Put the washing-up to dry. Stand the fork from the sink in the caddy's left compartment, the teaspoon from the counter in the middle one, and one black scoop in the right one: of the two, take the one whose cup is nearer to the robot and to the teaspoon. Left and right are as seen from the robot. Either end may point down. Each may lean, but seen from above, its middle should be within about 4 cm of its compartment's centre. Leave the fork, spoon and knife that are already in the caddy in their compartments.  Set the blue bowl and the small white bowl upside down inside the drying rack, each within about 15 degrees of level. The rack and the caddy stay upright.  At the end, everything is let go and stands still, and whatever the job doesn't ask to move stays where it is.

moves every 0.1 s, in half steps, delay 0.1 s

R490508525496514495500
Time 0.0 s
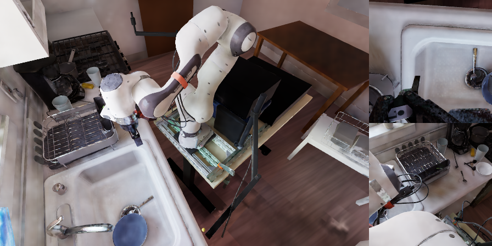C551 R448670366499600509552508415087e546576426

R477514549490526494500
R460524584485548487500
R449528607480562485500
R441532617477574484500
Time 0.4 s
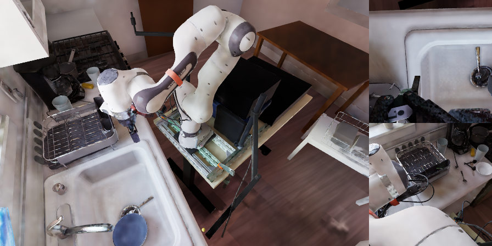C551 R444672375505600503536501407087e545576424

R439532618477580484500
R439530614477584484500
R439526609477586484500
R434522607478588486500
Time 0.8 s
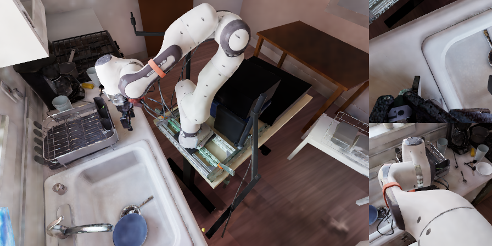C551 R437677394511599487496488401087e542573420

R431520606480588485500
R430520607481588487495
R430520609481588487495
R430520609481588489493
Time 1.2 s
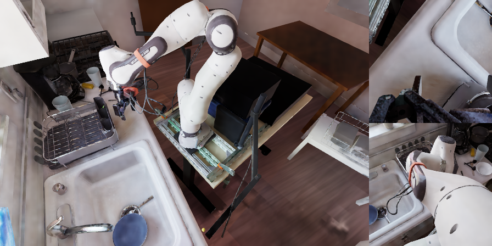C551 R430680408508596473459479411084e535570417

R433520610482588491500
R435520609483588493495
R437522608481588493500
R439522607480588494495
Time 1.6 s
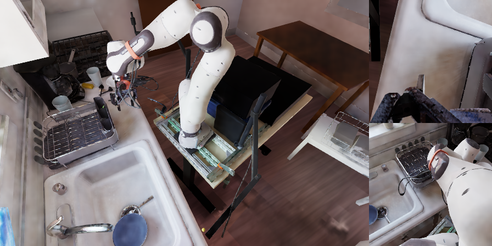C551 R421684426495592461421472445076e524568417

R439522609480588496500
R439522609480588496495
R440524606479588497500
R444524605477586498495
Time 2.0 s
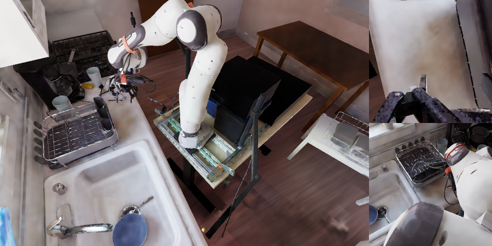C551 R413687441477587457406469487070e515567417

R447526606478586500500
R448526605476586501495
R448526603476586501500
R450528599474584501494
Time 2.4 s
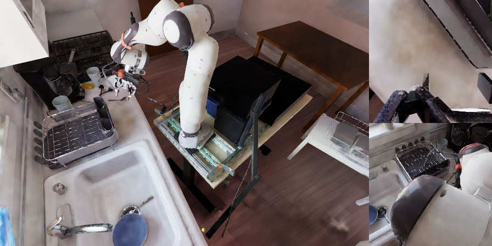C551 R406691454457581460411468532064e505567418

R450530599474584501500
R454532598471584500494
R456534597470584501500
R457538594468582502494
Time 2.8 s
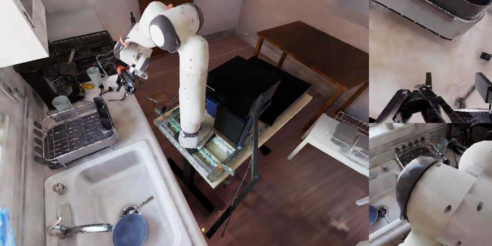C551 R400695467440574470434474570058e494569418

R460540592468582502500
R463544584468580502500
R465546575466578503500
R471546559468568502500
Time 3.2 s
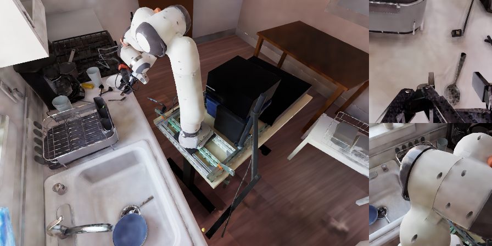C551 R396701478429569486468487594054e483572417

R476546547471562500500
R483546533480544501500
R485544525487530500500
R489530519491518500500
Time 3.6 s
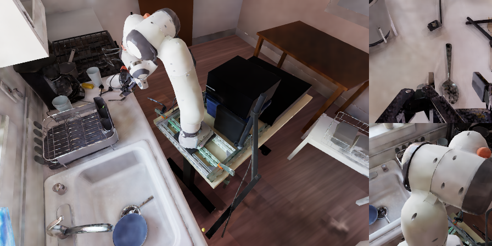C551 R394707481426567495490497599054e475576417

R488516517494512501500
R487502515496508502500
R486496513497506504500
R487492511497506504500
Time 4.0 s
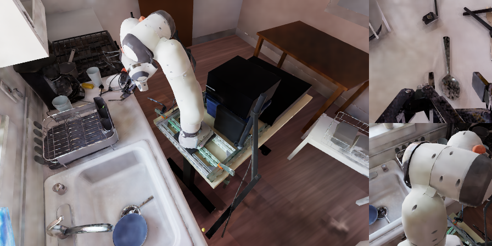C551 R394711482427568497495499600054e472578417

R489494510497506504500
R491496509
R494498505
R497500504
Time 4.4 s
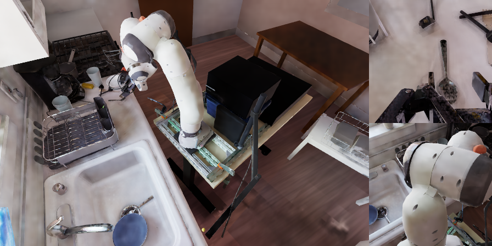C551 R393710483426567498497500600054e471578417

hold
hold
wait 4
R498514496
R495528494
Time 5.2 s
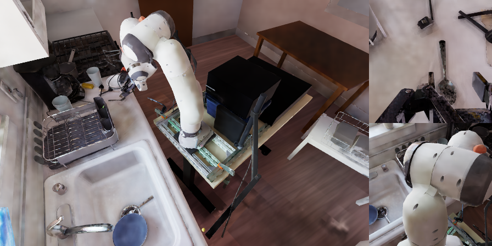C551 R393711484426567498498500600054e470578417

R495546494
R496558495
R498556501
R500550504504494500500
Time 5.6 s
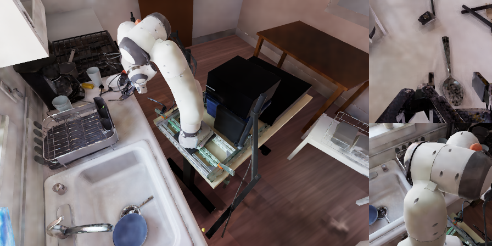C551 R392717482426567498499502600054e466581418

R501532506505494502500
R499518507505496502500
R498506505505496502496
R499500503504496503500
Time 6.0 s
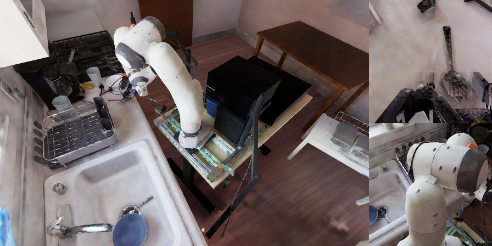C551 R393722483426568497499502600054e462584418

R498498501504496503460
R500498500504496503460
R501498502504496503460
R502500499503498501462
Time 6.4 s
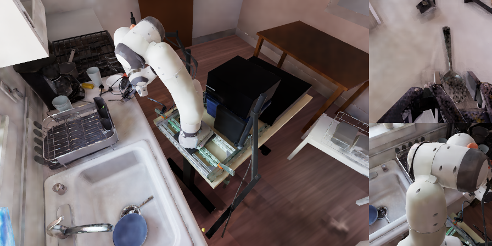C551 R392722483426567497497501600030e462585418

R502500499503498501471
R501500497500500500471
R501500497500500500471
hold
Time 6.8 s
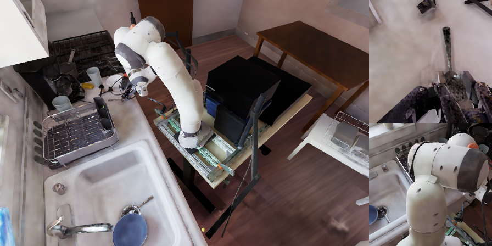C551 R392722483426567497497500600029e462584419

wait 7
R502474499
R502446499
R502410495511492508490
R502380490523482516490
R506360475537468526490
R512354461550458534490
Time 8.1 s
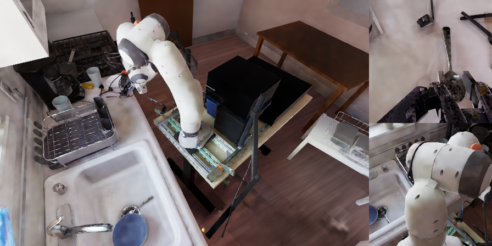C551 R390710484421562499491490599029e470579418

R517362447556452537490
R515370435558448538490
R514382427560446538490
R512392423562444537490
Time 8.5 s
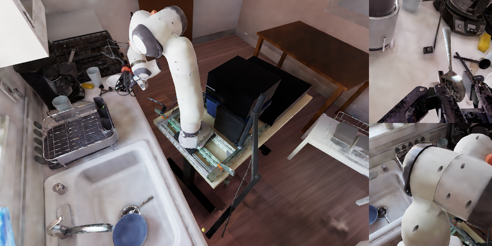C551 R390693479412547496473457586029e485572418

R511402421561442535490
R512410423560440533490
R513418425561438530490
R514424427560438529490
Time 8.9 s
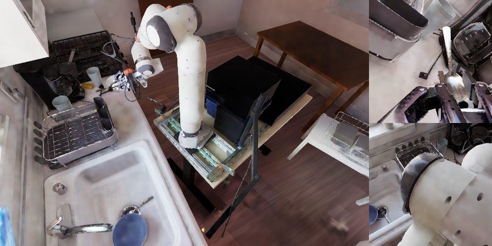C551 R390680469408536483461428557029e497569419

R514430429561438526490
R514434429561438526490
R514440431559436525490
R513442434559434525490
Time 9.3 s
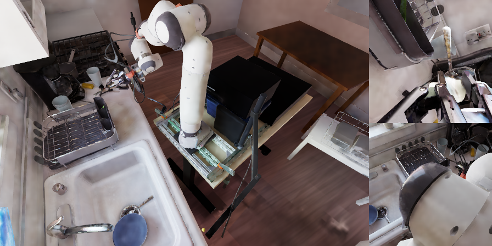C551 R390672458412532465460410519029e504567419

R510448438558434523490
R510452442559434521490
R507456441559432521490
R504458440559430521490
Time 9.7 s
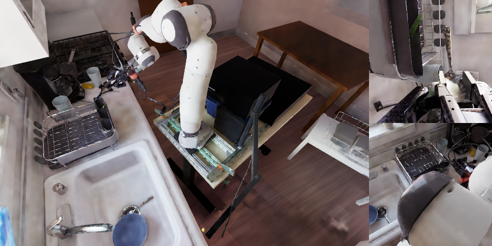C551 R391665450421533449470406484029e508567419

R503462441556428520490
R504468443556428520490
R503472445556428520490
R503474447556428520490
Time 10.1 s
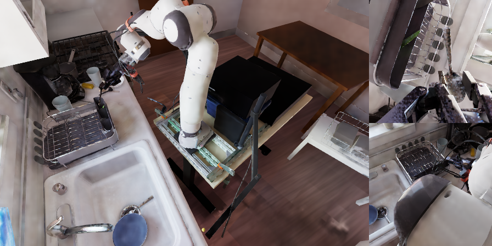C551 R391659439439542433497414449029e509567418

R503476452554428520490
R504478454554428520490
R505480455554426520490
R504482458553426523490
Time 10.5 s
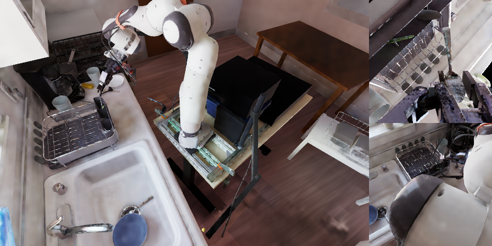C551 R391656432456553427525429434029e508567417

R503482461552426524490
R504484462552426524490
R503486465551426527490
R504486467551426527490
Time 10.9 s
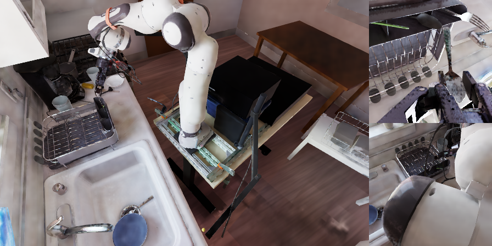C551 R391653423477568430562455436029e506567416

R503488470550426529490
R504488471548426530490
R503490474547428533490
R501492479548428535490
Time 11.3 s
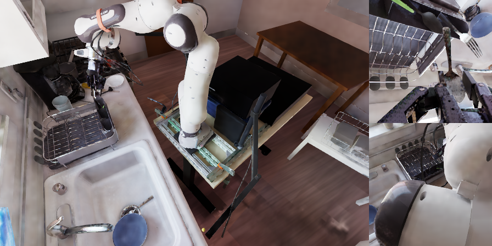C551 R392653416491579440588479458029e507567414

R497496484547430537490
R494498487545432538490
R496502495539440535490
R498508501534448533490
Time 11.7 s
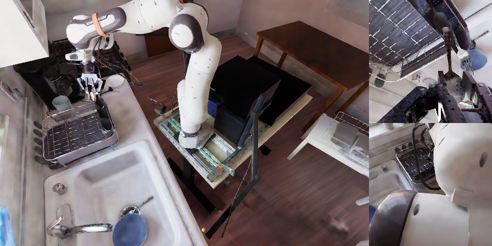C551 R391652411495589454599501490029e509566414

R501520506526464525490
R502530508518476518490
R503526510512486512490
R503516510511494508490
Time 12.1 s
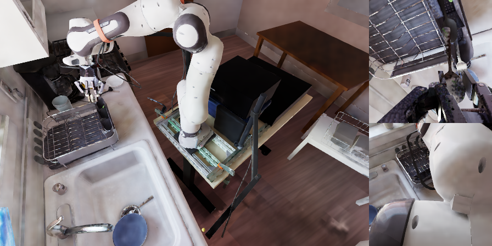C551 R391655411493591460599510505029e510566414

R501506511510496506490
R498498510509498505490
R498496510507498505490
R497496508507500505490
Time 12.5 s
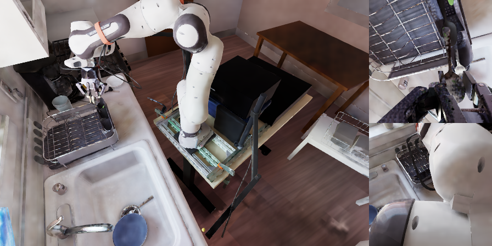C551 R392657411493592461599511508029e511566414

R499496507506500504490
R502498504
hold
hold
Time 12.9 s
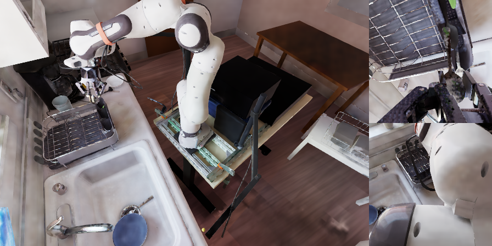C551 R391656412491593464599513509029e512566414

hold
hold
hold
hold
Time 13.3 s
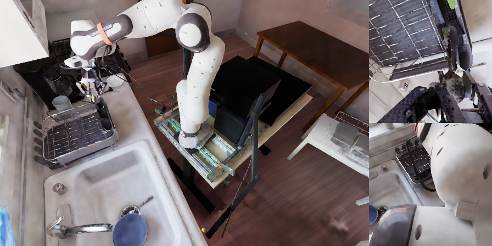C551 R392656412491593464599513508029e512566414

hold
R495520504
R494538510
R490560516
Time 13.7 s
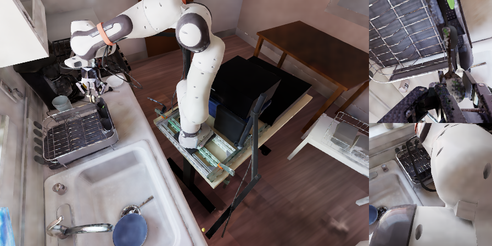C551 R392658412491593464599513507029e512566414

R485574519
R481584520
R476586518
R475584517
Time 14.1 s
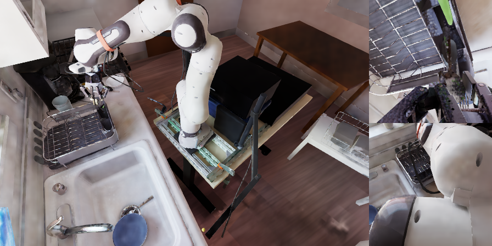C551 R391666415491593466599512506029e508567414

R473582517
R476570514
R477560511
R480540505496496502514
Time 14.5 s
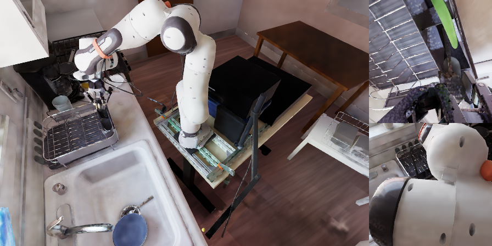C551 R389678418492594466599511507029e500567412

R483522502495496503514
R484510499495498503514
R484504499495498503507
R484502499495498503500
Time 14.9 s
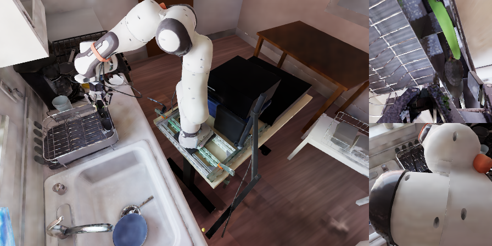C551 R389681419493594466599510507043e498567411

R484502499495498503500
R487502500
R490504503
R495502503
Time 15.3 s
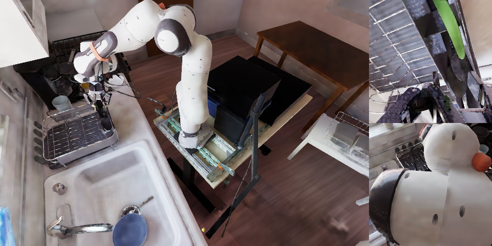C551 R388681418491593464599512507043e496568411

hold
hold
R504498500
R506498499
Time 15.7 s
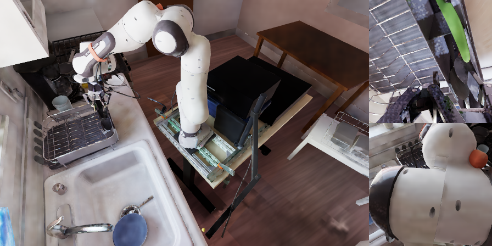C551 R387682419491593464599512507043e495568411

R506498499
R504498498
R504496498
R501496497
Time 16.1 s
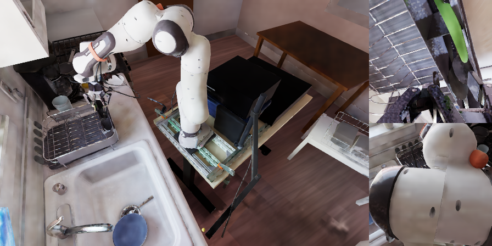C551 R387682419492593464599511507043e495568411

hold
hold
R503474507
R506448517
R507430528498504501500
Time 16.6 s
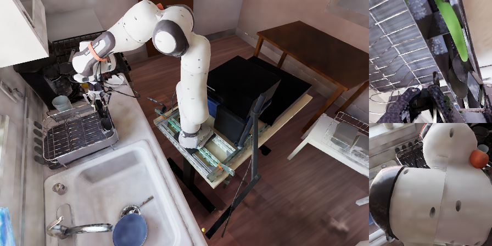C551 R387680419492592463599512507043e496568411

R510422535498510501500
R512442557490530498500
R511466573482550495500
R506496599474566492500
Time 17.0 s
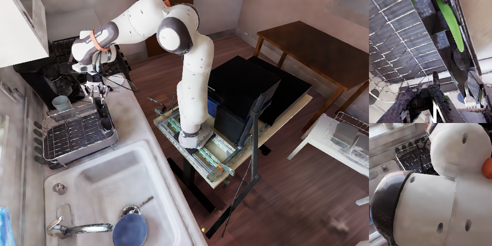C551 R387671424488591460599513500043e499567413

R500518615468576493500
R495538631468582493500
R493554641468584493500
R490564649470584492500
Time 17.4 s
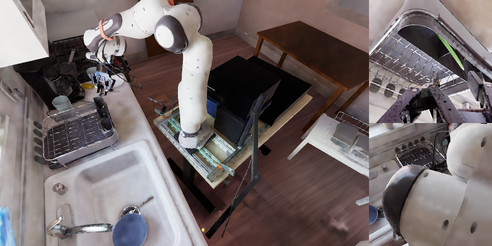C551 R387671445469581451590509457043e497568416

R485570658470586492500
R484572665472586493500
R484572670472586493500
R486574673471584496494
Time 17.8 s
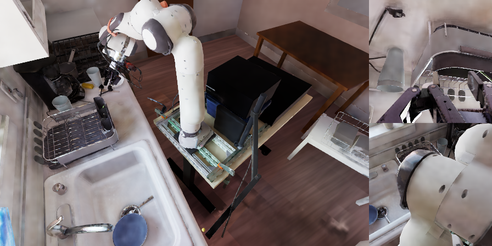C551 R386678468447572456563499423043e487571418

R489574674471584496494
R493574674470582497495
R496574671466582499500
R498572667465580501500
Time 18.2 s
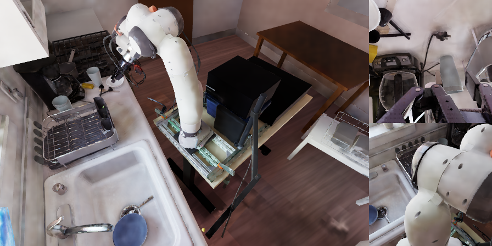C551 R385686494428564473525488404036e475577423

R499572663464580504500
R499572658463580507500
R500570656461580507500
R503570649460580508495
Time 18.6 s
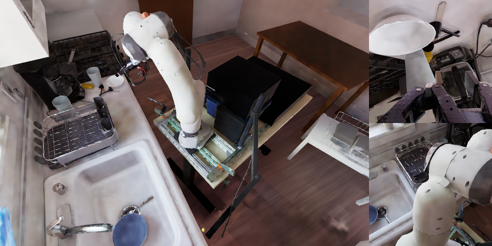C551 R386693518416554494487471405036e466585430

R504570647460580508495
R506568632460578508500
R505566620458576509500
R504560591461568507500
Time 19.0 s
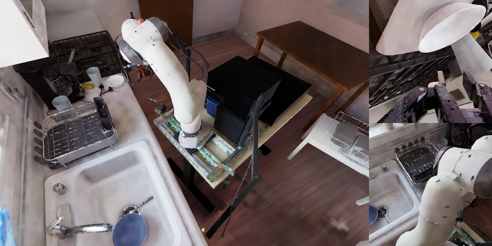C551 R387700538414547519457452424031e460593437

R502554568463560507500
R495552536473544504500
R490550511480530501500
R496542502487518495500
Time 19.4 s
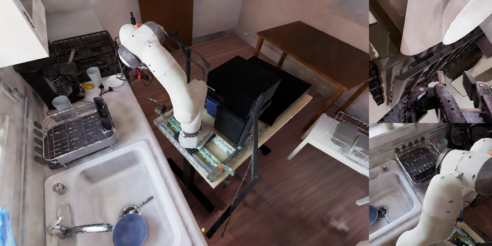C551 R385705545417545532445440442031e457598439

R502534499490512494500
R508526503492510493500
R508522503493508495500
R509522500494508492500
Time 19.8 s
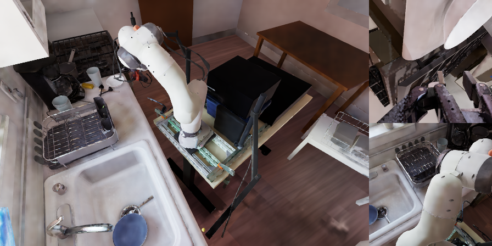C551 R384706545417545533444438445031e456599439

R509522500494506492500
R506520499495504494500
R503514496
R501508497
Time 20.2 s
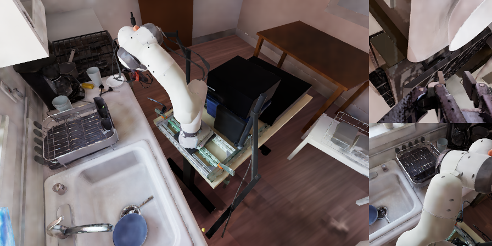C551 R385708546419548535441438448031e455599439

R501504497
hold
hold
hold
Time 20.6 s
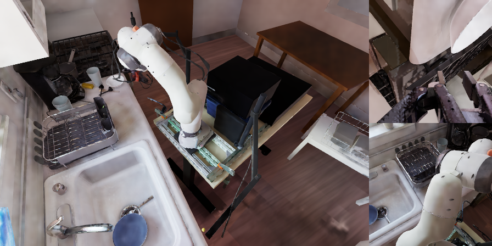C551 R385709546420549535440438449031e455600439

hold
R494512492
R487524486501500502500
R479538479
R473548475
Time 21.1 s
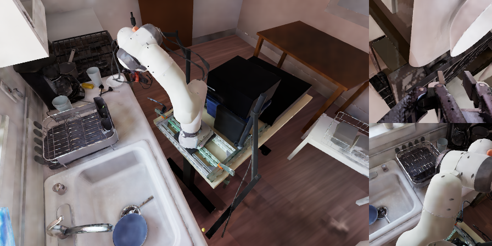C551 R384712544420549534440438449031e454601439

R473544482
R477536489506502504500
R484522499508502503500
R491510504508502503500
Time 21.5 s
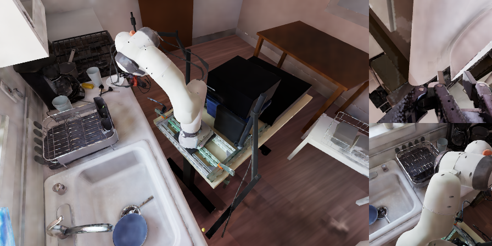C551 R381718540420550533440438450031e452604438

R495502507508502503495
R497498508509502505495
R497496508509502505471
R498496505506502504474
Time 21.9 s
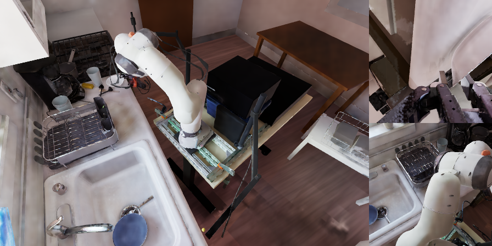C551 R380719540420550533440438449024e451605438

R498496505506500504478
R498496505506500504488
R498498505506500504494
R499498503504500503494
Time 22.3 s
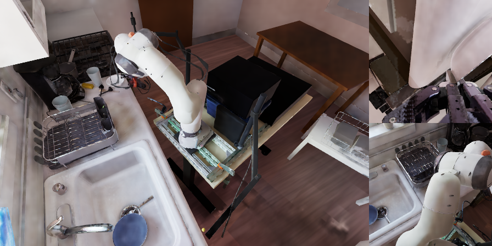C551 R380719540420549535440439448006e451605438

R499498503502500504494
hold
hold
hold
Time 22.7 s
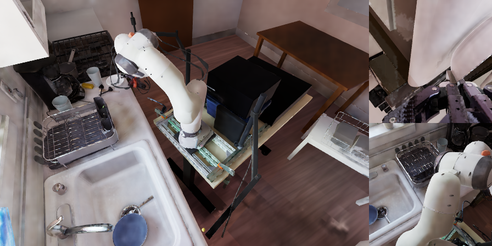C551 R380719541419548535441438448006e451605439

hold
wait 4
R499472498
R499444498
R501424497505496491494
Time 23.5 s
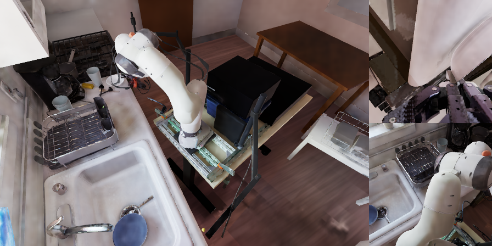C551 R380718541419547535442438448006e451604438

R505408496507492483494
R516406488518484463494
R523410478524478448494
R531416467528472438494
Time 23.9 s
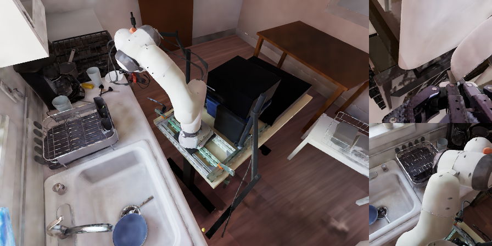C551 R380707542423554534439452437006e454599435

R534422459530468432494
R539428452531466430494
R544432448532464429494
R546434443533464431494
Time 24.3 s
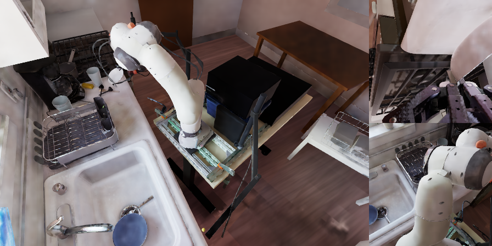C551 R383697537440573531442487420006e456592426

R544434439532464433494
R540434432531462436494
R538432426531460436494
R533430417532458438494
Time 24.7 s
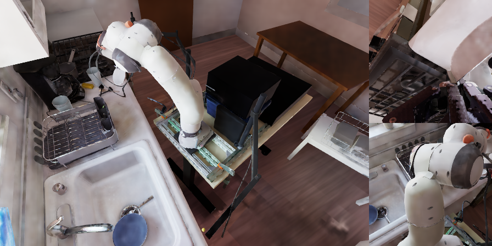C551 R387689529461586533464519409006e459587415

R528430411533456440494
R518430400531454441494
R513432394529452441494
R505430386530450443494
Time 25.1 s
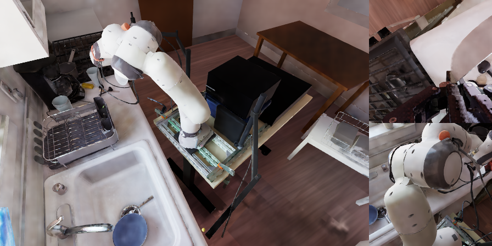C551 R388680516480589541499541409006e462583399

R497428384534448446494
R484424375539446448494
R473420366543444451494
R462420356544442454494
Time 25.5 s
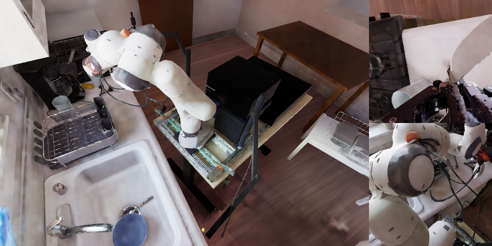C551 R385673498490587548533548419006e468582384

R453418352547442460494
R443422350548446466494
R435424351549448472494
R427432353547454477494
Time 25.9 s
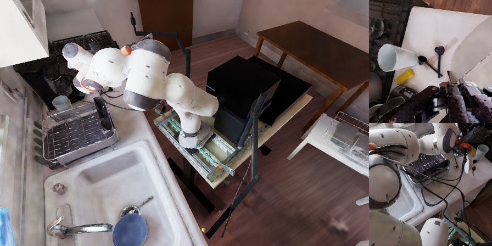C551 R376665472489579560565551444006e475586366

R423438355547458482495
R413446356547462486494
R400456353546464489494
R392476354546468494494
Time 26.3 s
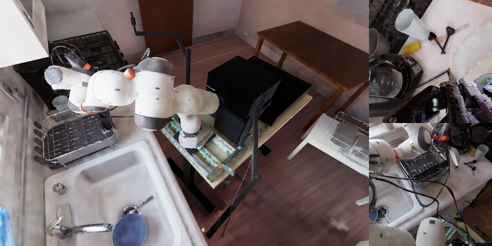C551 R364661448481568571581551472006e480593353

R388492354545474496494
R395524369536484501494
R397548383529490504494
R418566422520496506494
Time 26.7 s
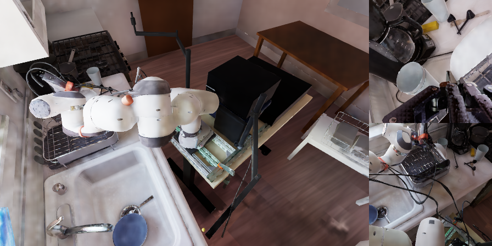C551 R349668422473557578587549495006e478605344

R435572452515500508494
R455558480511502510494
R466540490507504510494
R471510492505502511494
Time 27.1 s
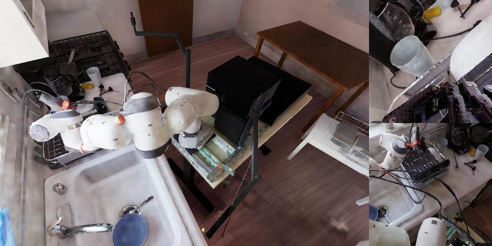C551 R344682418473553580588547497006e473614341

R474488488503500512494
R475474485502500513494
R477470484502498513494
R477470484501498511494
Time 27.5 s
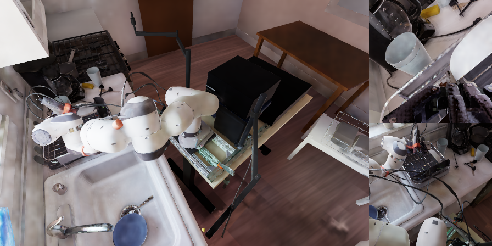C551 R344686418474552581588548497006e471617341

R480470485501498511494
R481472489501498511494
R488478494501500506494
R495488498
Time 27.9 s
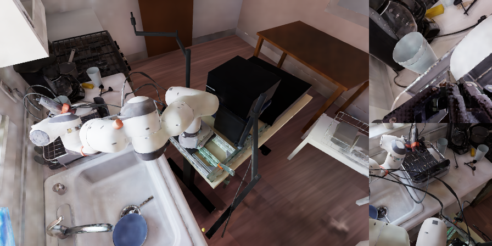C551 R341683417471551581586552498006e471617341

R500496500
hold
R504502500
R504502498
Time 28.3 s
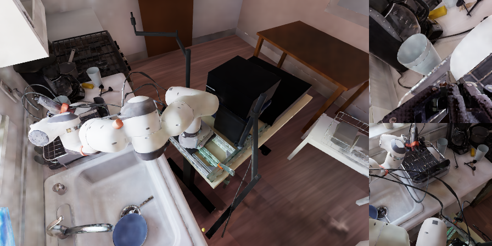C551 R340682417471550582585552498006e471617341

R504502498
R504502498
R504504500
R504504500
R504504500
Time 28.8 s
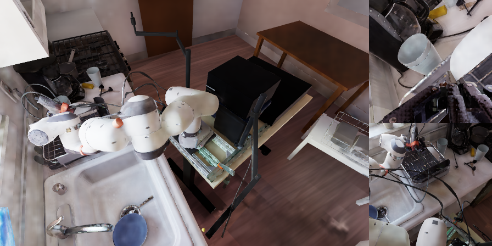C551 R340682417471550581585552498006e471616341

R504506500
R504506500
R504504500
R503502501
hold
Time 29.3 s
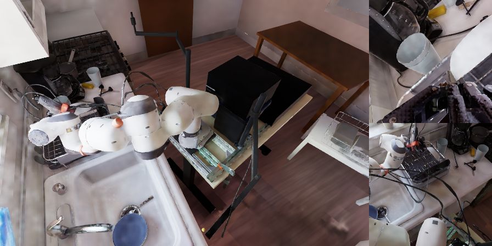C551 R341682416471551581585552498006e471616341

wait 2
R502514504
R503528507
R503546512
R500556513502500504494
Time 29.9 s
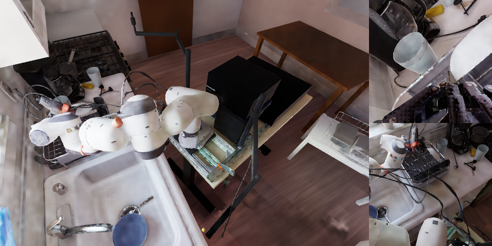C551 R342684417472551581586551497006e470616341

R496558515503498505494
R492558515503498507494
R490548516505498506495
R488538517508498507494
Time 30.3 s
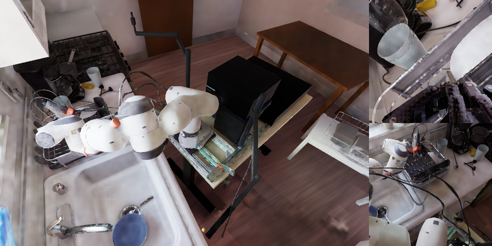C551 R343694418474554580587550495006e469618342

R487522515508498507494
R486516513506498508494
R499522507495498504514
R510528502487498500514
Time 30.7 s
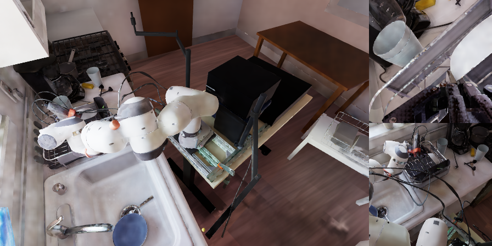C551 R343695418473553581587550496006e468618342

R522534494477498498526
R531534487469500495517
R537530480463500491523
R540530476460498490514
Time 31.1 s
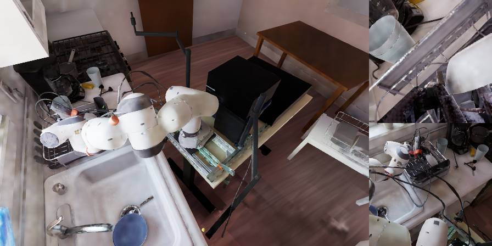C551 R346699417475559577587548492033e469615344

R542530476459498489526
R542532477459498489517
R537516471467498491509
R529498464478498495500
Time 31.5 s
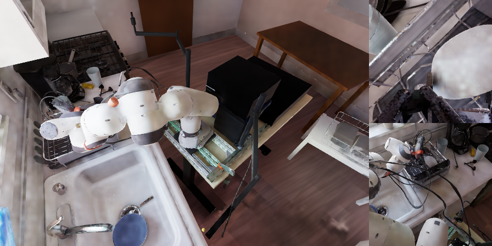C551 R352701413479573565590540485059e470603350

R525488459486498498500
R527484458493500499500
R526484467
R524482477
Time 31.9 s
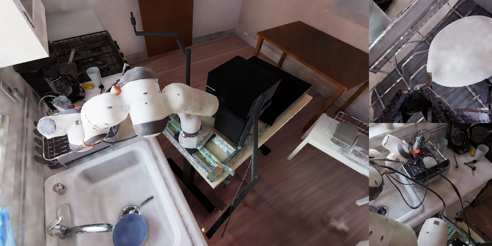C551 R354699407478576560591539484059e473598353

R519488493
R515494504
R512498512
R511500514
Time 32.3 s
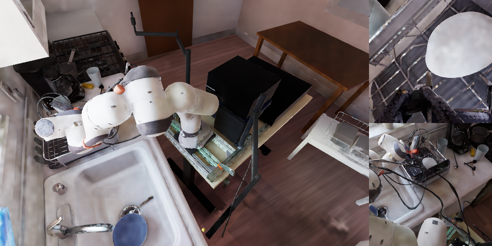C551 R355697403478577560591538484059e476596352

R508500512
R505502506
hold
hold
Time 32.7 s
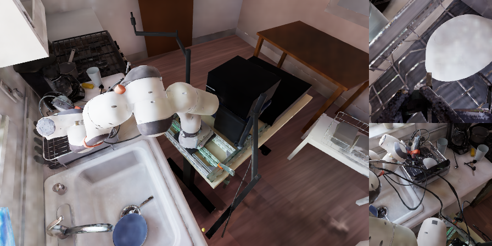C551 R357697405479577561591538483059e476596352

R496502500
R494500501
R494500501
R494500501
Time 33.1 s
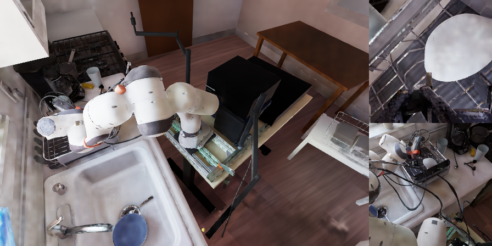C551 R357697404479577560591538482059e477596352

R494500501
R494500501
R494498501
R494498501
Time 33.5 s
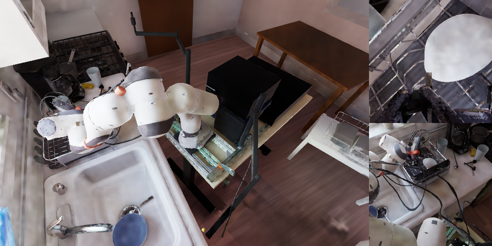C551 R357697405479577561591538482059e477597351

R494498501
R496498500
R496498500
R497500499
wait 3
R500512500
R500524500
R503536501
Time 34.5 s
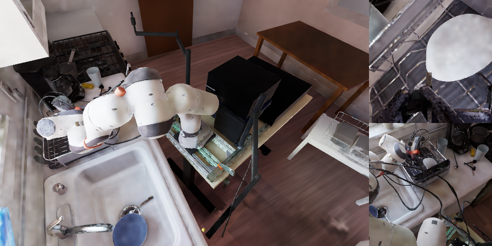C551 R356697405479576561590539483059e476598351

R504544500
R509546500
R511546499
R513540496
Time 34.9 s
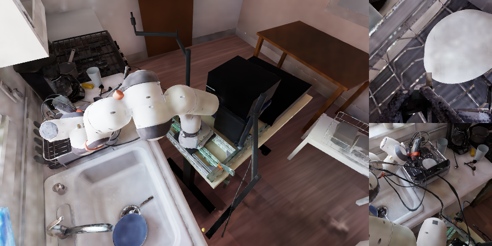C551 R356701405479576561590539483059e475599350

R516534492
R517524485
R521518479
R523512473
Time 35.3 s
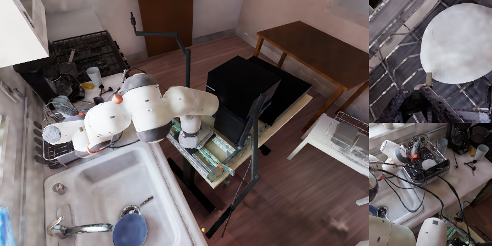C551 R357705403479576562590539483059e475601349

R525510470
R527508474
R529506477
R526504485
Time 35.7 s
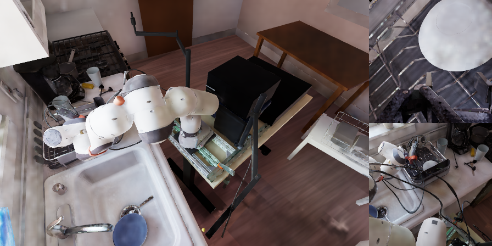C551 R358706399478576561590540483059e476601348

R523502493
R521502499
R521502501
R521500501
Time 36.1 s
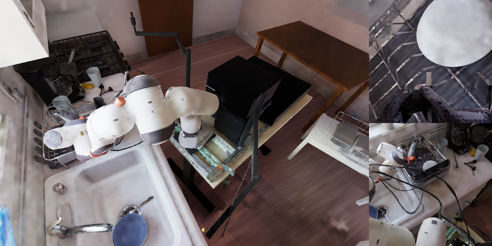C551 R359706398478576561590540483059e477601347

R520500499
R514498498
R512498497
R507498497
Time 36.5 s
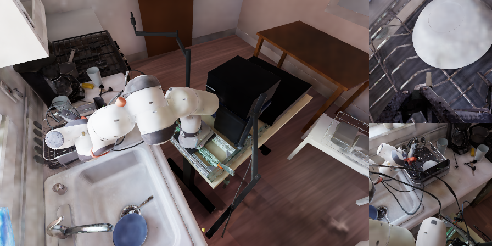C551 R361707398478576562590540483059e477601347

R504496498
hold
hold
hold
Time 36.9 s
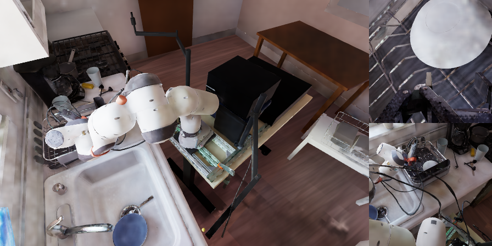C551 R362706398479577561590539482059e478600348

hold
hold
hold
hold
hold
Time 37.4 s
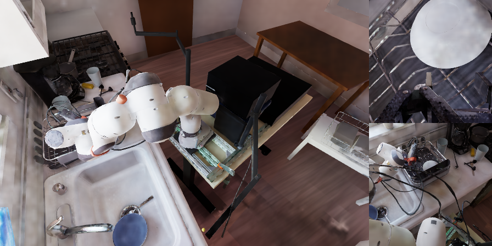C551 R362706398479577561590539482059e478599348

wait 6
R496502506
R496502511
R494502516
R494502514
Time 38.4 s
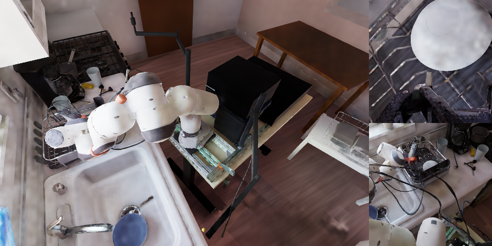C551 R362706400479576561590539482059e477599348

R494502514
R494502514
R492502515
R491504513
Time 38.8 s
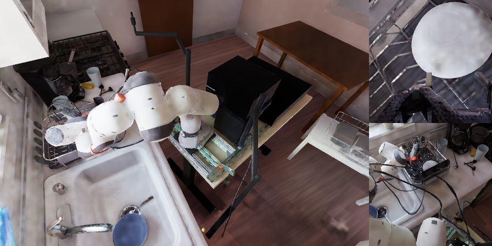C551 R361706402480576562590539481059e477599349

R491504513498494501500
R488504512498494501500
R489504514498494501500
R490504511497494499500
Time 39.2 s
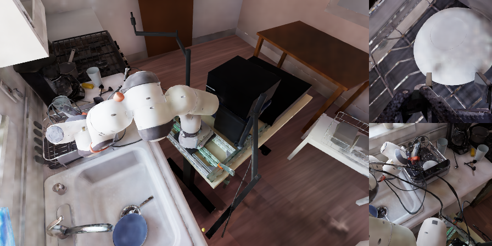C551 R361706405480576562590539480059e475599349

R487504511497494499500
R487506511497492499500
R485506510497492499500
R485506510497492499500
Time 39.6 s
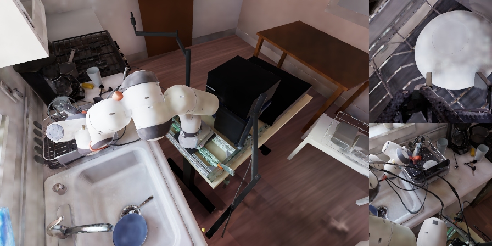C551 R360706407480576562590539481059e474599350

R484506512497494499500
R483506515497494499500
R483504515497494499500
R483504510497494499500
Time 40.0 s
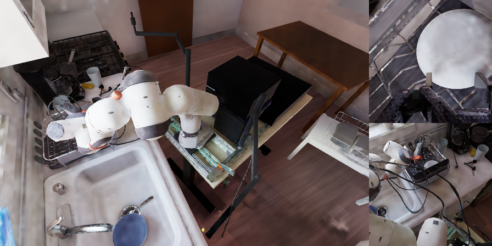C551 R359706409480576562590539481059e473599351

R485504505497494499500
R487504502497494499500
R488504499497494499500
R490504498497494499500
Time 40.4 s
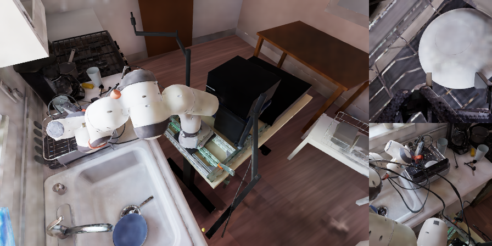C551 R359706410480576562590539481059e473599351

R490504498497494499500
R495502498
R496502500
hold
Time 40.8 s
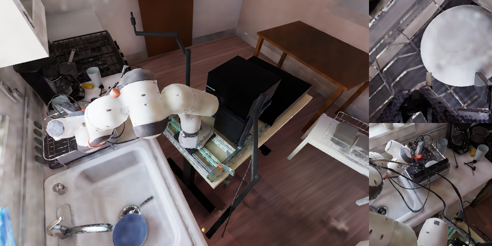C551 R358706410479577560591538483059e472599352

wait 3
R502496495
R502492490
R501480484
R501468479
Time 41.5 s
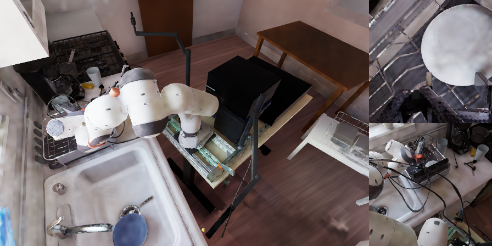C551 R357706410479577560591538483059e472599353

R502450481
R504434485
R508422494
R510418497
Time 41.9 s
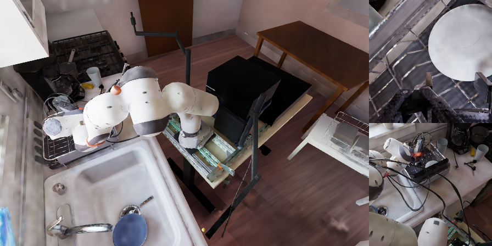C551 R355700408477577560590540484059e473597354

R513426500
R513436500
R514456498
R515470495
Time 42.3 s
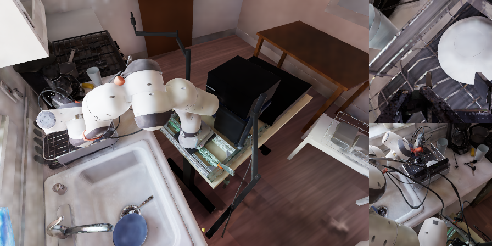C551 R355692409477577559590540483059e476593356

R516480492
R515484490
R515486490
R514486493
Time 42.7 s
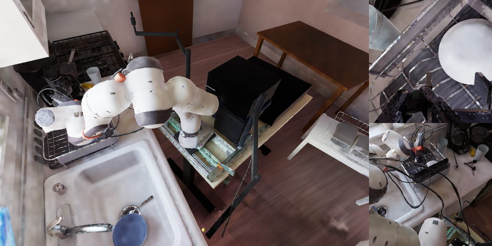C551 R355691409478577559590539483059e476592357

R512486492
R507490497
R504494498
hold
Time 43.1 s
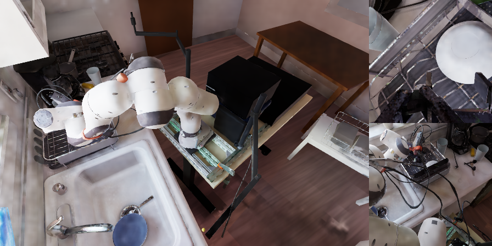C551 R357689408479577560591538483059e478591356

hold
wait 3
R501502506503500496500
R503502512504500494500
R503502516506500490500
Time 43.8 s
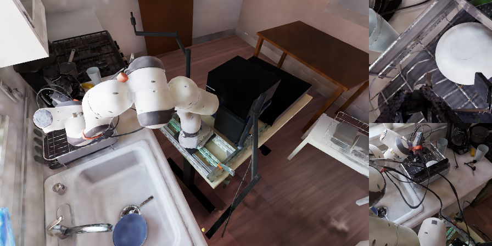C551 R357689409480577561591537483059e478591356

R501502520507500488500
R497502517506500488500
R494506516506498488500
R493508517506498488500
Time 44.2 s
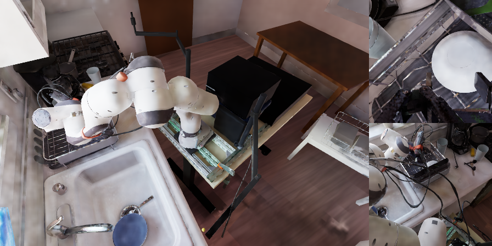C551 R359689412484576563593534483059e477591357

R494512516506498488500
R493512519507498488500
R493512519507498488500
R493512519507496488500
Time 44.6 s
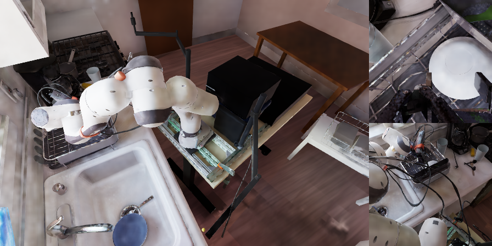C551 R360689414489575565594529483059e475591358

R493512517508496489500
R493514517508498489500
R493514517508498489500
R492516520510498489500
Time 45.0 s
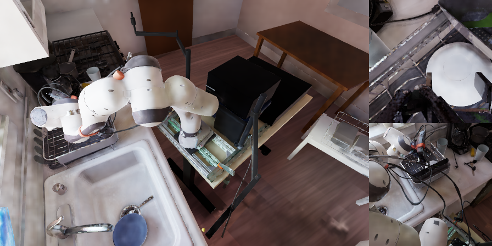C551 R361689417492575566596525484059e474592358

R491516522510498489500
R491516522510498489500
R492516524510498489500
R492516520510496489500
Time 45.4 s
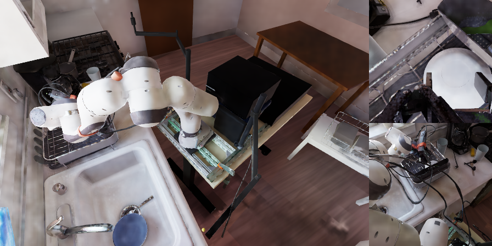C551 R361690419495574568597521484059e472593358

R493516519510496489500
R493516519508498489500
R494516520508498489500
R495516522508498489500
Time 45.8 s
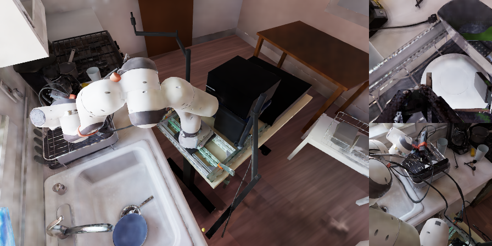C551 R362690421498572569597517485059e471594359

R495516522510498489500
R495516518508498489500
R495518518509498491500
R495518518507498492500
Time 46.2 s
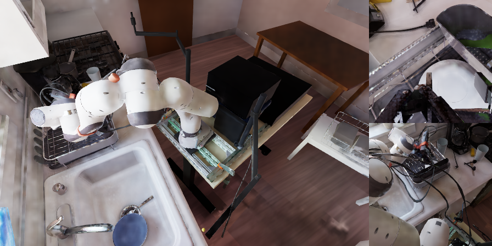C551 R363691424501571570598514485059e470594359

R498516519507498492500
R497516517507498492500
R498516514505496493500
R502516514505498496500
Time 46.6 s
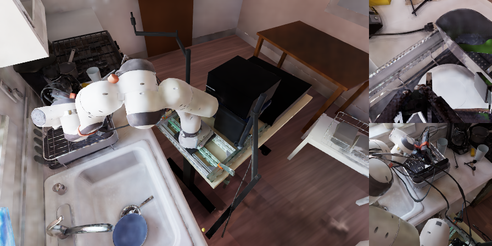C551 R364691426502570572598512486059e469595359

R504514513505498496500
R508514516
R512512516
R515512517
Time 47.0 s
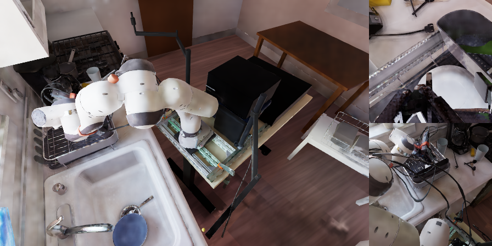C551 R364691426502569572598512486059e469595359

R517510516
R517508516
R517508512
R516508510
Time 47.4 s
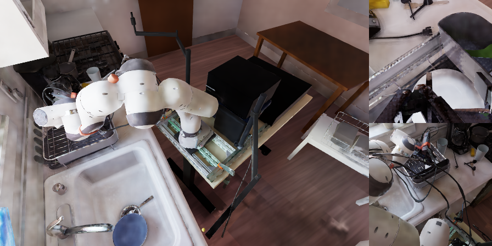C551 R365691428503568573598511486059e469595359

R514508506
R513508505
R513508505
R511508504
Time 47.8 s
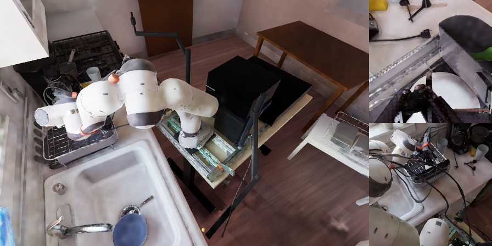C551 R366691429504568573598510486059e470595359

R510510502
R507510501
R508510503
R508510503
R508510503
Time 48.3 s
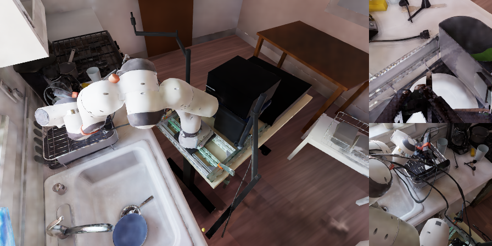C551 R367691429503568574598510486059e470594358

R508510503
R508508503
R508508503
R508508503
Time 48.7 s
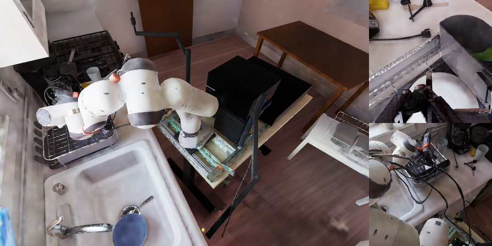C551 R367691429502568573599511487059e471594358

R506508504
R506508504
R506508504
R493488490
R478468477
R473450477503510507500
R469432477508518516500
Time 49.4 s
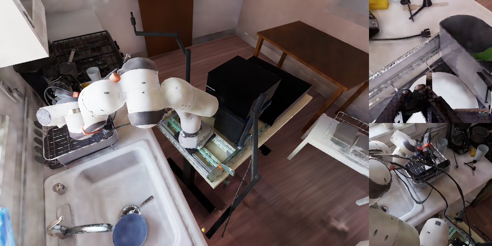C551 R367690429502568573599511487059e471594359

R488426512512534534500
R509426547516548548500
R535436585513558558500
R549446610509562565500
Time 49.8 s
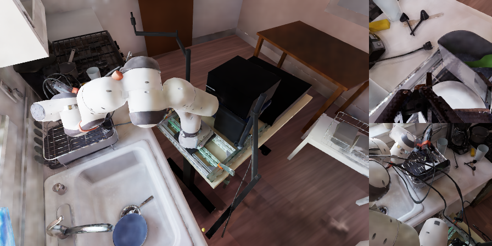C551 R369680435505566575590529468059e473592359

R552460622501564566500
R547470620492564566500
R538482611480564565500
R527488602471566565500
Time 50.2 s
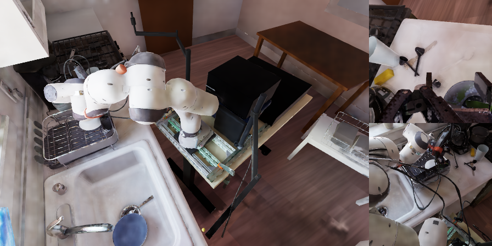C551 R380676456510568573563552443059e474589362

R515492595464568559500
R503494589461568557500
R488494581456570552500
R477492576455570550500
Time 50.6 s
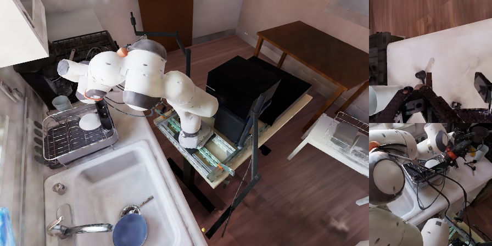C551 R388678471515580559530553420059e472585371

R465492566455572544500
R460492559454574538500
R454492551454576533500
R448494549455576531500
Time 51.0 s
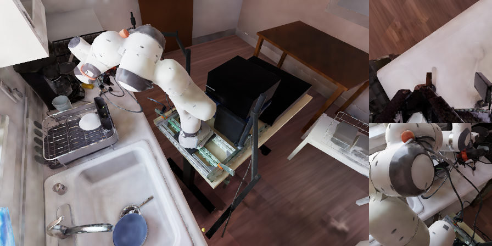C551 R390681485514594530482532407059e466582390

R447498546455578526500
R444504545458578523500
R441510544458578518500
R439520545460578513500
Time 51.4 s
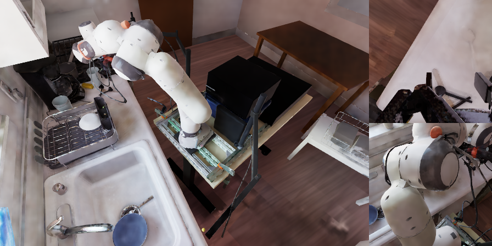C551 R389681491508600505448508415059e462583402

R437532544462580509500
R436542542463580507500
R435548540462580505500
R433550537462580505500
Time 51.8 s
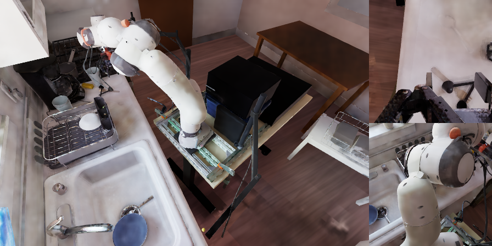C551 R386683498497598483418487445059e456589415

R431552536463580502500
R430554534463580502500
R429556528463580502500
R428558526463582502500
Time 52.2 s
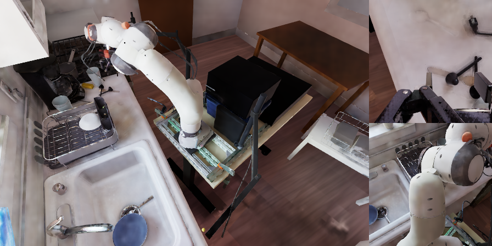C551 R381688504482594470404477487059e453595424

R428562521465582501500
R428564521467584500500
R428566521471582500500
R429570519473582500500
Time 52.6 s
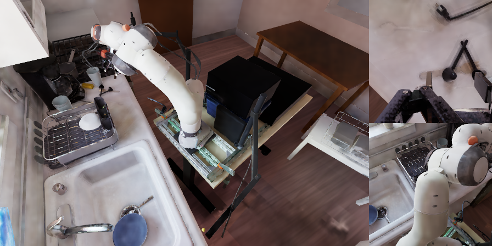C551 R375694507467588466408477532059e451599429

R437576513476572501500
R443578510479562499500
R456582506485540501500
R464582504491522500500
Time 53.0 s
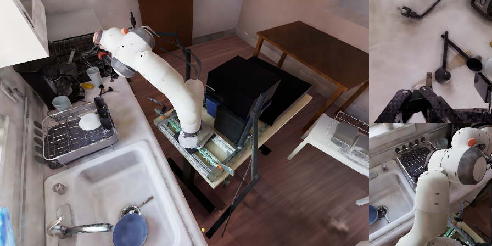C551 R368703509455585471426483565059e449602429

R472566502494512501500
R476548505496508502500
R476532505496506502500
R476524505495504504500
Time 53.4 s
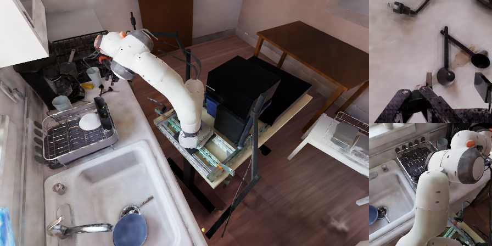C551 R367708509455585472428484568059e447605429

R475522503495504504500
R475522503495504504500
R479522503
R483520506
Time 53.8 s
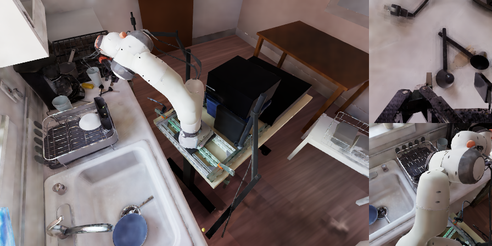C551 R366709509453584471430484569059e447605430

R487512506
R494504505
R497498504
R500494500
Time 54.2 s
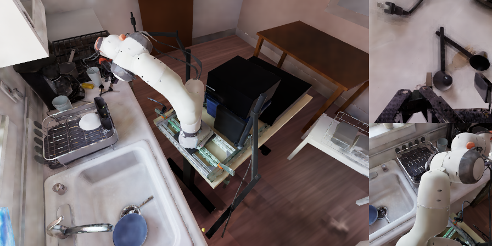C551 R364712510453584472430484570059e446608431

R502494499
R503496496
R503498496
R503498496
R502512490499498498500
R501524484
R500540482499496498500
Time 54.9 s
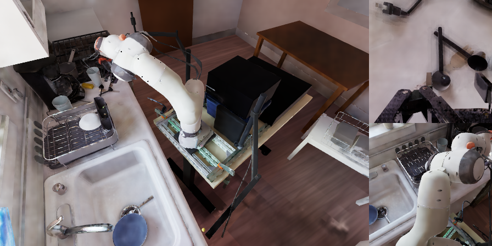C551 R364712509453584471430484570059e445609431

R501554484
R505554491
R504550498
R504534503
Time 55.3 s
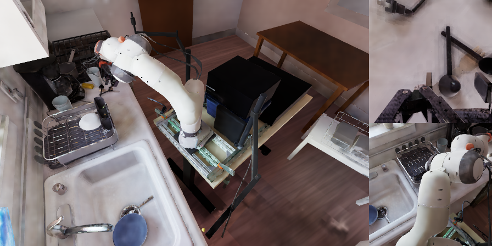C551 R364718507455584470430487570059e444610431

R502522504504496503500
R500512504504496505500
R498508505504496505500
R498506505504494505493
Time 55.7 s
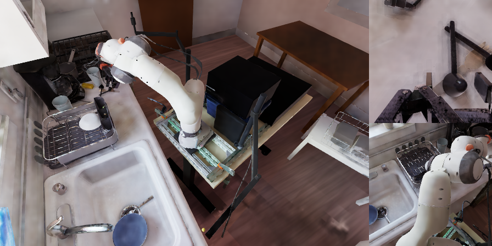C551 R364721507454584470430487570059e444612432

R500508504504494503493
R499506503504496503460
R499506503504496503460
R499506503504496503460
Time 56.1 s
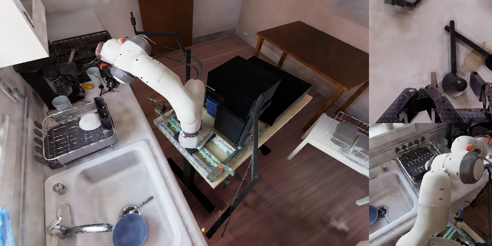C551 R364721507454584470429486569039e444612432

R499506503503498501462
R499504503503498501471
R501504502502500499472
R500504500502500499472
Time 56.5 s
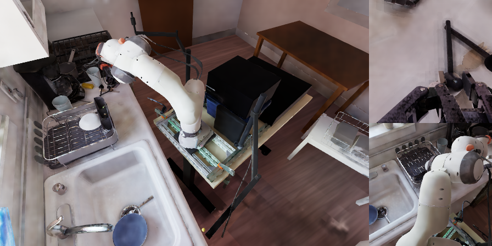C551 R364721507454584470428485568028e444612432

R500504500500500500472
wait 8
R502476499
R502450499
R504434500508494503490
R510420497514486506490
R523414493528472513490
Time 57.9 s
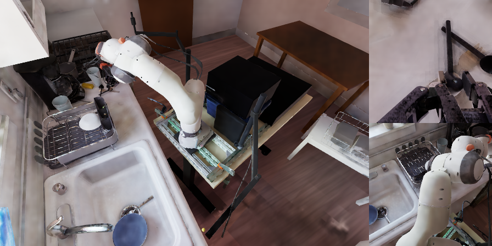C551 R362718509452583472428481566028e445610431

R539416484540460518490
R555416471548452521490
R562416459552446524490
R566412448553444523490
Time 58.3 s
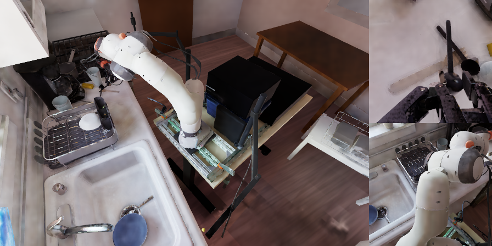C551 R365709511449584482419459541028e448602427

R567410441552444526490
R566408435553442528490
R564408429551442528490
R563408423551442528490
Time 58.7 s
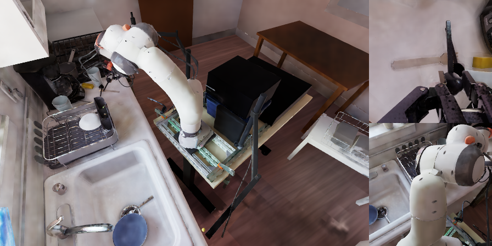C551 R370699507443582492418443501028e457590421

R560408418551442528490
R557408410551440528490
R554408405550440529490
R551408398550440529490
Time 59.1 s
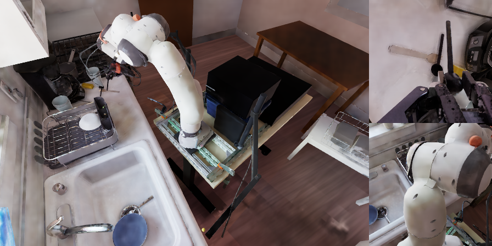C551 R375689500436577497431440459028e470579418

R546408393550438529490
R542408384551438527490
R538410377551436527490
R533410366551434527490
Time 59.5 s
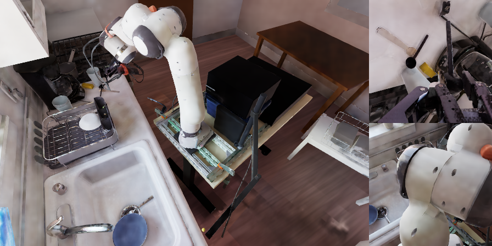C551 R378677489429570498455451425028e486571416

R531410361550434525490
R527412354548432526490
R524414346549430523490
R520420339549428523490
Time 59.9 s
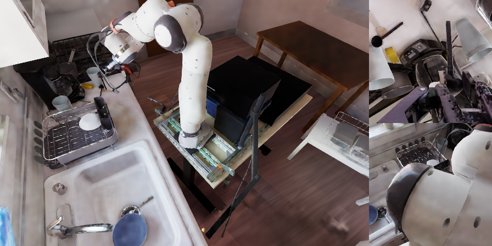C551 R378665473423563492487472405028e503567416

R515426333548428521490
R510440336546428522490
R506454342544430521490
R507478372538438519490
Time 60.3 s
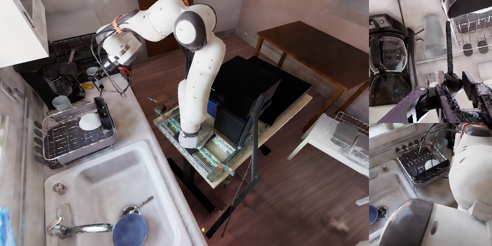C551 R376656454421559482518494402028e515567417

R509498398532444516490
R514522433521460512490
R519538456512470507490
R519532471503480505490
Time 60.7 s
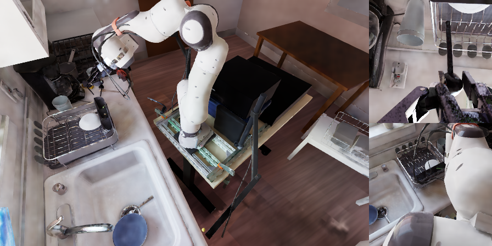C551 R374655441423558473541514410028e517567417

R516522479497488504490
R511512481495492503490
R510506480494492501490
R510506480494492501490
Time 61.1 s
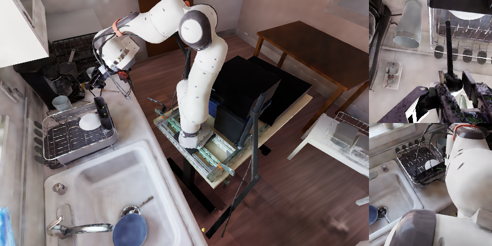C551 R375658440423558473543516411028e517567418

R510506480494494501490
R510506484496494500490
R508502489
R507498492
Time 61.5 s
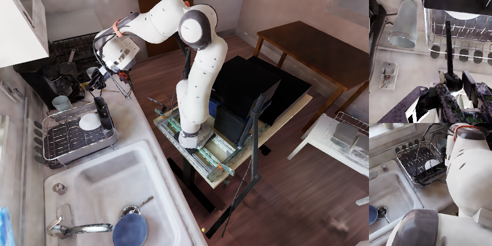C551 R375659439424557470545514412028e517567419

R505496496
R505494497
R504494498
R504496500
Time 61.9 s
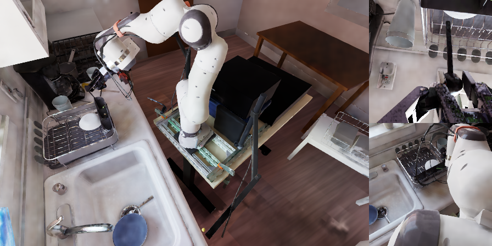C551 R376659438424557469546513412028e517567419

hold
hold
hold
hold
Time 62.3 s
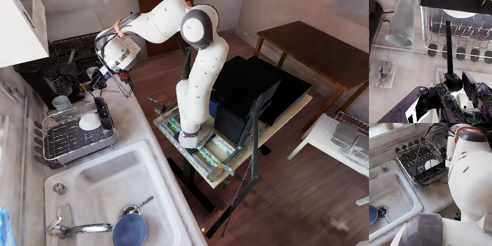C551 R376658438424557468547514413028e518567419

hold
R498518505500502496490
R498534510500504491490
R495554513501504488490
R492568515501504488490
R487578515502502490490
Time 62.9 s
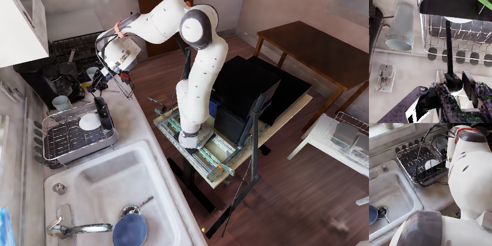C551 R378663439426559469546512412028e516567419

R482582513502502495490
R478580515
R473578517
R469572519
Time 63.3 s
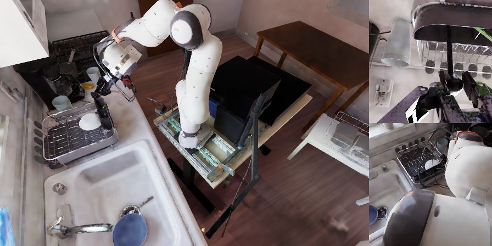C551 R379674439427561468547510412028e508567417

R466570521
R466560521
R468552520
R471536518504502500517
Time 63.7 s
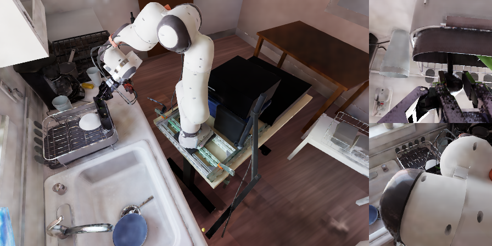C551 R378683440428561468547510412028e499568415

R472520516504502503517
R474510515504502503517
R476504514504504505510
R477502513504504505500
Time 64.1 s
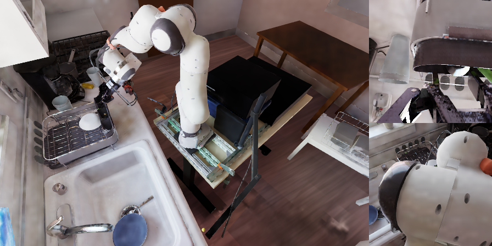C551 R377685440428562468548510413044e495568413

R479502512
R483506510
R487506506
R492506502
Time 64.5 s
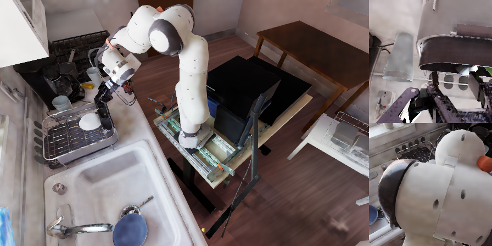C551 R374685442426561470546512412045e493568413

R498504501
R503504501
R505504502
R505504502
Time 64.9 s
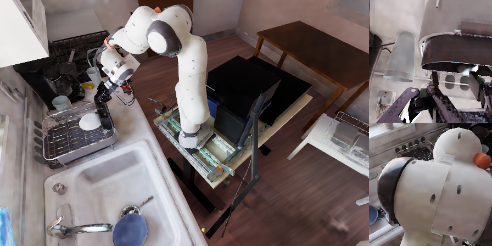C551 R374685442426561470546512412045e493569413

R505504502
R505504502
R505504502
R505504502
R505504502
R505504502
R505504502
R505504502
R524488508
R544472517
R561454517
R575436513
R561414457498488501500
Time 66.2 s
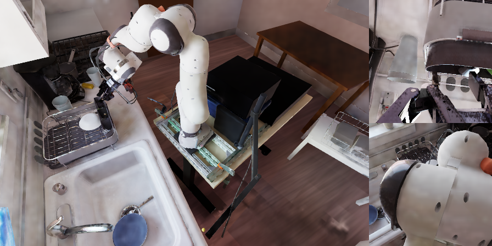C551 R379684446428563472546514412045e499568415

R542392402501478506500
R524386351505468506500
R516390321510464506500
R514406309512462506500
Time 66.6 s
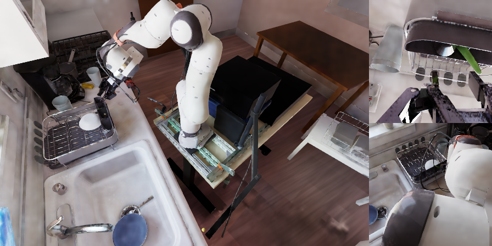C551 R383673431432564464558516420045e513567418

R516420308513462505500
R519440309514464502500
R520452311515466499500
R521466312514466498500
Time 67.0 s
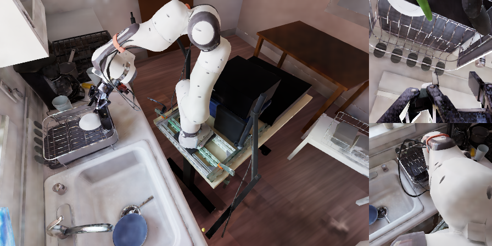C551 R384666401441567455574522436045e521567417

R521476312512468497500
R522490316511468495500
R521502319510470493500
R520518321509472491500
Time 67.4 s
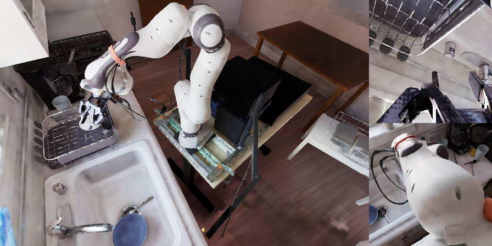C551 R388665376451570448584522450045e520567415

R515528324506474490500
R511538324504476489495
R508546323501478488495
R508556323498478487495
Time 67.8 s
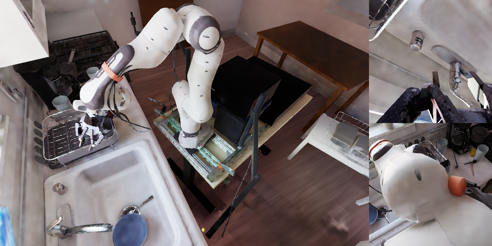C551 R394672350464574443592518466042e512566409

R509566325496478487500
R511576328491478486500
R513584329489478486500
R514594336485478487500
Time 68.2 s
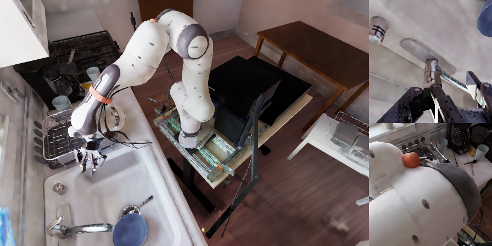C551 R400687324479576438597508477039e497568396

R518600338485478487500
R519610346482480486500
R521616350481480487500
R523624358479482488500
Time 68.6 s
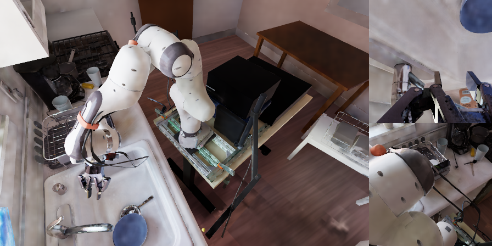C551 R406702306491573432599499486039e485574383

R523632364479482488500
R521636379479482488495
R521638388477484489495
R514626409478486491500
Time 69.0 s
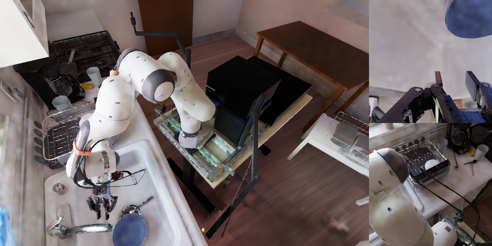C551 R413724291504567426599490496035e471587369

R507614428479488493500
R496584446485492496500
R490560456488496499500
R486524462492500502500
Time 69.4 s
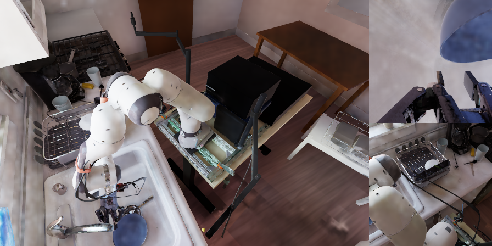C551 R417744285511562422599486503034e461601360

R488496461492500502500
R490478465492500502500
R491472467492500502500
R491472471492500502500
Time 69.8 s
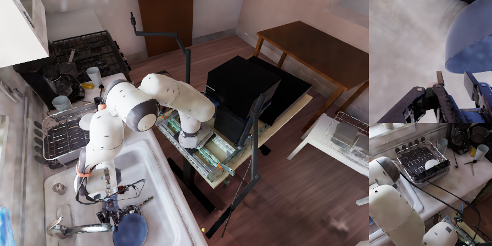C551 R416749283511561422599486503034e458606359

R493472472494500501500
R496476478
R498482486
R500488496
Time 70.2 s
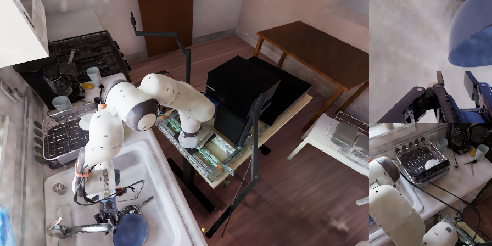C551 R415747280511559420599487504034e458606359

R501492502
R502494504
R504494503
R504496503
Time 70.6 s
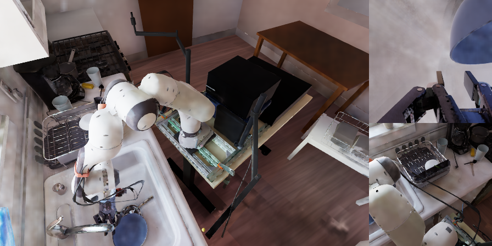C551 R415746280511559420599487504034e458606359

R506498504
R506498504
R506500504
R504500503
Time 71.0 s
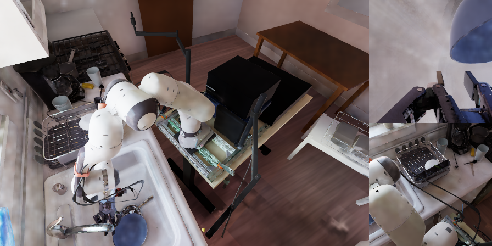C551 R415746280511559420599487504034e458606359

hold
hold
hold
hold
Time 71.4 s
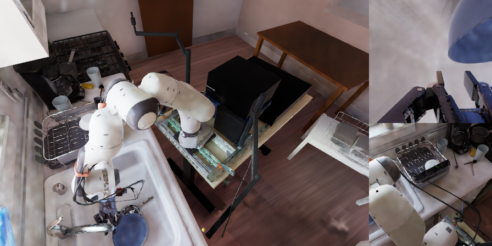C551 R415746280511559420599486503034e458606359

R501516502496500500500
R501530502494500501500
R502548504491500500500
R501566502492498502500
R498570501493498503500
R495566494494498505500
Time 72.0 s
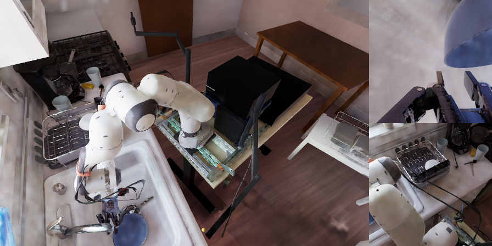C551 R417749281512557419599484503034e457608359

R488550488496498506500
R487538486496498506500e492540479
R484528485496498506500e497532479
R485524487496498506500
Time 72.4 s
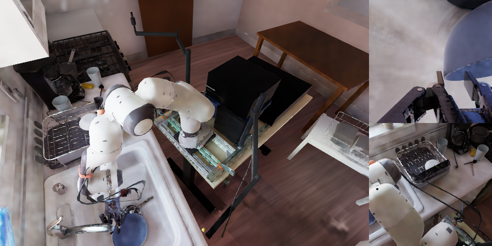C551 R418754282512556418599483503034e455612358

R487524491499498507466
R488524493499498507466
R488524493499498507470
R488524493499498507480
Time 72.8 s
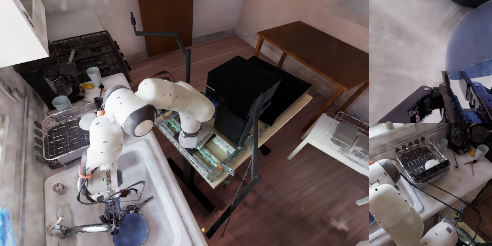C551 R417754281511555417599484503011e455612357

R492524493500498504489
R497520495
R498518496
R500518496
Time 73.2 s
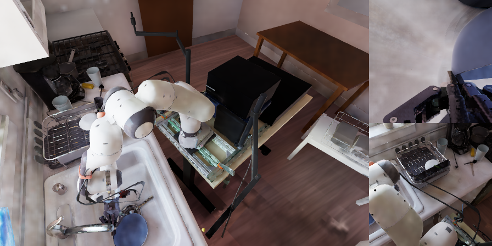C551 R416755281511555417599485504004e455613357

R500518496
R501518497
R499518498
R499518498
R499518498
R499518498
R499518498
R499518498
R499490498
R499464498
R499434498
R500408500
R499380516515496504496
R500362533531492505496
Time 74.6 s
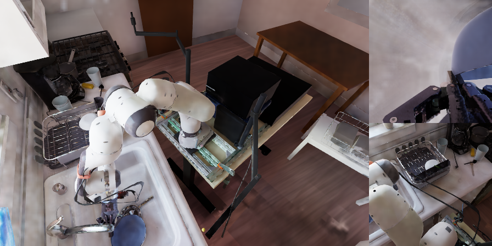C551 R414748278510554417599488505004e459608358

R493344563547486511496
R484328583555482513496
R475330601559482516496
R468338613557484517496
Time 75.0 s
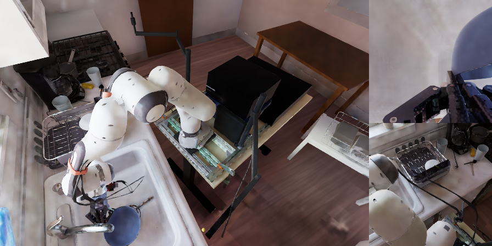C551 R409728285514573433599493513004e468593362

R463354622553484519496
R459366626552484521496
R448372632554484525496
R444372632553484528496
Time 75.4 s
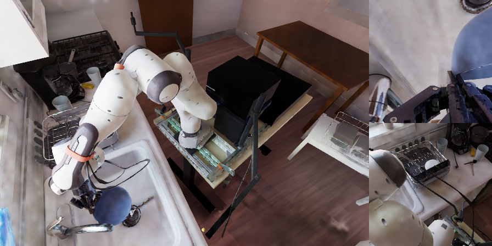C551 R400708302510590458597500524004e479581371

R435370633554482529496
R429370634553482532496
R416372634551482537496
R406376632550482540496
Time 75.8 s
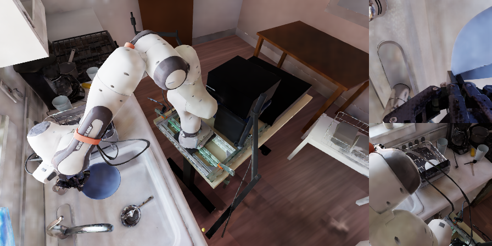C551 R387691322497599486593508537004e485575379

R398382629551484546496
R392388630552486548496
R385396626553488554496
R379402623551488560496
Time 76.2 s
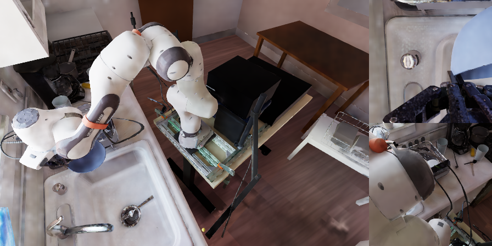C551 R370676342474596512585517550004e487572384

R375414614548490563496
R375426605545492565496
R381448593545496565496
R383468583544498568496
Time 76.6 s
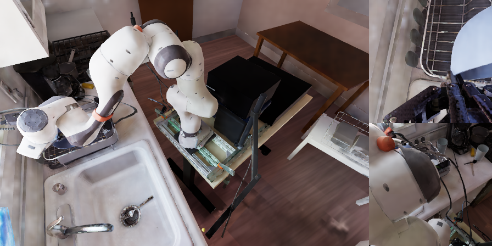C551 R354665360449579533577526558004e487572385

R385498569546500567496
R386518557546500567496e437564402
R399540535543502561496e432580386
R414558519539502557496
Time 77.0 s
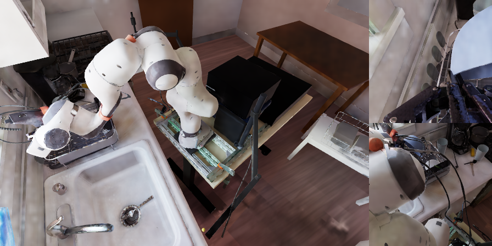C551 R338665375427545552567533566004e481579375

R437562504527502542496
R455560490517500530496
R468536484510498520496
R477510484504496513496
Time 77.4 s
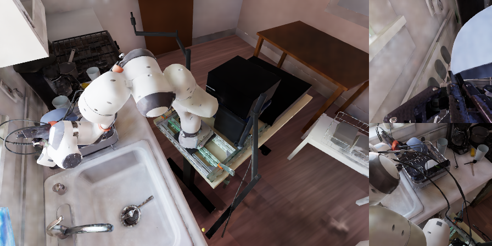C551 R332676377423527559564534568004e474589362

R482492486500496509496
R486486489497496508496
R489486492496496506496
R493490495496496506496
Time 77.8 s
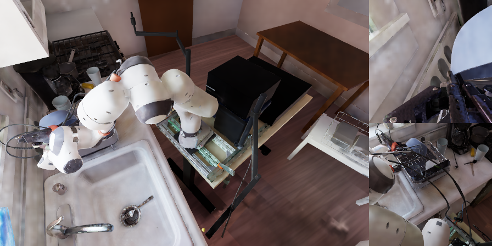C551 R331676376422524558563535569004e473592360

R496494497
R497498499
hold
hold
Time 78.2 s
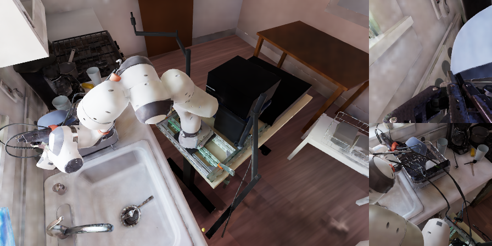C551 R330676375421523557561537570004e472592360

hold
R504498498
R504498500
R504500500
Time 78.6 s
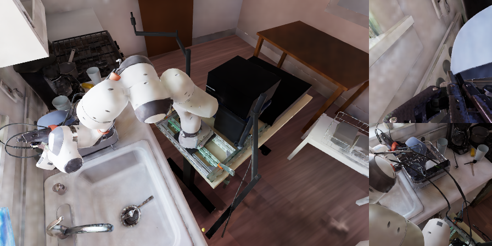C551 R330675375421523557561538570004e472591360

R504502503
R504502503
R504504503
R504502503
R504502503
R504502503
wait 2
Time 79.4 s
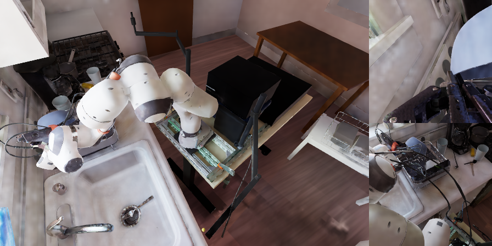C551 R330676375421523557561538569004e472591361

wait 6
R504516494
R508532489501500497496
R509550487
R506562488
R499560494
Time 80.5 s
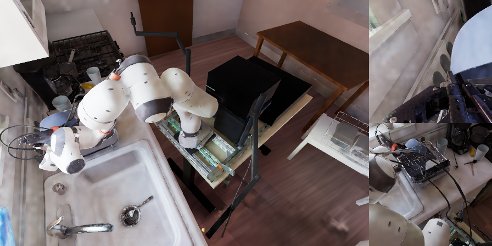C551 R332680373421525556562536570004e472592360

R493558499
R490542503
R486528502498502505496
R498524496489502496515
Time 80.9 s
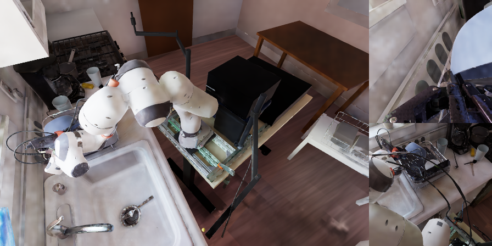C551 R334685373421525557562534571004e471594358

R512526492482502486515
R525534488475502476525
R538536486472502469516
R547534486469504464521
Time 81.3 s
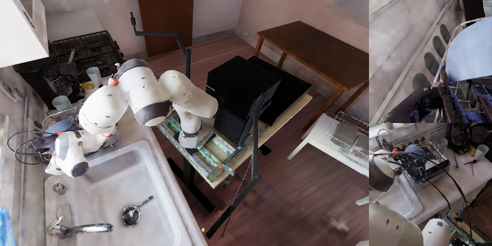C551 R336688371423534554564534569031e472592360

R552532488468504462512
R554534487468502462523
R554534487468502462514
R552518484476502474512
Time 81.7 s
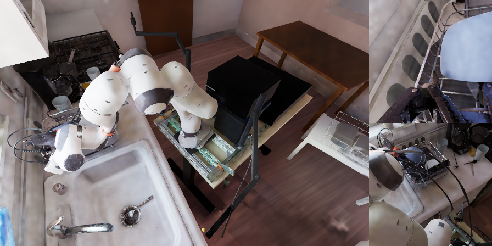C551 R342691370430551550570531565047e473587366

R550500478485502483505
R547488473489502490500
R547484473492502493500
R544484481495504494500
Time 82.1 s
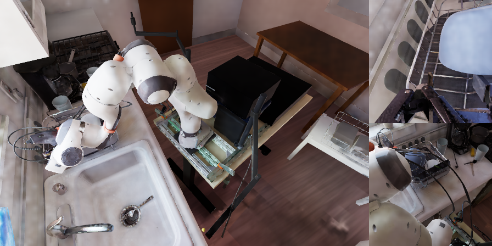C551 R348690365434559546571530564055e476582372

R540488485496506495500
R529496495496506495500
R519504502496506495500
R512510506496506495500
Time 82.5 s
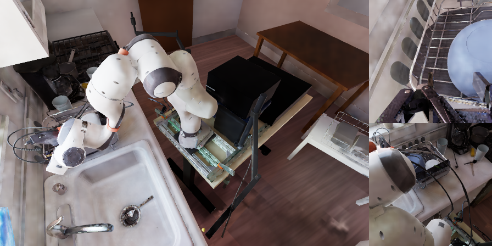C551 R352687363434560545571530564055e479579374

R508512507498506496500
R507512505498506496500
R504512505498506496500
R504510503498506496500
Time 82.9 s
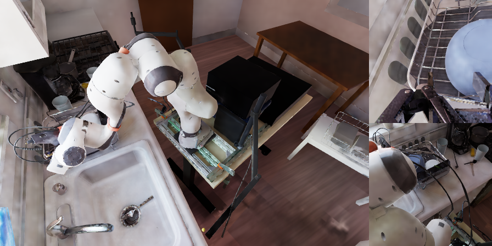C551 R353687363435561545572530563055e479579375

R501508502
R498506501
R496504500
R496504500
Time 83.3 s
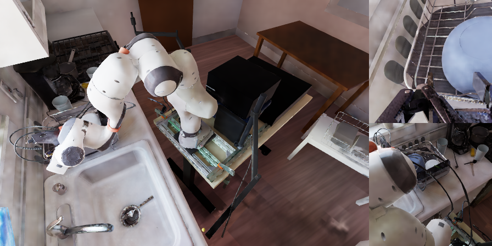C551 R354688364437562546573529561055e479579375

R496504500
R496502500
R493500499
R493498499
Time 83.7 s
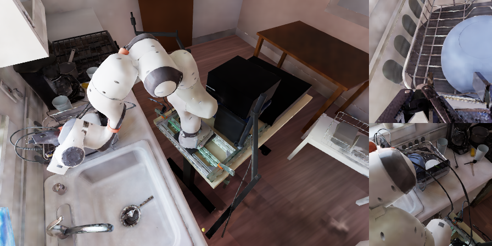C551 R354688364437562546573529561055e479579374

R493498499
R493496499
R495498498
R496498497
hold
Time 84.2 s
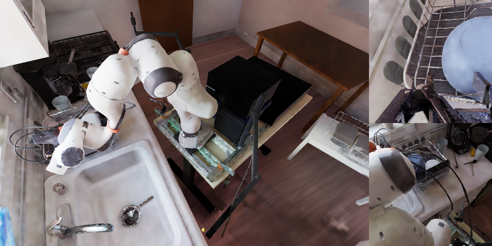C551 R353688364437562547573529561055e479579374

hold
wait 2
R518486487498500501500
R537470475496502502500
R563480461483516506500
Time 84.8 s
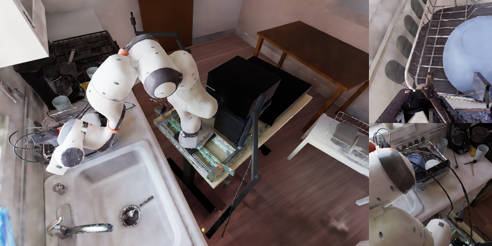C551 R353688362436561546573529562055e480579374

R587494454468530511500
R612544451450546515500
R629586449439554516500
R637622452435558513500
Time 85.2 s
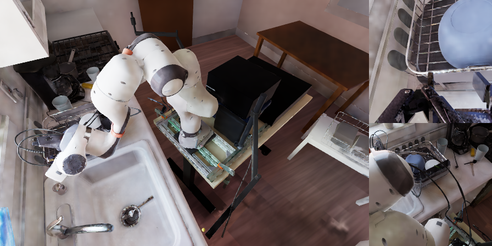C551 R365691353440566545580545541055e483578372

R636640450432558511500
R628652447432556506493
R623658447433554504493
R621660446437554497491
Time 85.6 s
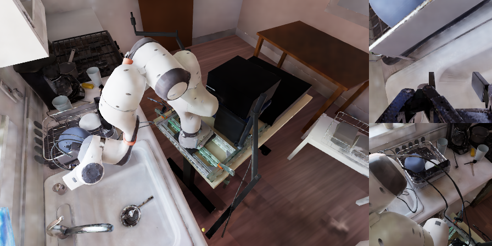C551 R383712345449577537583555501048e484581368

R622660444439552494500
R624656440444552485492
R627652437448550479500e457554456
R632644432456550468492
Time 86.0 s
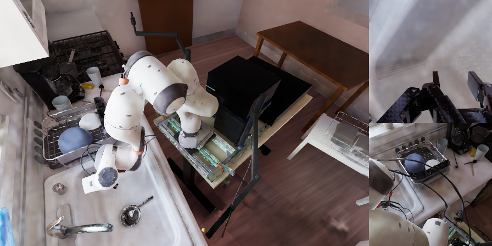C551 R399733337459587526582548469042e481586361

R632636432460550459500
R626614430474550450493
R616594427484548443500
R599562428499546438495
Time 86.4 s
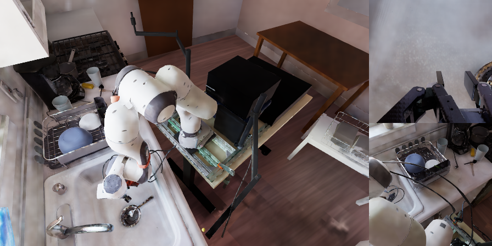C551 R420753327485597518577523441033e471594358

R589540431508544434500
R566522439515540439500
R549512450519534447500
R527520465517524461500
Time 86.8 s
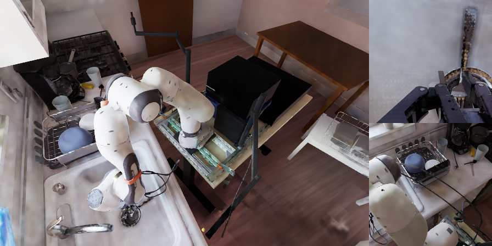C551 R433759319520595522565504424029e460602361

R514530478511516472500
R506526486506508484500
R504518494502504490500
R503504496501502493500
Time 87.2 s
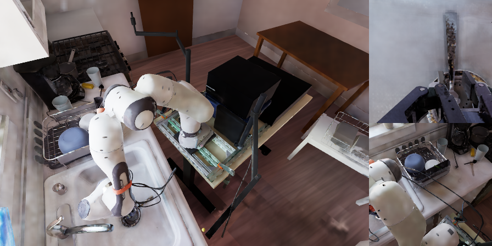C551 R436763316534591526559501419029e455610359

R503494496
R503490496
R503488496
R502492499
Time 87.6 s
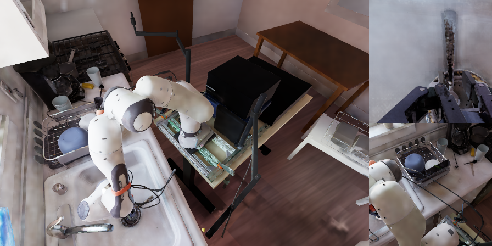C551 R436764315536590526558500419029e454612359

R501494502
R500496504
R501498502
hold
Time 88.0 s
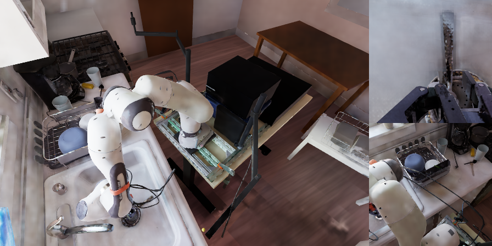C551 R436763315537589525558499418029e454611360

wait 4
R500506504
R500512504
R500516504
R503520505
R503524505
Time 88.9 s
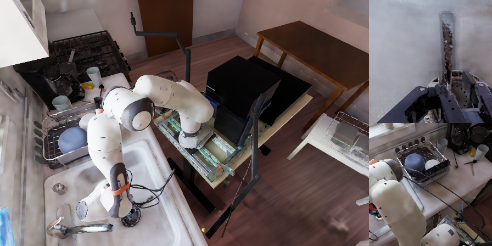C551 R437764315537589525558499419029e453612360

R500526504
R497528504
R496530500
R493530499
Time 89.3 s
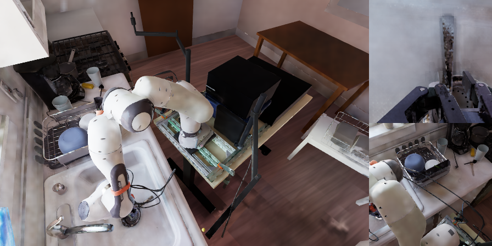C551 R438766316539589526558499418029e453613360

R489532496498500505500
R488532497498500505500
R486532498499500507500
R486530498499500507500
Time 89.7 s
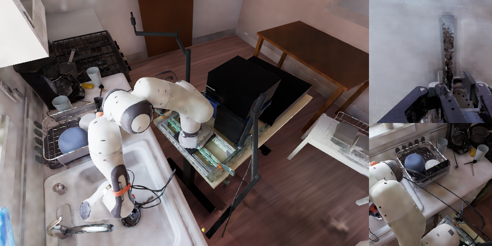C551 R438768316539588526558498418029e452615359

R486530498499500507500
R487528495499500507500
R487528495499500507500
R487528495501500506500
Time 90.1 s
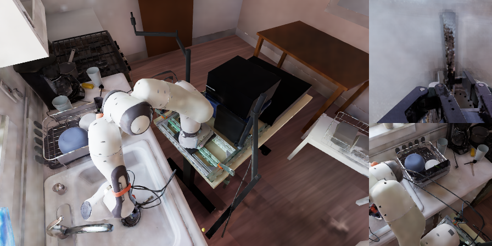C551 R438770316539589525557498418029e452616359

R486526498501498506500
R486524498501498506500
R486522498501498506500
R486518498501498506500
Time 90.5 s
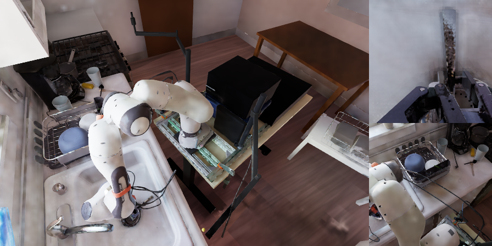C551 R438771316539589525557498418029e451617359

R487518500501498506500
R488518499501498506500
R489518501501498506471
R500500500500500500471
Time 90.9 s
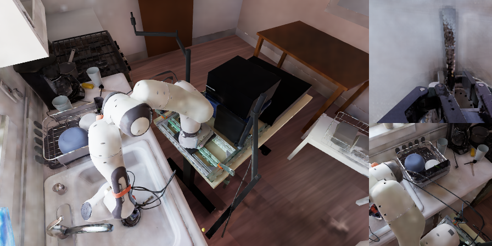C551 R438771316539589525557498418025e451617359

R500500500500500500475
R504500498500500500485
R504500498500500500491
R504500498500500500491
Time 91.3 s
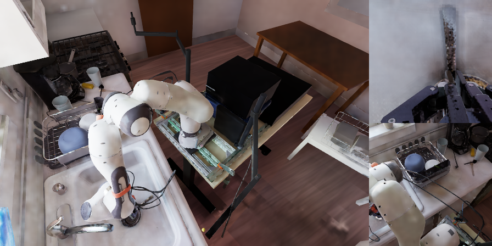C551 R438771316539589526557499418009e452616359

R504474498500500500491
R504448498
R503420501498498501491
R504396505
R504370527493486508491
R506352546489476514491
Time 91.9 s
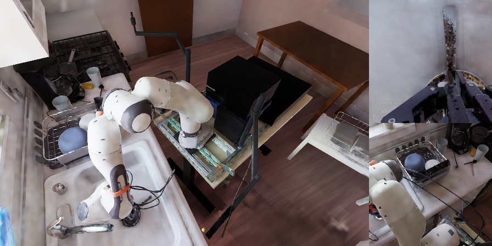C551 R436762314537590525559498419009e455609361

R506332577483466519491
R501320599478460524491
R499314618476458525491
R495312629475458527491
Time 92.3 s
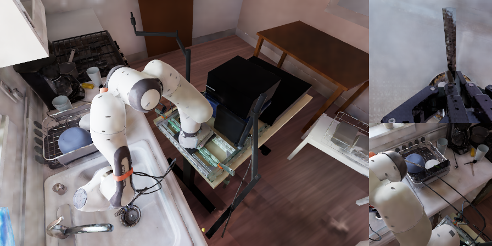C551 R435743320527594522571496429009e464593369

R494316634474460528491
R494320634473462526491
R494324630470464526491
R492326626467466525491
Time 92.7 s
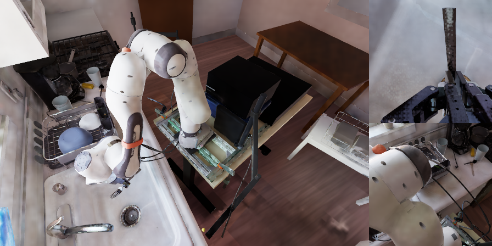C551 R430717336514598514584496446009e485573386

R484330623466468525491
R481332622463470525491
R479336621460472524491
R477338618458474523491
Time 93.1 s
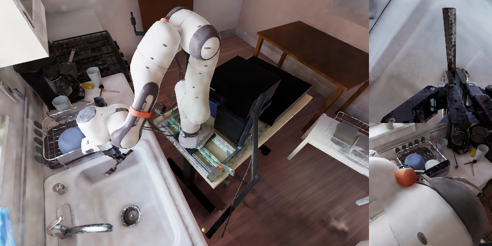C551 R423690355501600497593498463009e514567403

R473342611453476523491
R470346603451478523491
R460354597445482524491e594534575
R449358593441484526491e563530567
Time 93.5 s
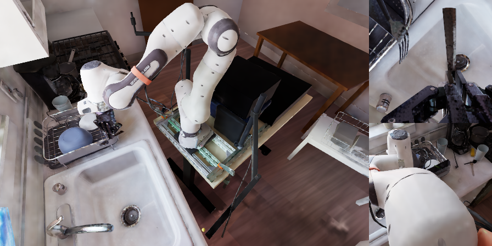C551 R416668373492596475596501473009e532569416

R434374589436488529491
R421390589432492533491
R428442568437496530491
R439488545443498530491
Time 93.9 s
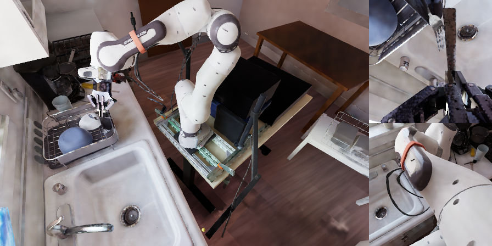C551 R406651388479581444597508475009e536572425

R460526519463498520491
R471548505478500515491
R480542496491502509491
R486528494496502506491
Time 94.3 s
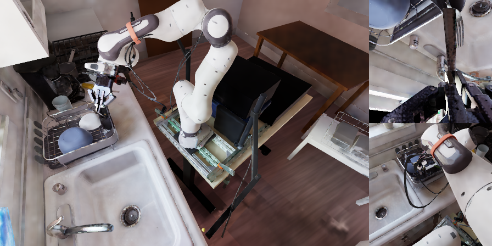C551 R403655391475569432596511475009e533573430

R488512497
R489504501498504505491
R490500503497504504491
R490500503497504504491
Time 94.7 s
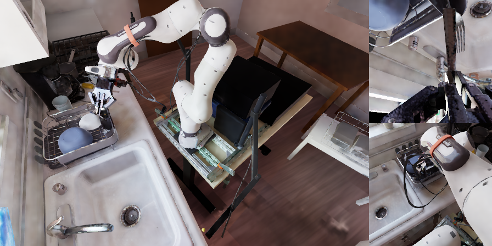C551 R402657390475569432596511476009e532573430

R492502502
R496504500
hold
hold
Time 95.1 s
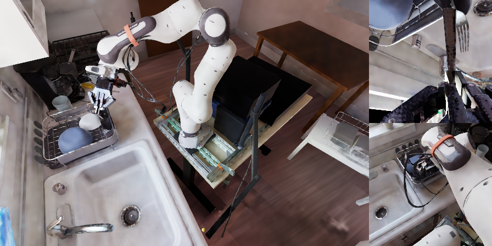C551 R401657391473568432596512474009e531573431

hold
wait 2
R500514504
R500530509
R497548512
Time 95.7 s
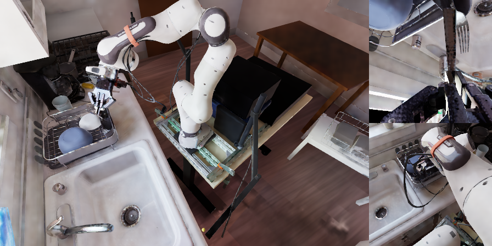C551 R401658391473568431596512474009e531573431

R498560514
R495566513
R495568513
R494568514
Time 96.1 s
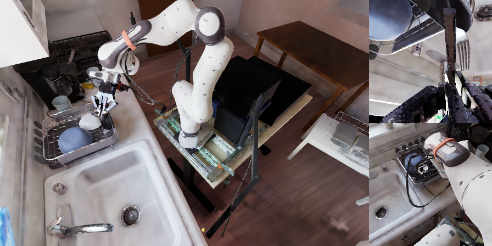C551 R401667393473567431596512474009e526572431

R494568514
R494566514
R494566514
R494554512
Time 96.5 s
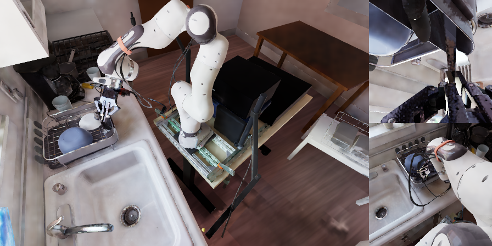C551 R401677395473567431596512474009e519570430

R494544510
R493526508503498501525
R494512505503500501525
R494502505503500501523
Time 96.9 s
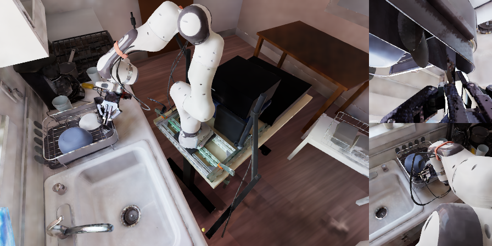C551 R401683396473568432596512474020e514569429

R493496503500500500514
R494494501500500500505
R494494501
R494494501
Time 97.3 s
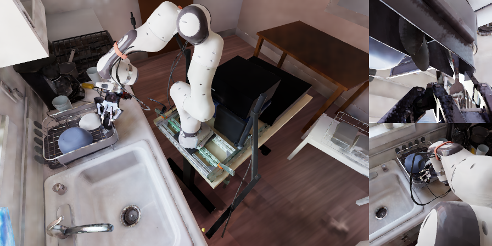C551 R400683396472568432596512474034e513569428

R496496500
hold
hold
hold
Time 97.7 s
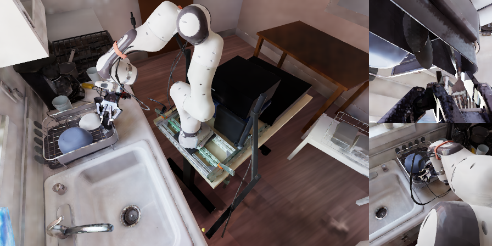C551 R400683397472568432596513474034e513569428

hold
hold
hold
hold
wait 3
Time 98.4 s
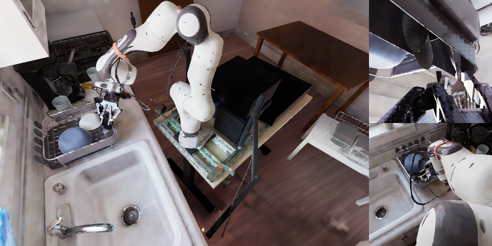C551 R400683396473568432596513474034e513569428

R508480521
R516462539
R529428546
R541398544
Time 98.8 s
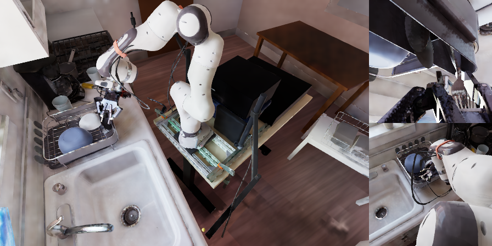C551 R401681400474569432596511474034e517570428

R546374522
R549362505
R545378496
R541402493
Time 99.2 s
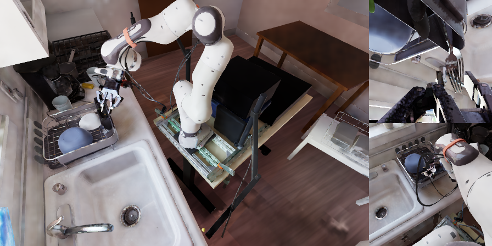C551 R404665403474568431596511474034e528572430

R532440498
R524472499
R519494502
R517504503506498499500
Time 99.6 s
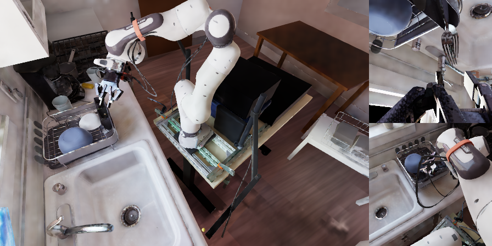C551 R407655402472566430596512473034e538574430

R517506503506498499500
R517506503506498499500
R514502502
R512500501
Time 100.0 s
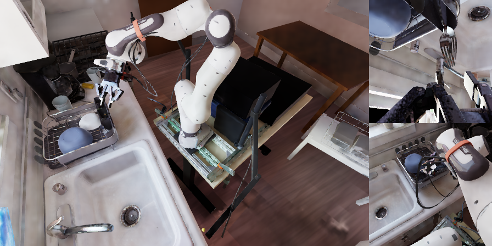C551 R408656402474568432596512475034e538575430

R506498499
R504498498
hold
hold
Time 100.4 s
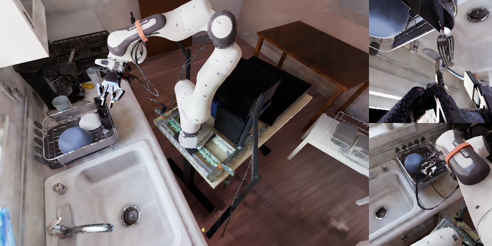C551 R409655402473568432596512475034e540575430

hold
R496502502
R496502502
R496502502
R496502502
R496502502
R496502502
R496502502
R496502502
R496502502
R496502502
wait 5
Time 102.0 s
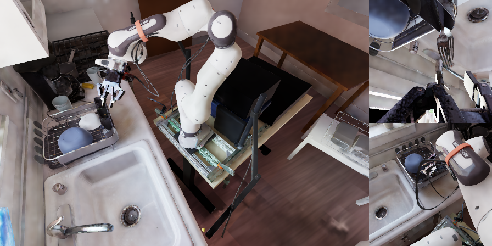C551 R409656402473568432596512474034e540575430

hold
hold
hold
hold
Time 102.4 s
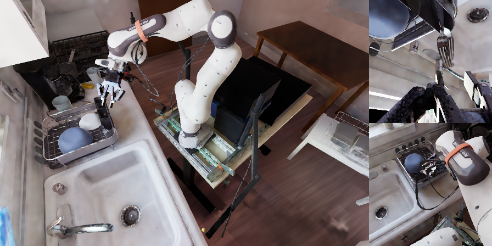C551 R409656402473568432596512474034e540575430

hold
hold
hold
hold
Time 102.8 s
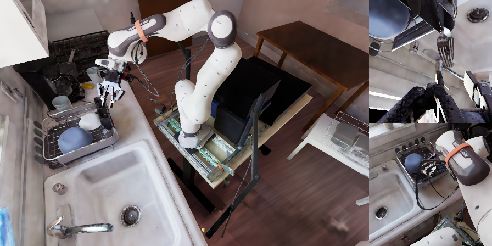C551 R409656402473568432596512474034e540575430

hold
hold
hold
hold
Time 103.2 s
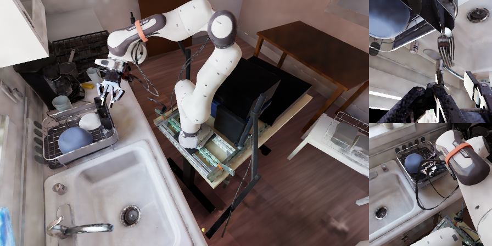C551 R409656402473568432596512474034e540575430

done
